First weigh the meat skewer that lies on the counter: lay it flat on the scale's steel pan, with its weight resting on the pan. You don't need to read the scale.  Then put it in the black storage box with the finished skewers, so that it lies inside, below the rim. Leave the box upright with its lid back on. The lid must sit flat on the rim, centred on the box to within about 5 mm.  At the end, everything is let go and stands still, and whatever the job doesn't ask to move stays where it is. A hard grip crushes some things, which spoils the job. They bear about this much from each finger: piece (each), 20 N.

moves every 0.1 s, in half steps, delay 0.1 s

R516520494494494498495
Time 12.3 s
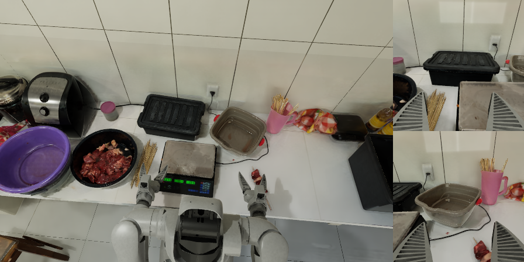C557 R577783368508536593600502491118e542730210 L448783381510537593599499490118e450733219

R533542486486490498495
R554574477476482498493
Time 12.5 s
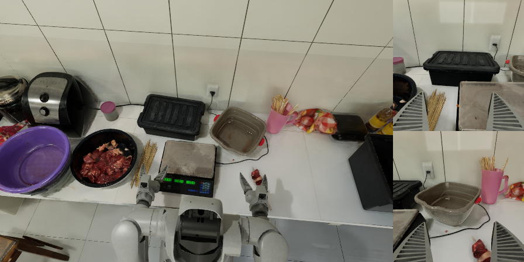C557 R579785367506539592600501493116e544732210 L448783381510537593599499490118e450733219

R567592472471476499493
R576600471468474498493
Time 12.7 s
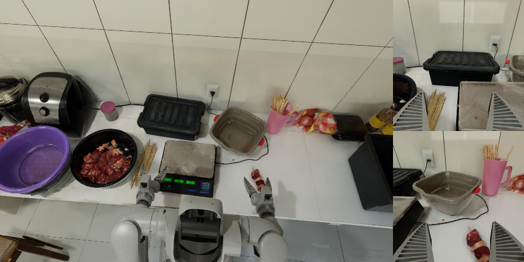C557 R584791365502545589600500498113e547736211 L448783381510537593599499490118e450733219

R580604472468472498493
R575598475470474496493
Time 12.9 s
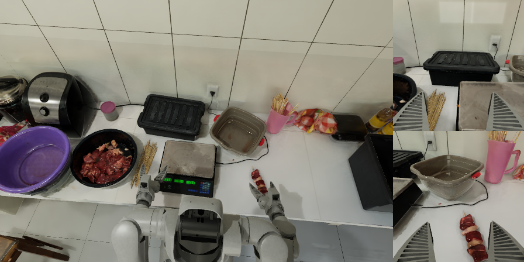C557 R594804360492557582600500509105e562744215 L448783381510537593599499490118e450733219

R573592476470476496493
R555568481478480498493e600504535
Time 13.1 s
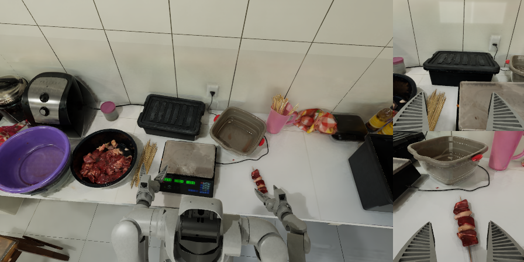C557 R600812358488564576599500516101e572748218 L448783381510537593599499490118e450733219

R542548489484486498493
R520522495492492498493
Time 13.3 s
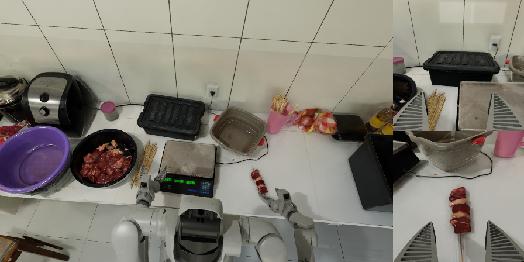C557 R607821355482571568597501524094e584748222 L448783381510537593599499490118e450733219

R506504500498498499493
R502500501500500500493
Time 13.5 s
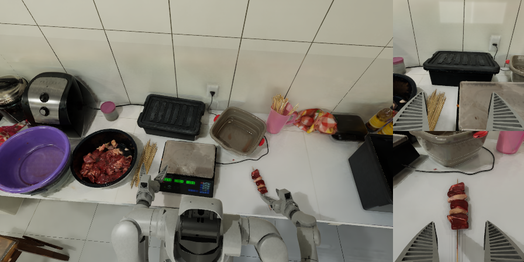C557 R608822355481573566597501526089e587748224 L448783381510537593599499490118e450733219

R502500501500500500493
R502500501500500500493
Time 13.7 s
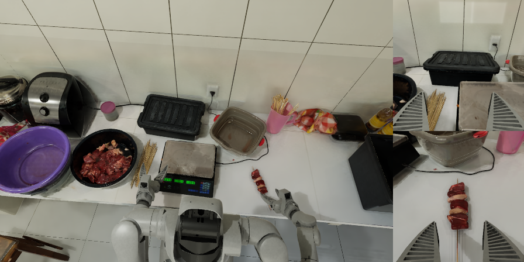C557 R608822355481573566597501526083e587748224 L448783381510537593599499490118e450733219

R502500501500500500493
R502500501500500500493
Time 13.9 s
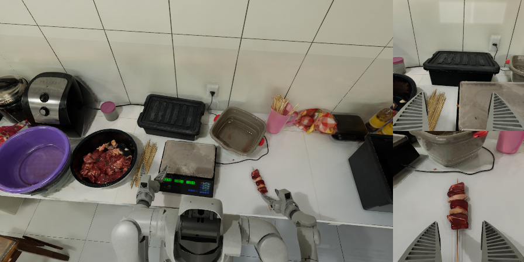C557 R608822355481573566597501526078e587748224 L448783381510537593599499490118e450733219

R500500500500500500495
hold
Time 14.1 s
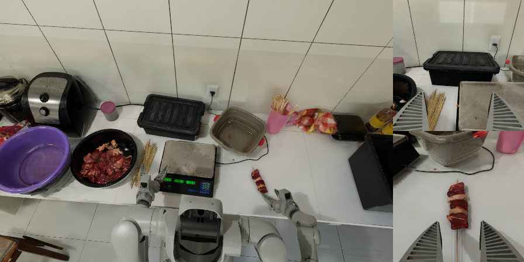C557 R608822355481573566597501526073e587748224 L448783381510537593599499490118e450733219

hold
hold
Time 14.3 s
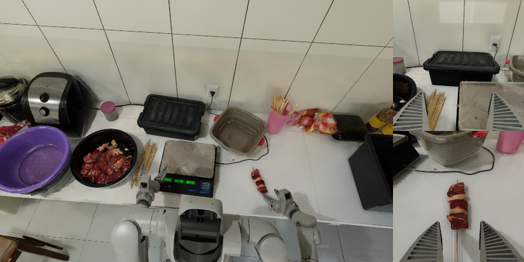C557 R608822355481573566597501526072e587748224 L448783381510537593599499490118e450733219

R494508523504500501500
R486516546510500503500
R479524571516500502500
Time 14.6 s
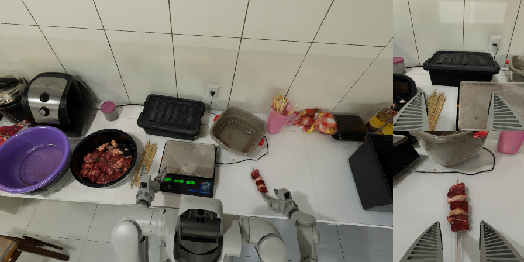C557 R608823356481572566597501526072e587749225 L448783381510537593599499490118e450733219

R479528586518502503500
R484532574514502504500
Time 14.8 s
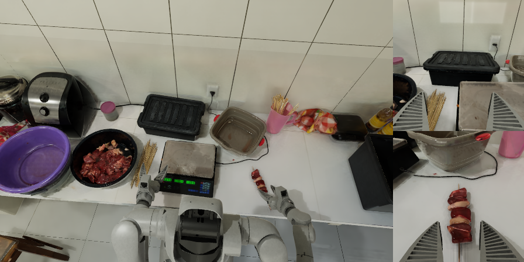C557 R604827364480568571596501526072e586754228 L448783381510537593599499490118e450733219

R490534560508500500500
R495532540
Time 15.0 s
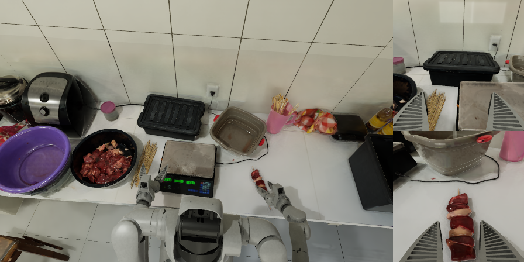C557 R603831370479565573597501526072e585758232 L448783381510537593599499490118e450733219

R496526530
R500514516502500501495
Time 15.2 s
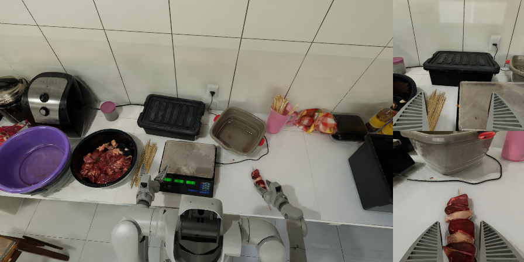C557 R602834374479564574596501526072e585760235 L448783381510537593599499490118e450733219

R500504508502500501495
R497500503500500500493
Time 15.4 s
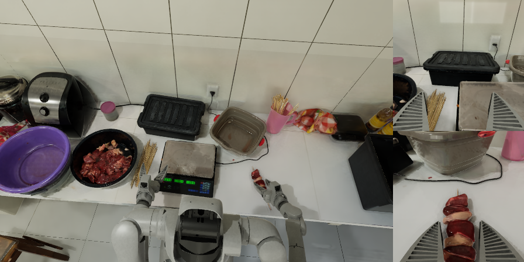C557 R602835375480564574597501526069e585761236 L448783381510537593599499490118e450733219

R496500501500500500493
R496502501500500500493
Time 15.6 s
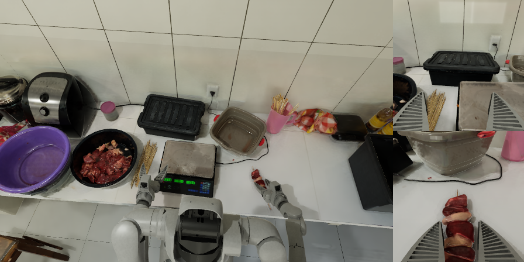C557 R602835375480564574597501526063e585761236 L448783381510537593599499490118e450733219

R498502499500500500493
R500500500500500500493
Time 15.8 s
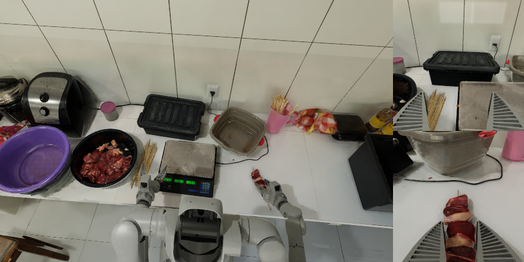C557 R602835375479564574596501526058e585761236 L448783381510537593599499490118e450733219

R500500500500500500493
R500500500500500500493
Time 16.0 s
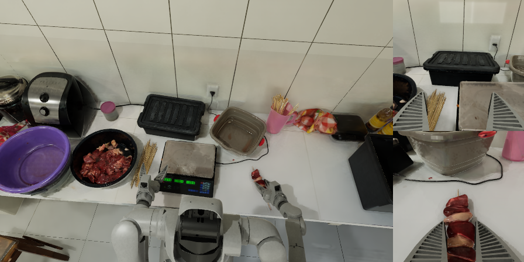C557 R602835375479564574596501526053e585761236 L448783381510537593599499490118e450733219

R500500500500500500494
hold
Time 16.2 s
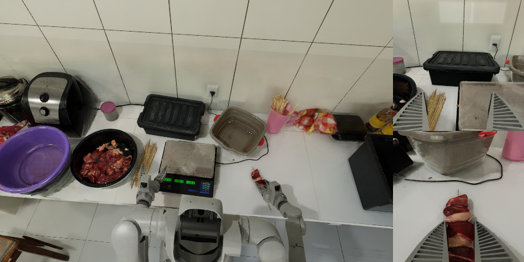C557 R602835375479564574597501526048e585761236 L448783381510537593599499490118e450733219

hold
hold
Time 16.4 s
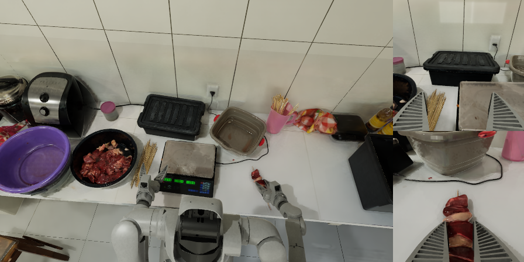C557 R602835375479564574597501526046e585761236 L448783381510537593599499490118e450733219

hold
R500500500500500500495
R500500500500500500495
R500500500500500500493
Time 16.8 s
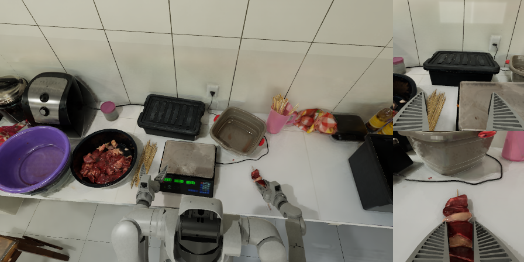C557 R602835375479564574597501526045e585761236 L448783381510537593599499490118e450733219

R500500500500500500495
R500500500500500500495
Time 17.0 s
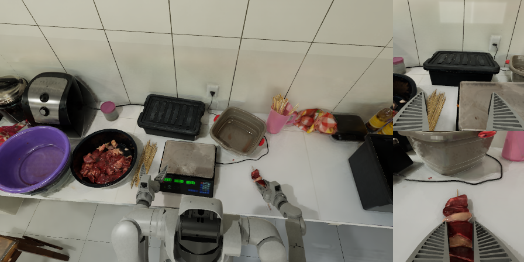C557 R602835375479564574597501526045e585761236 L448783381510537593599499490118e450733219

R501478498500500500506
R501458498
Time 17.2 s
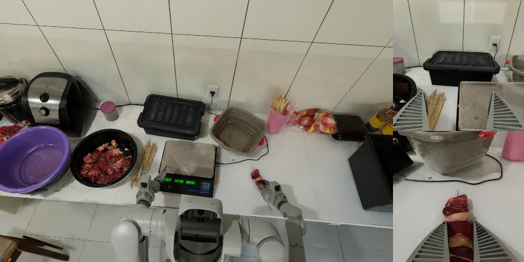C557 R602834375480564574597501526045e585761236 L448783381510537593599499490118e450733219

R498436485
R493428473
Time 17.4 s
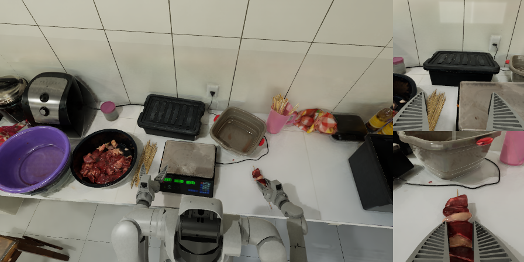C557 R603829375480564575597500526045e586759235 L448783381510537593599499490118e450733219

R491442471
R493460473
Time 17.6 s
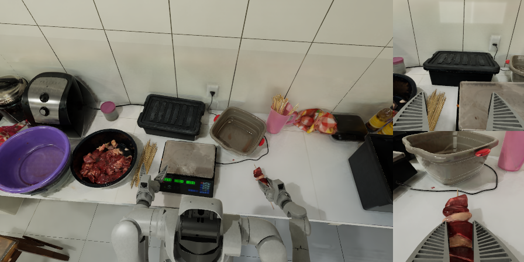C557 R602821373480563575597500526045e586757232 L448783381510537593599499490118e450733219

R496482484
R496496493
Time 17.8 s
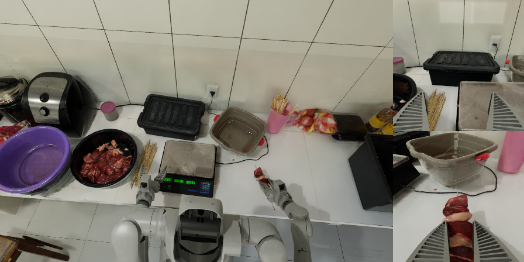C557 R602818371480564574597500526045e586756231 L448783381510537593599499490118e450733219

R497500497
hold
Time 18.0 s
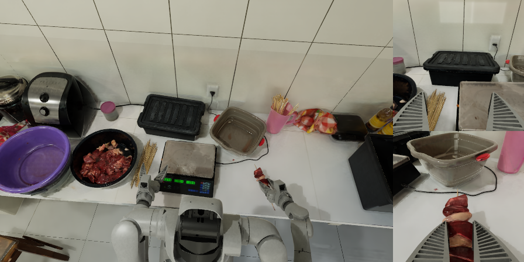C557 R602818371480564574597500526045e586756230 L448783381510537593599499490118e450733219

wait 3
R487478501500498500500 L497498512496506507500
R474454503500494500500 L496496522494512515500
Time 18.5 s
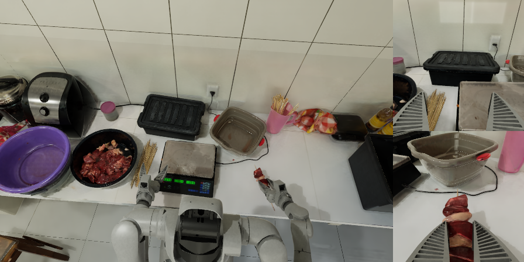C557 R601817371479564574596501526045e586755230 L448783382510537592599500489118e449733219

R452424508500490500500 L497486543491520525491e399576552
R437404510500486500500 L496484555487528532491e366604591
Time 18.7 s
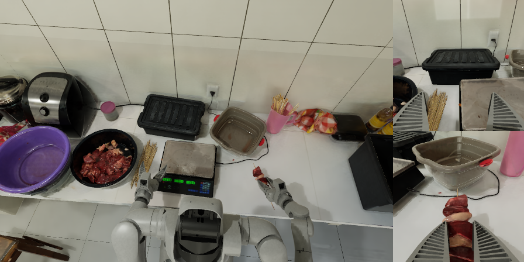C557 R598811371478564574596501528045e587755230 L446783384512542590599506485116e443739222

R409412523500484500500 L499474566488534536487
R389428535501482498500 L495470571488534536492
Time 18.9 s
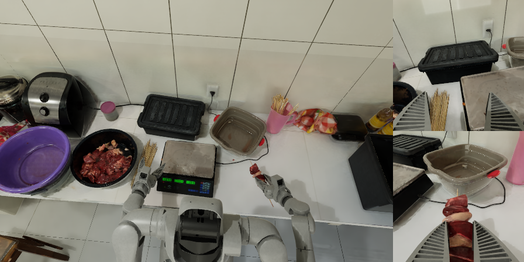C557 R593804371475564573595501532045e589754231 L446784387514547587596513477109e433746228

R378452546502482499500 L495470573488532538487
R376472554502482499500 L491468574489532541491
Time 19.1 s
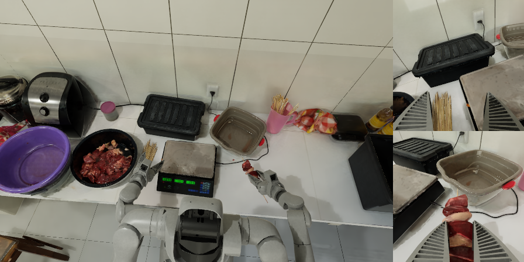C557 R579797375469564570592502539045e593758238 L445782394519556581589525462099e413756250

R377486558502482499500 L486470575489534543488
R380490563503484497500 L487474573487534542492
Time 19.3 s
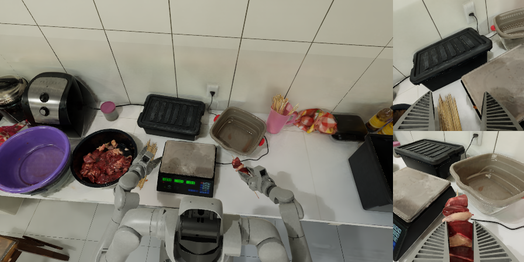C557 R568796378465564568590503543045e594761244 L444781399520561577583532454092e401757266

R382490564505484497500e512538619 L489480572485534540488
R383488566505484497500e504534623 L489484572483532539492
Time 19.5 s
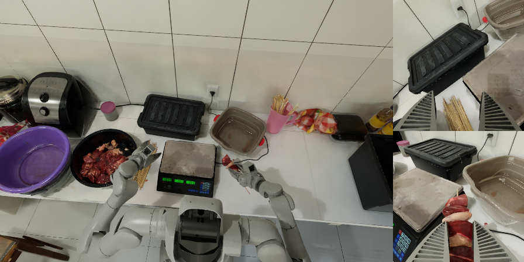C557 R555796383461565566587503549045e595766255 L444779406521567571571540442085e389749283

R387494565505486497500 L492486577481532539488
R386490569505486497500 L493484581484532537491e482362638
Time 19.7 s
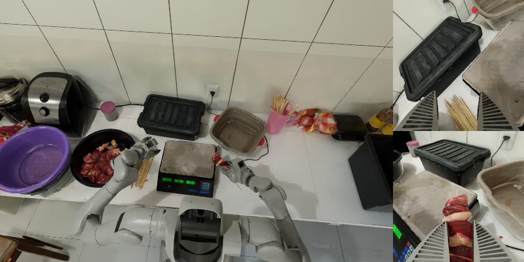C557 R538797389456565563583503555045e595770269 L445781413521577561554543427075e382734301

R384488570504486499500 L495476590486534536488
R387486573505486497500 L500474591485534533492
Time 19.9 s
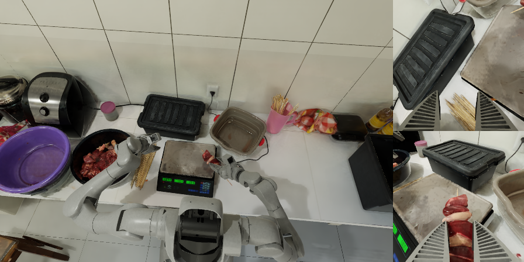C557 R525798394452565560580503560045e592773281 L446783418518584551539542418067e381722315

R387488573505488497500e471498625 L506472603482536530489e539410641
R387488575507488498500 L515474616480540530492e560418655
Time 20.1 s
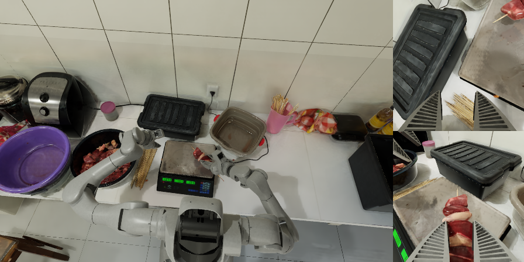C557 R512798399450565557576503565045e590773293 L447786423516589543527538412059e382714325

R390496572506488502500 L527480625475544533489e584398667
R395508567506488502500 L534484629472548534492e615366676
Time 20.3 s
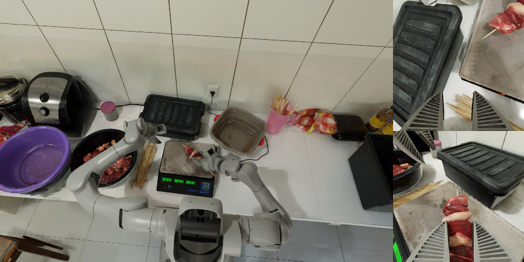C557 R500799404447565554573502569045e586773303 L449788428514593534516532407052e386710336

R438532546504494501500 L534482635472550534490e647352672
R478548527e530486510 L533480639472550534494e684350663
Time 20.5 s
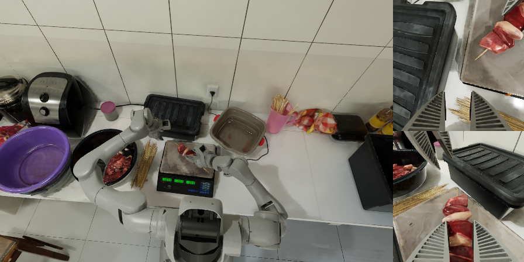C557 R490802409445564553570502572045e583772309 L452792435512596524504524403045e394704348

R501550513e538488498 L522472628485536527500e666382623
R513538514 L516472612497522520500e637418582
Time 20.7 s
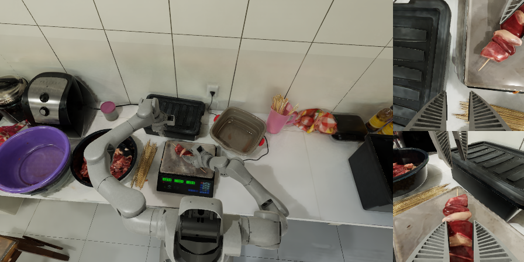C557 R488807410444564552569502572045e586771309 L455795442507599513490514401041e406696359

R509516513 L516466573506510510500e577456537
R503506505 L516480527
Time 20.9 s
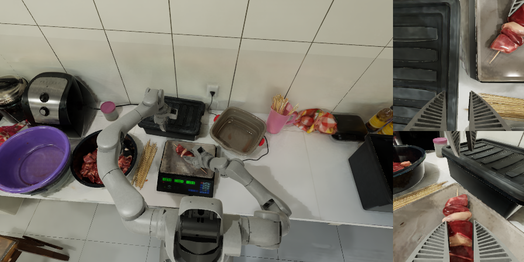C557 R489810411444564553570501572045e588771309 L455793452501599512483512402041e417689366

R501502504 L507494504
hold
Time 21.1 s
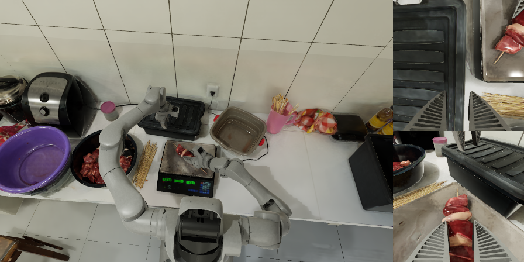C557 R489811411444564553570501571045e588771308 L457792454501599513482513402041e419687367

hold
hold
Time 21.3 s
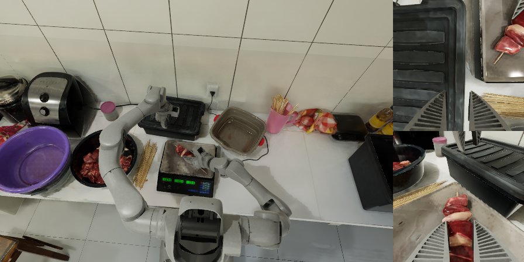C557 R489811411444564553570501571045e588771308 L457792454501599513482513403041e419687367

hold
hold
R502498501500500500527 L498518499
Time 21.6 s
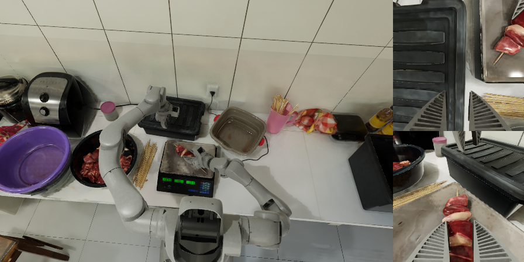C557 R489811411444564554570501571045e588771308 L457792454501599513482513403041e419687367

R502498501500500500527 L496538499
R500498500500500500518 L495550497
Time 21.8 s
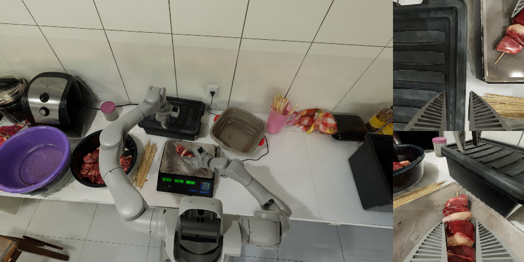C557 R489811411445564554570501571061e588771308 L457793454501599514482514403041e419688367

L497552495e513506506
R505482495e514490510 L499542496e515498506
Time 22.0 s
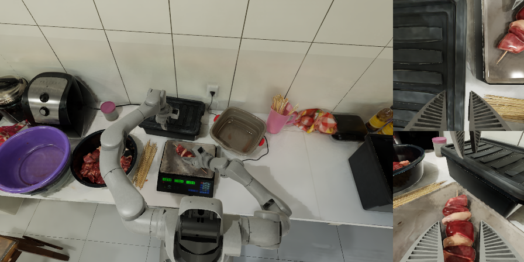C557 R489811411445564554570501571070e588770309 L456799454501599513482513402041e420690368

R509466490e518488511 L502518507
R525456484510500501500 L503506505
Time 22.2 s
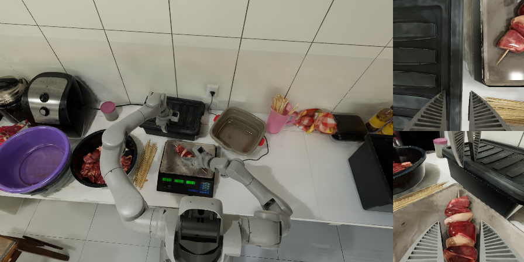C557 R489810410444563553570502572070e589770309 L456802453501599513482513402041e421690368

R534454474516500502500 L501506498
R531472469514500504500 L501504498
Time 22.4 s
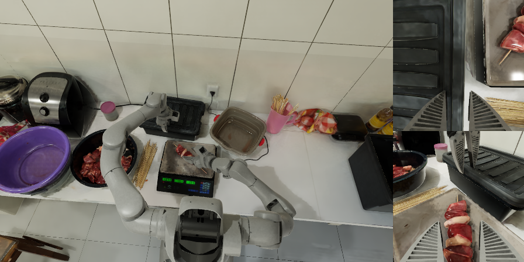C557 R491804410444562555570500572070e592769308 L456802454501599514482514403041e421690369

R524486473512500503500 L501504498e512482503
R513498483506500502500 L501504498498500499460e512482503
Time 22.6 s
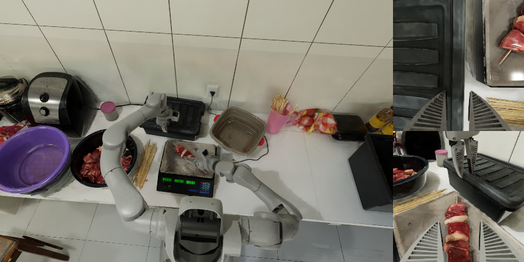C557 R494800407443557559570496571070e598768302 L456803454501599513482513402041e422689369

R505504491 L501490504500500500460
L499498498500500500478
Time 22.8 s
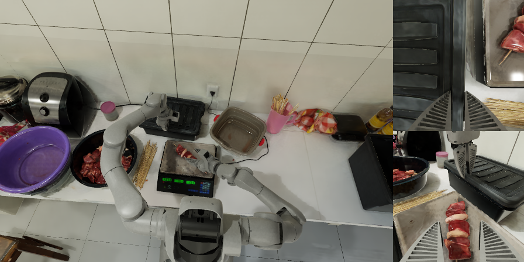C557 R495800405442556560570495571070e600767299 L457803454501599513482513402020e423688369

L496500501500500500482
L498498501500500500482
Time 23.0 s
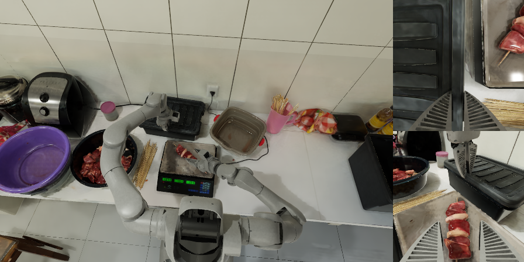C557 R495800405442556560570495571070e600767299 L457803454501599513482513403019e423688369

L500498500500500500482
hold
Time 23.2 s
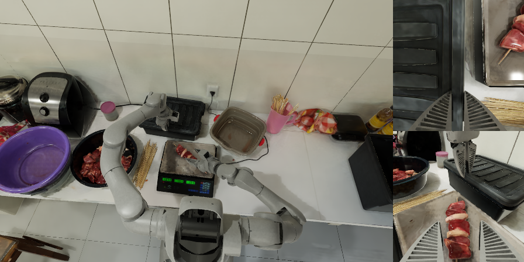C557 R495800405442556560570495571070e600767299 L456803454501599513482513402019e423688369

hold
L499476502
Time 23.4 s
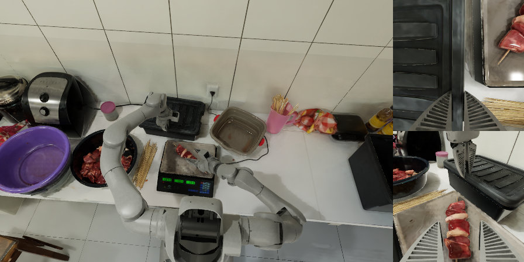C557 R495800405442556560570495571070e600767299 L456803453501599513482513402019e423687369

L499456502
L499448502
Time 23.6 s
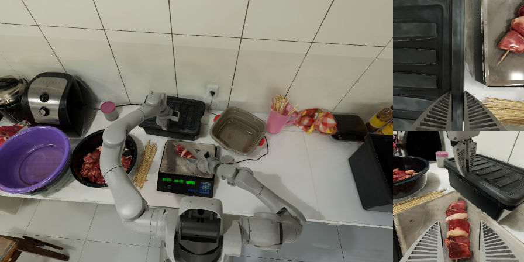C557 R495800405442556560570495571070e600767299 L456801454501599513482513403019e423686369

L500450500
L500468500e503472495
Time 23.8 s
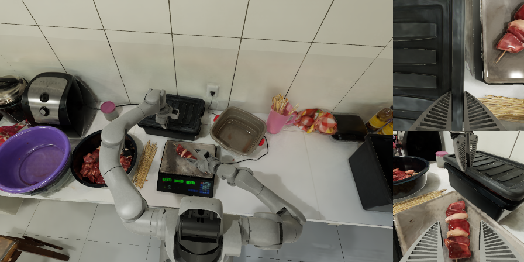C557 R495800405442556560570495571070e600767299 L456796454501599513482513403019e422684368

L500486500e505482497
L500492506
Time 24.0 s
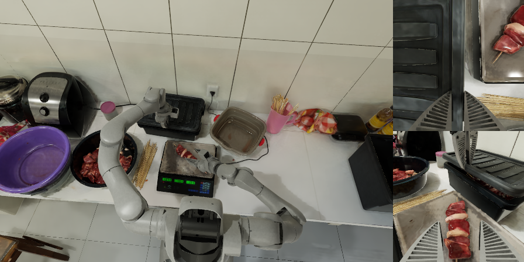C557 R495800405442556560570495571070e600767299 L456794453501599512482512402019e422682368

L503496505
L501498502
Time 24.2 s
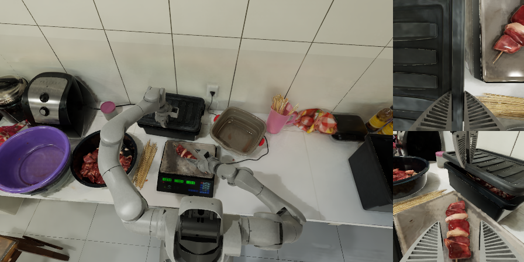C557 R495800405442556560570495571070e600767299 L456793453501599512482512402019e423681368

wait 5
L484480500
L465462499
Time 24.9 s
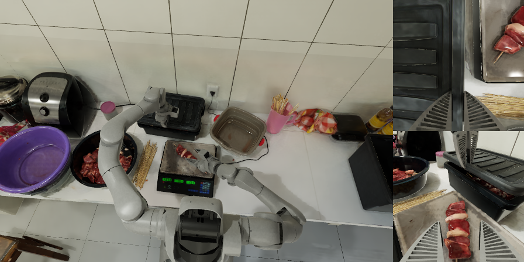C557 R495800405442556560570495571070e600767299 L456793454501599513482513402019e422681367

L428446499
L401438498
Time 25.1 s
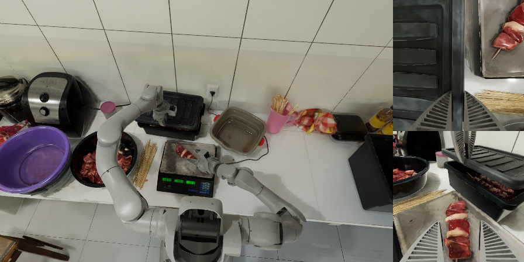C557 R495800405442556560570495571070e600767299 L452788454502599513481513403019e419679366

L376448500e457468468
L363462503e462478471
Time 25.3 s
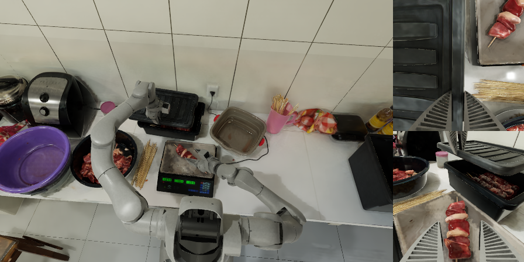C557 R495800405442556560570495571070e600767299 L445784454502599513481513403019e416677364

L364466507
L361478502
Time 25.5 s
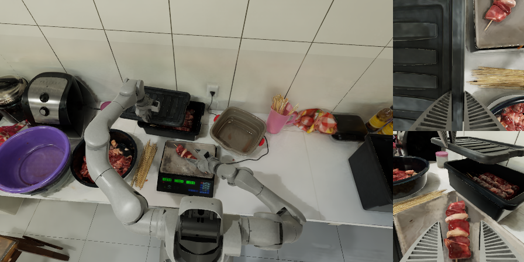C557 R495800405442556560570495571070e600767299 L432780454501599513481513403019e412675361

L364488497
L375492496
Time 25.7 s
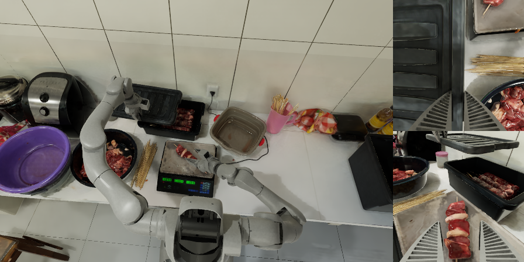C557 R495800405442556560570495571070e600767299 L415777455502599514481514403019e409675359

L408496496
L435500495
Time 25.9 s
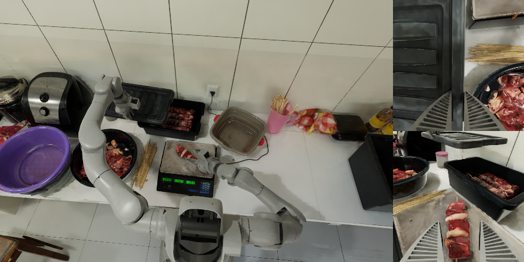C557 R495800405442556560570495571070e600767299 L406776455502599514482514403019e409676359

L472502497
L493502496
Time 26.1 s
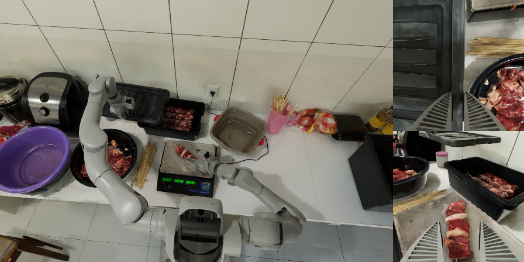C557 R495800405442556560570495571070e600767299 L398775455501599514482514403019e410677360

L503504497
L501504496
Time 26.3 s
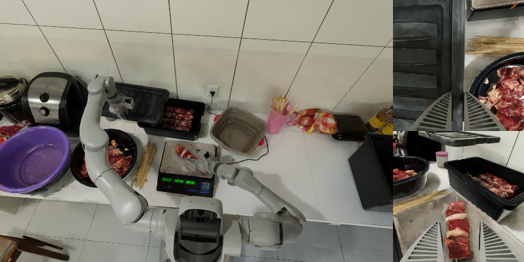C557 R495800405442556560570495571070e600767299 L398775455501599514482514403019e411677361

L502504494
L502504494
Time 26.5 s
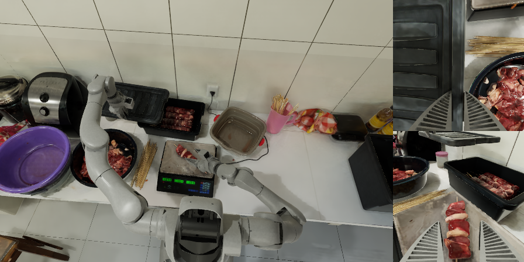C557 R495800405442556560570495571070e600767299 L398775455501599514482514403019e411677361

L501502496
hold
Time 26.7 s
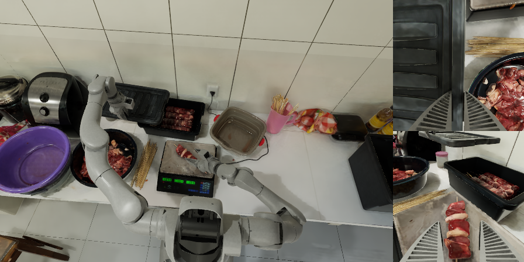C557 R495800405442556560570495571070e600767299 L398775455501599513481513403019e411677361

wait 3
R492518508
R481536516
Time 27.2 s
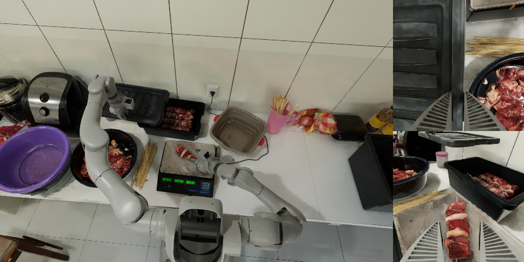C557 R495800405443556560570495571070e600767299 L398776454501599513482513403019e411677361

R476542519
R478538521
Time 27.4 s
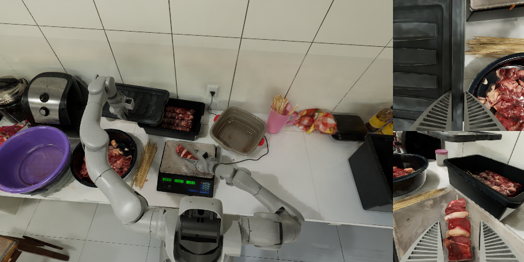C557 R493805407443556560570495571070e599768299 L398775454501599513482513402019e411677361

R481532518
R482526514
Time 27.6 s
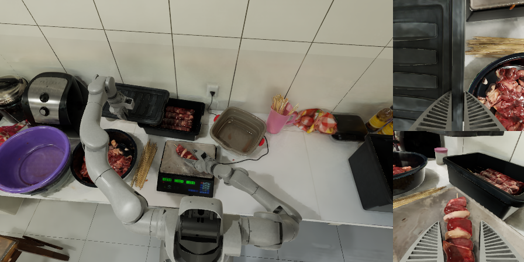C557 R492808408443556560570495571070e597769300 L398775454501599513482513402019e411677361

R487514509499500502495
R493504502499500502495
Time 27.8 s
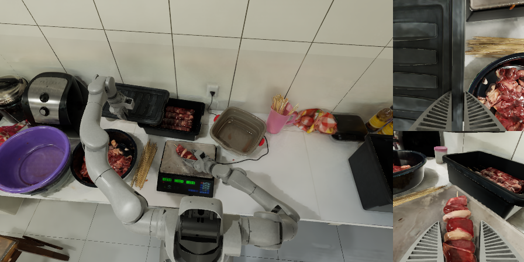C557 R490811410443556560570495571070e596769300 L398775454501599513482513402019e411677361

R498500499500500500493
R498502499500500500493
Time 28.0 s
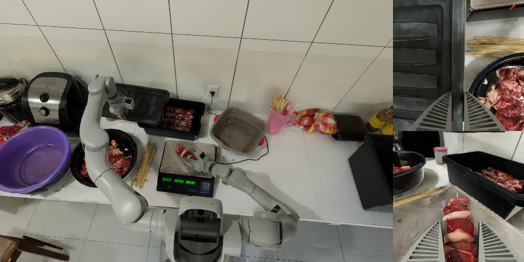C557 R490811410442555560570496571065e596769300 L398775454501599513482513402019e411677361

R498502499500500500493
R498502499500500500493
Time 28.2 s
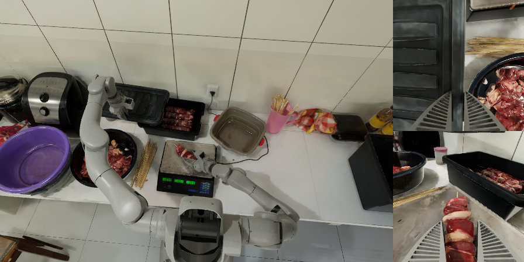C557 R490811410442555560570496571060e596769300 L398775454501599513482513402019e411677361

R499502498500500500493
R500502500500500500493
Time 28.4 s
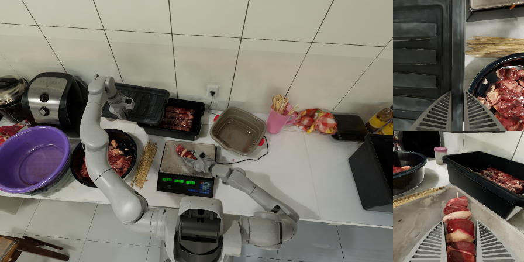C557 R490811410442555560570496571054e595769300 L398775454501599513482513402019e411677361

R500502500500500500493
R500502500500500500495
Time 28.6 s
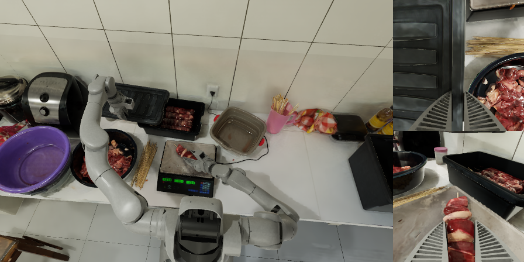C557 R490811410442555560570496571049e595769300 L398775454501599513482513402019e411677361

hold
hold
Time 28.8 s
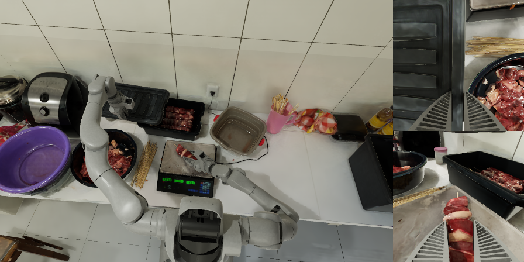C557 R490811410442555560570496571046e595769300 L398775454501599513482513402019e411677361

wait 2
R500500500500500500495
R500500500500500500495
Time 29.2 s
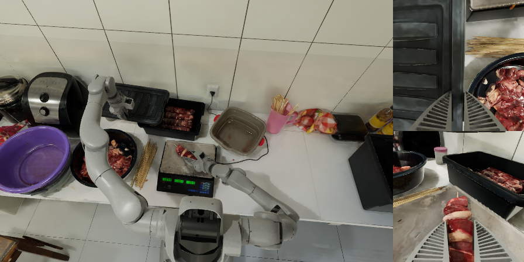C557 R490811410442555560570496571045e595769300 L398775454501599513482513402019e411677361

R501500498500500500493
R501500498500500500495
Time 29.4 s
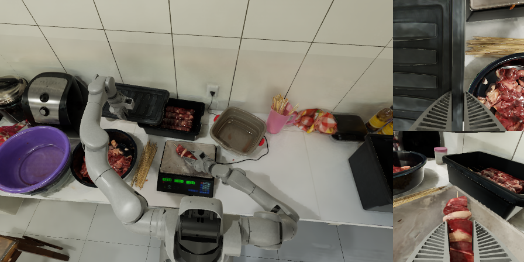C557 R490811410442555560570496571044e595769300 L398775454501599513482513402019e411677361

R501500498500500500495
R500480500500500500506
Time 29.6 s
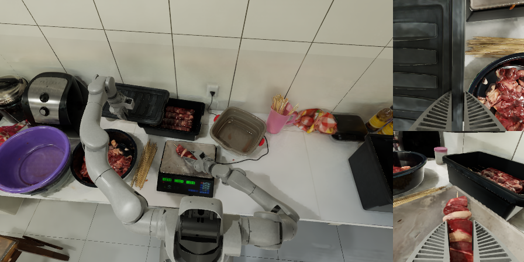C557 R490811410442555560570496571044e596769300 L398775454501599513482513402019e411677361

R500458500
R501432504
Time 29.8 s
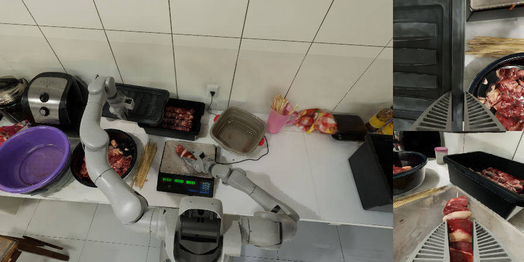C557 R490809410442555560570496571044e595769301 L398775454501599513482513402019e411677361

R499418504
R499430504
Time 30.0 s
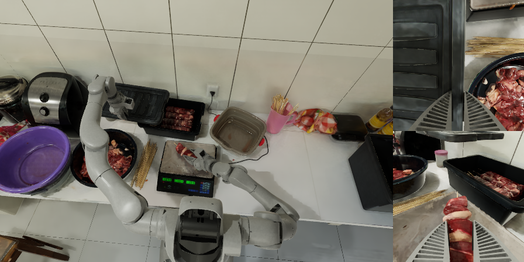C557 R490803410442556560570496571044e595769303 L398775454501599513482513402019e411677361

R499448504
R499472504
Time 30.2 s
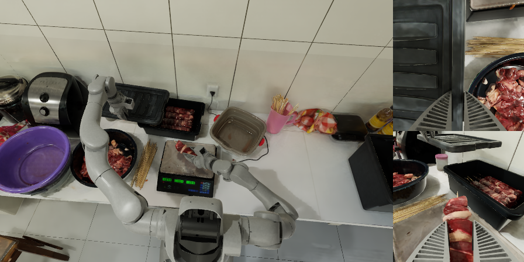C557 R490797410442555560570496571044e594769305 L398775454501599513482513402019e411677361

R499486504
R501494502
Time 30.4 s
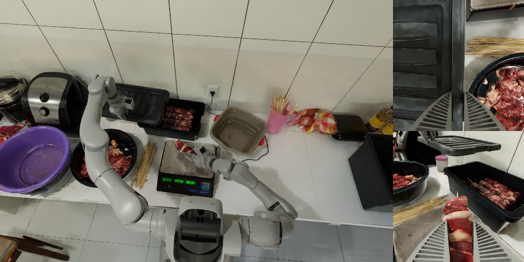C557 R490795410442555560570496571044e593769306 L398775454501599513482513402019e411677361

R501494502
R501494502
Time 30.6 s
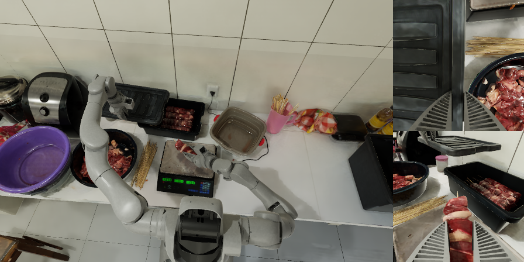C557 R489795410442555560570496571044e593769306 L398775454501599513482513402019e411677361

R501496502
hold
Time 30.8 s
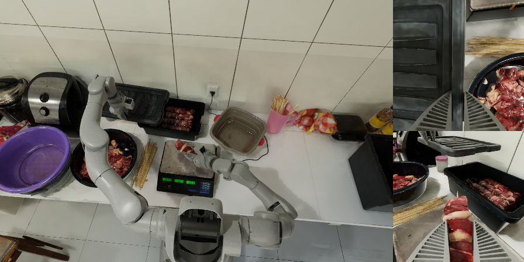C557 R490794410442555560570496571044e593769307 L398775454501599513482513402019e411677361

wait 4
R495498526501500498500
R490498551503502497500
R481498586505504497500
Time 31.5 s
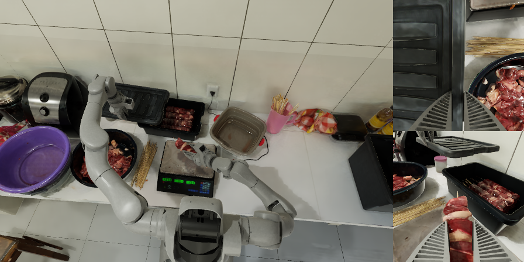C557 R490794412443555560570495571044e592769308 L398775454501599513482513402019e411677361

R475496609505506497500
R472488629507506498500
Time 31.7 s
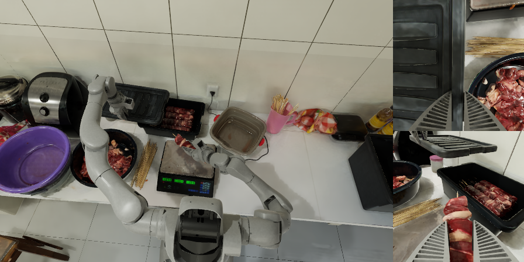C557 R488795422445556562572493569044e588768315 L398775454501599513482513402019e411677361

R468484634509506496500
R470484637509506496500
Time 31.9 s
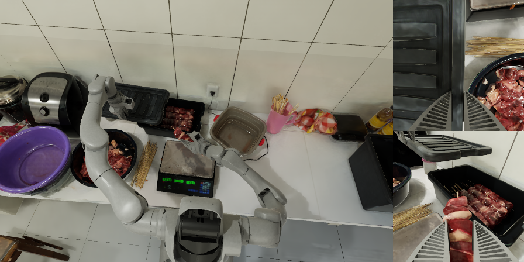C557 R486795431447555564573491568044e584767321 L398775454501599513482513402019e411677361

R468484636507506496500
R469482639507506496500
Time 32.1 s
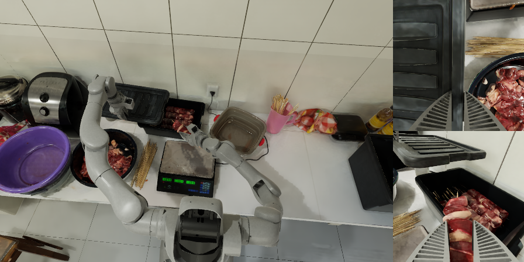C557 R483795448450555567575488565044e576762331 L398775454501599513482513402019e411677361

R467482638509506496500
R467484638509506496500e405444560
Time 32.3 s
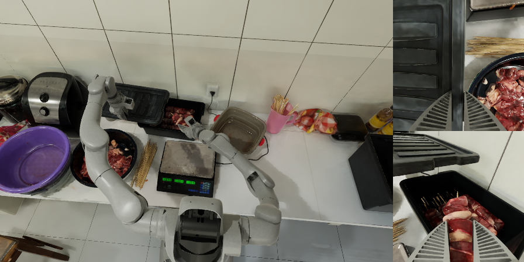C557 R481794462453554570576485563044e569757338 L398775454501599513482513402019e411677361

R466488636509506498500e390432555
R466520595504504499500
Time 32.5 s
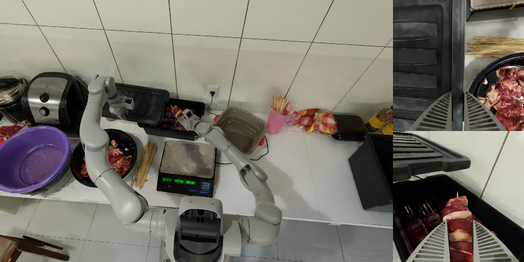C557 R479794476456553572577482561044e560752343 L398775454501599513482513402019e411677361

R475550562504502499500
R486566527
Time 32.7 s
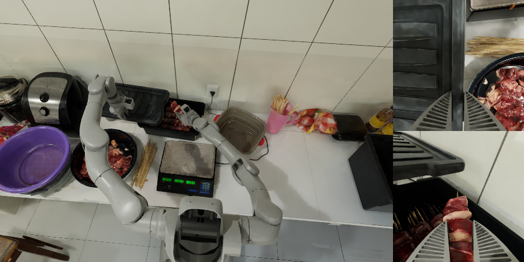C557 R476797485457552574578481559044e551747347 L398775454501599513482513402019e411677361

R492566508
R492554498
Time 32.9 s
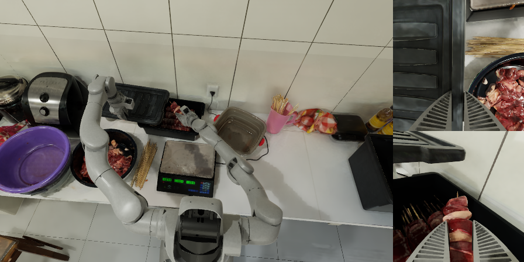C557 R476804487457551574579481558044e545745347 L398775454501599513482513402019e411677361

R494540498
R494518498
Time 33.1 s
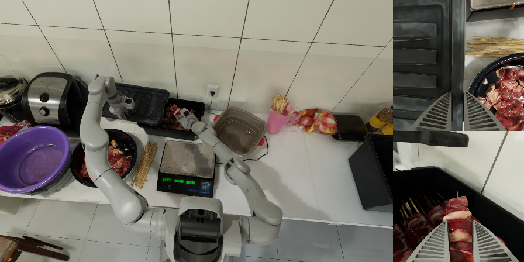C557 R476809487457551574579481558044e542744346 L398775454501599513482513402019e411677361

R494504498
R496500499
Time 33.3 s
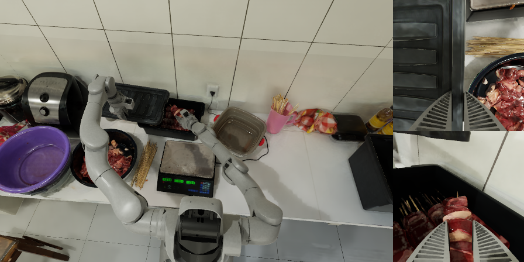C557 R475810487457551574579481558043e540743346 L398775454501599513482513402019e411677361

hold
hold
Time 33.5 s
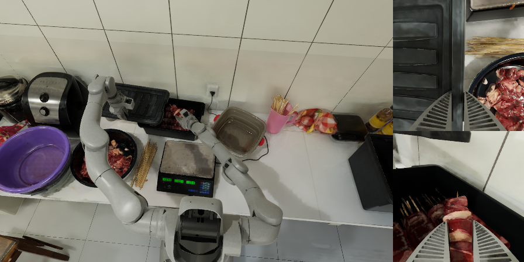C557 R475810487457551574579481558043e540743346 L398775454501599513482513402019e411677361

hold
R498500499501500498520
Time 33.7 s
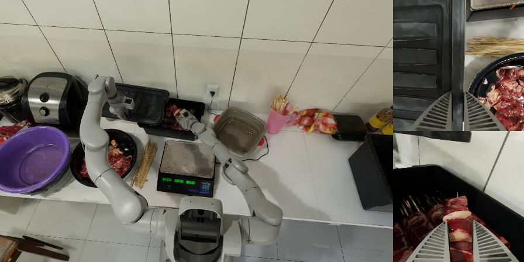C557 R475810487457551574579481559043e540743346 L398775454501599513482513402019e411677361

R500500500501500498520
R502502501501500498513
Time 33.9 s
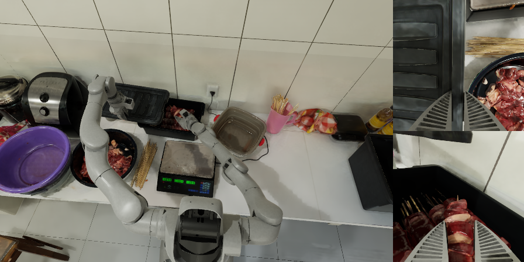C557 R475810487457551574578480559055e540743346 L398775454501599513482513402019e411677361

R502504499
hold
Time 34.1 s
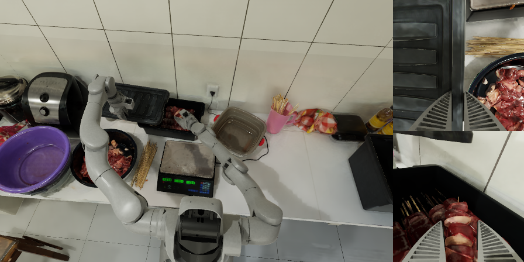C557 R475810487457551574578480559061e540743346 L398775454501599513482513402019e411677361

hold
R504506499
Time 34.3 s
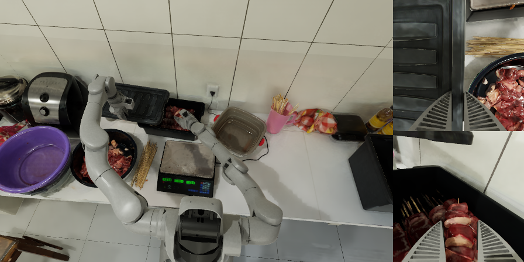C557 R474810487457551575578480559061e540743346 L398775454501599513482513402019e411677361

R505480495
R509456490
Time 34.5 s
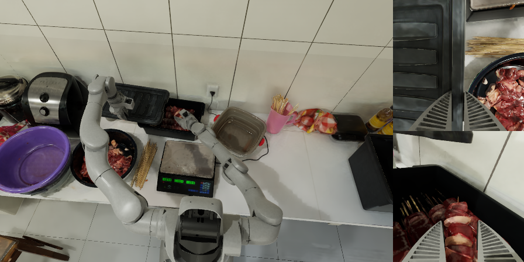C557 R475809487457551575578479559061e541744346 L398775454501599513482513402019e411677361

R515432483
R524420480
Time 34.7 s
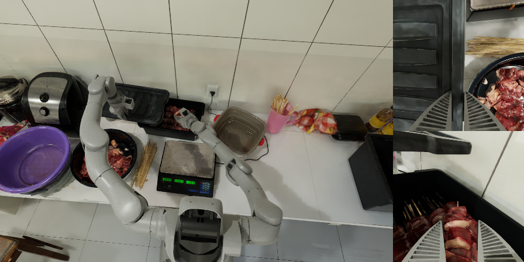C557 R475804486457551575578479559061e547746346 L398775454501599513482513402019e411677361

R539426461
R555438442
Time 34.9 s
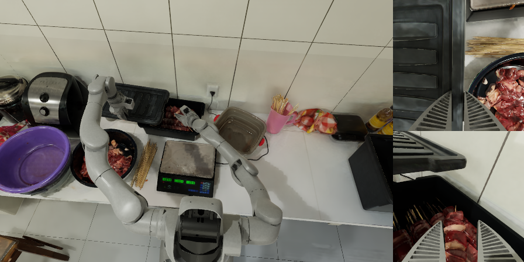C557 R477795483457551575578479559061e554749346 L398775454501599513482513402019e411677361

R575466421
R586482409
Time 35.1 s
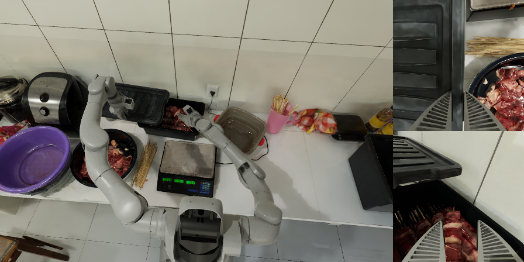C557 R481790479457551575578479559061e560751344 L398775454501599513482513402019e411677361

R593496401498500499506
R593496399498500499506e583546423
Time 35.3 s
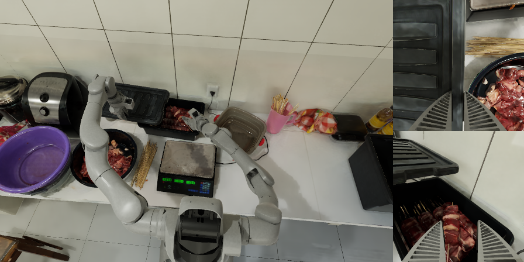C557 R491786468457551575578479559062e572757338 L398775454501599513482513402019e411677361

R595498399498500499506e577540419
R589502393
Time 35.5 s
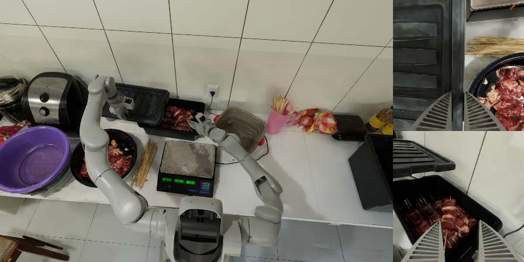C557 R499784461457550575579479558065e579760333 L398775454501599513482513402019e411677361

R578502401
R574502410
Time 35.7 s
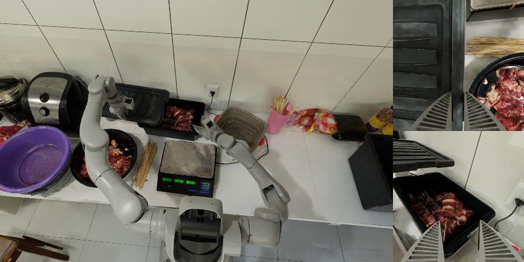C557 R509783449457550575578480559068e588764323 L398775454501599513482513402019e411677361

R555504432
R539508448
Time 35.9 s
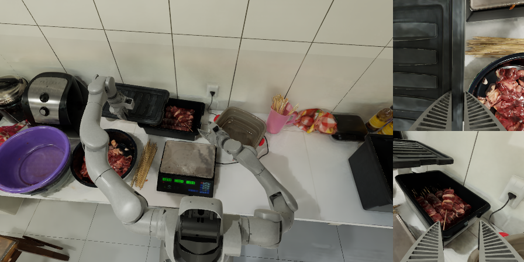C557 R516782442457550575578479559068e594764316 L398775454501599513482513402019e411677361

R518504472
R503504488
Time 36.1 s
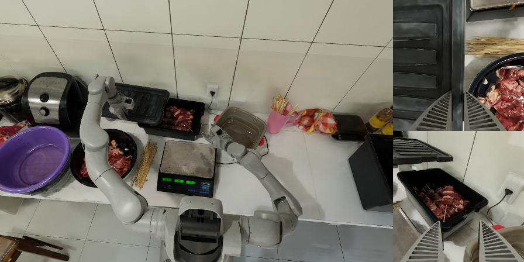C557 R520782438458551575578479558068e597764312 L398775454501599513482513402019e411677361

R497500497
hold
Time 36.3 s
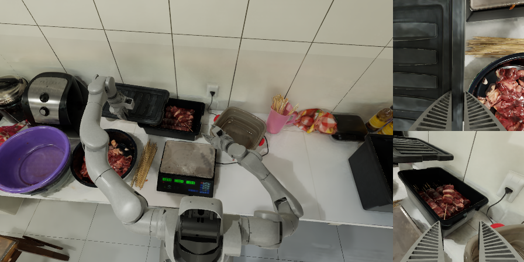C557 R520783437458551575578479559068e598764312 L398775454501599513482513402019e411677361

hold
hold
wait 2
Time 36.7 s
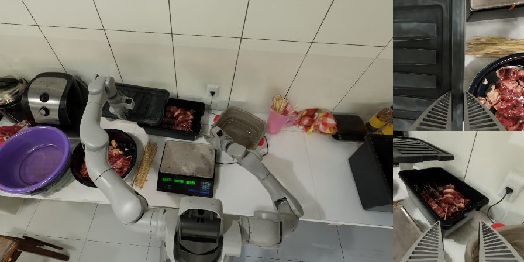C557 R520783437457551574578480559068e598764312 L398775454501599513482513402019e411677361

hold
L523506500
L546514500
L578522502
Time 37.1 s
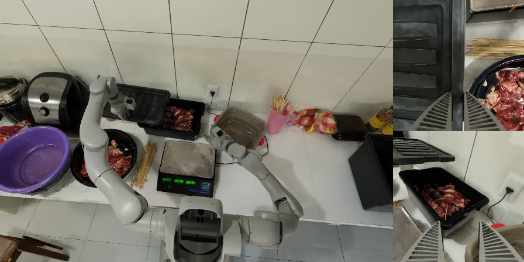C557 R520783437457551574578480559068e598764312 L401777454501599512482512402019e410677360

L599526502
L616530500
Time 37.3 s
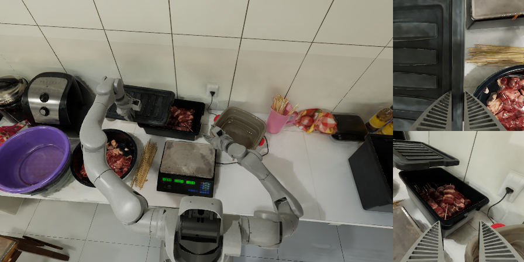C557 R520783437457551574578480559068e598764312 L410779454501599512482513402019e410676360

L624532500
L631534500e542490522
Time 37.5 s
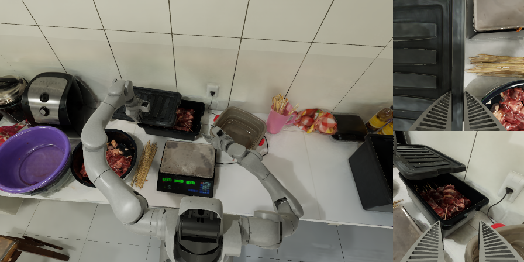C557 R520783437457551574578480559068e598764312 L421782454501599513483513402019e411675360

L631538498e553492527
L626534503
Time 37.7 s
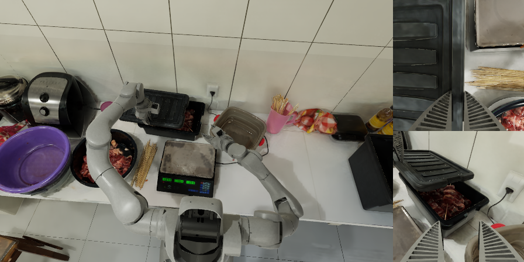C557 R520783437457551574578480559068e598764312 L434786454502599512483512402019e415675362

L619538503
L587552498
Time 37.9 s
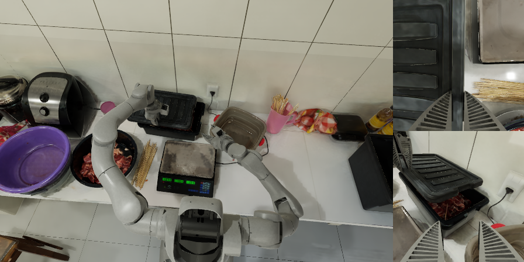C557 R520783437457551574578480559068e598764312 L443788454501599513483513402019e419675364

L560560500
L529554499
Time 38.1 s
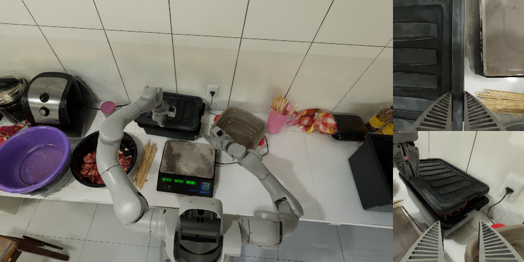C557 R520783437457551574578480559068e598764312 L453794454501599513482513402019e425677367

L515542500
L506532500
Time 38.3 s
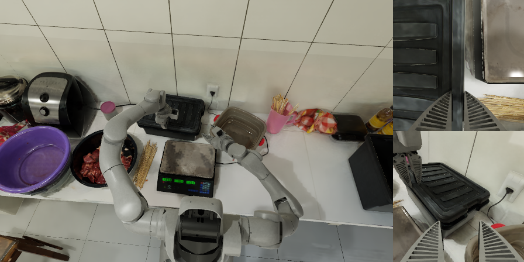C557 R520783437457551574578480559068e598764312 L456798454501599513482513403019e426679369

L504528501
L504516501
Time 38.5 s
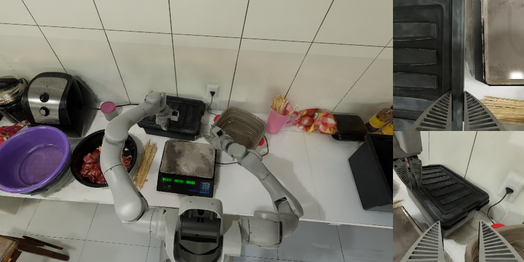C557 R520783437457551574578480559068e598764312 L456802454501599513482513402019e427681369

L504506501
L506500502
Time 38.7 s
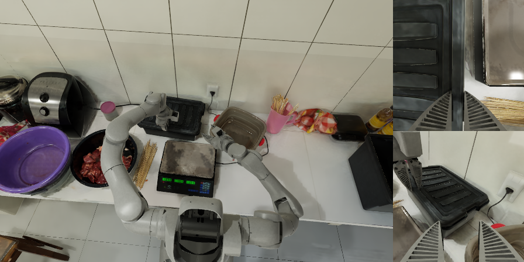C557 R520783437457551574578480559068e598764312 L456803454501599513482513402019e427682370

L504500501
L504500501
L504502501
hold
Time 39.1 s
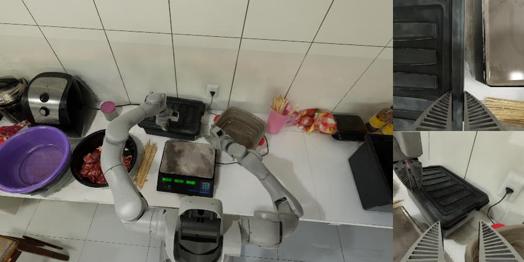C557 R520783437457551574578480559068e598764312 L456803454501599513482513402019e427682370

hold
hold
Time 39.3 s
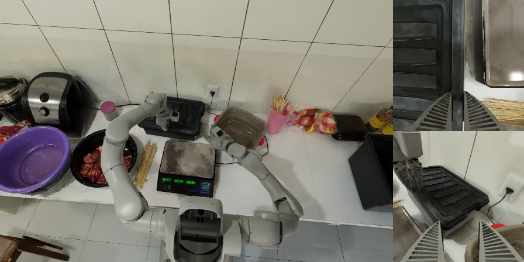C557 R520783437457551574578480559068e598764312 L456803454501599513482513402019e427682370

hold
L500500500500502500522
L500500500500502500522
L498500499500500500520
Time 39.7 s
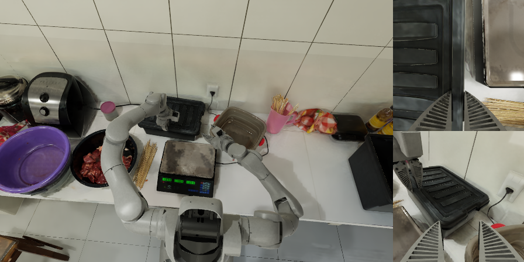C557 R520783437457551574578480559068e598764312 L457803454501599513482513403019e427682370

L498500501500500500505
hold
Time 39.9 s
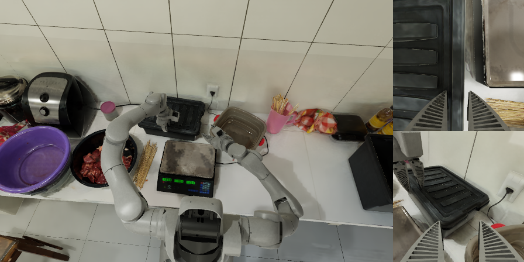C557 R520783437457551574578480559068e598764312 L457803454502599513481513403037e427682370

hold
hold
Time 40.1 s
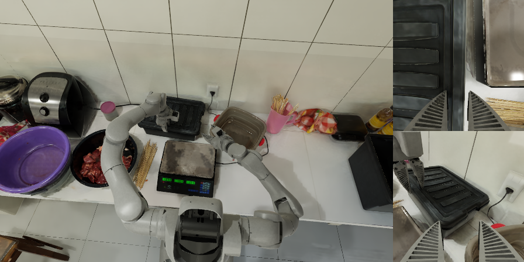C557 R520783437457551574578480559068e598764312 L456803454502599513482513403037e427682370

L499472496
L499442496
L494412484
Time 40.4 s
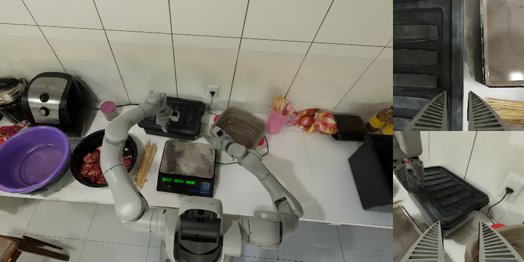C557 R520783437457551574578480559068e598764312 L457800453502599512481513403037e426680369

L491400471
L488416468
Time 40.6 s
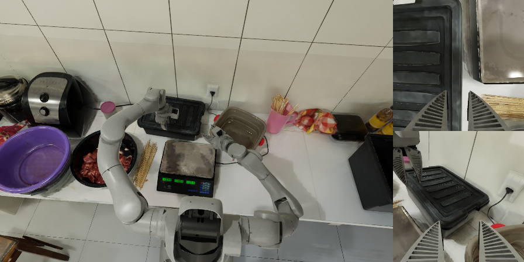C557 R520783437457551574578480559068e598764312 L457792451502599512481512403037e424675367

L489434472
L492466483
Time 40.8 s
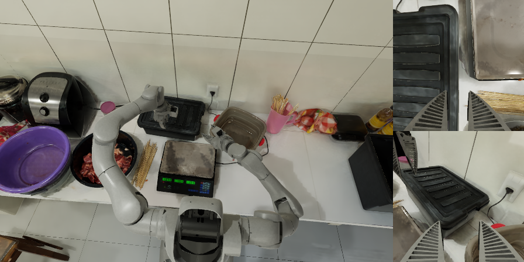C557 R520783437457551574578480559068e598764312 L456784448502599513481513403037e420671364

L495486495e500484494
L497500497e504490499
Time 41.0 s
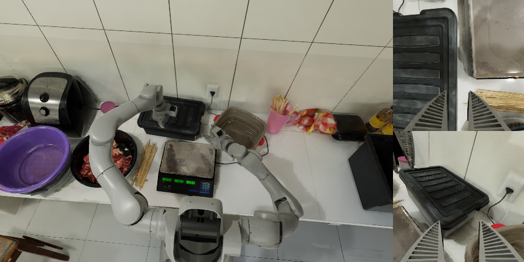C557 R520783437457551574578480559068e598764312 L455781447502599513481513403037e419669362

L503494503
L501496502
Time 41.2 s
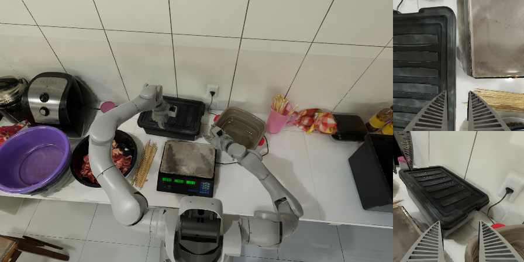C557 R520783437457551574578480559068e598764312 L455781447501599513481513403037e419668362

hold
hold
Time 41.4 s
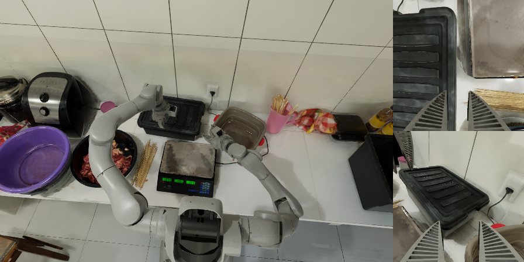C557 R520783437457551574578480559068e598764312 L455781447501599513481513403037e419668362

hold
hold
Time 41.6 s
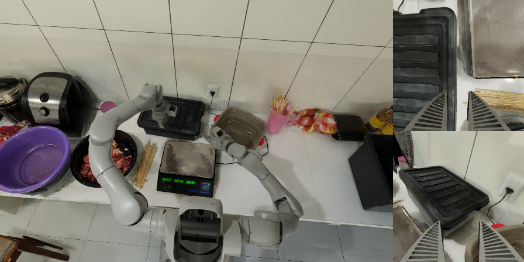C557 R520783437457551574578480559068e598764312 L455781447502599513481513403037e419668362

hold
hold
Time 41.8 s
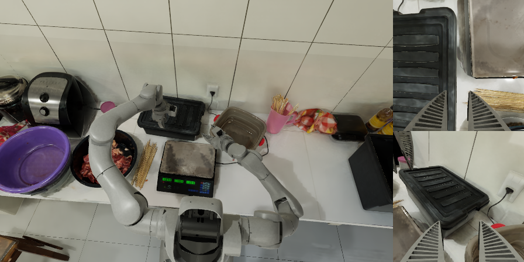C557 R520783437457551574578480559068e598764312 L455781447502599513481513403037e419668362

hold
hold
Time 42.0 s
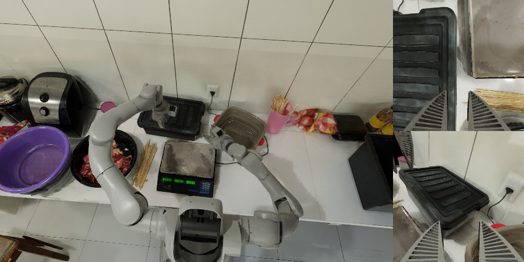C557 R520783437457551574578480559068e598764312 L455781447502599513481513403037e419668362

hold
hold
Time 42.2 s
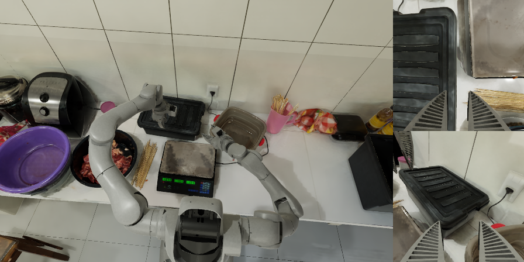C557 R520783437457551574578480559068e598764312 L455781447502599513481513403037e419668362

hold
hold
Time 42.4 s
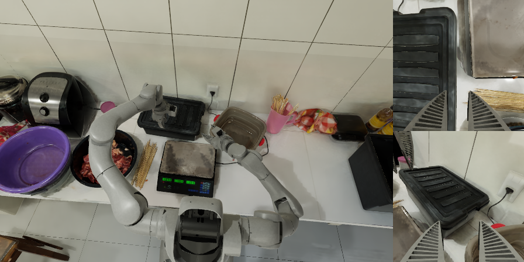C557 R520783437457551574578480559068e598764312 L455781447502599513481513403037e419668362

done
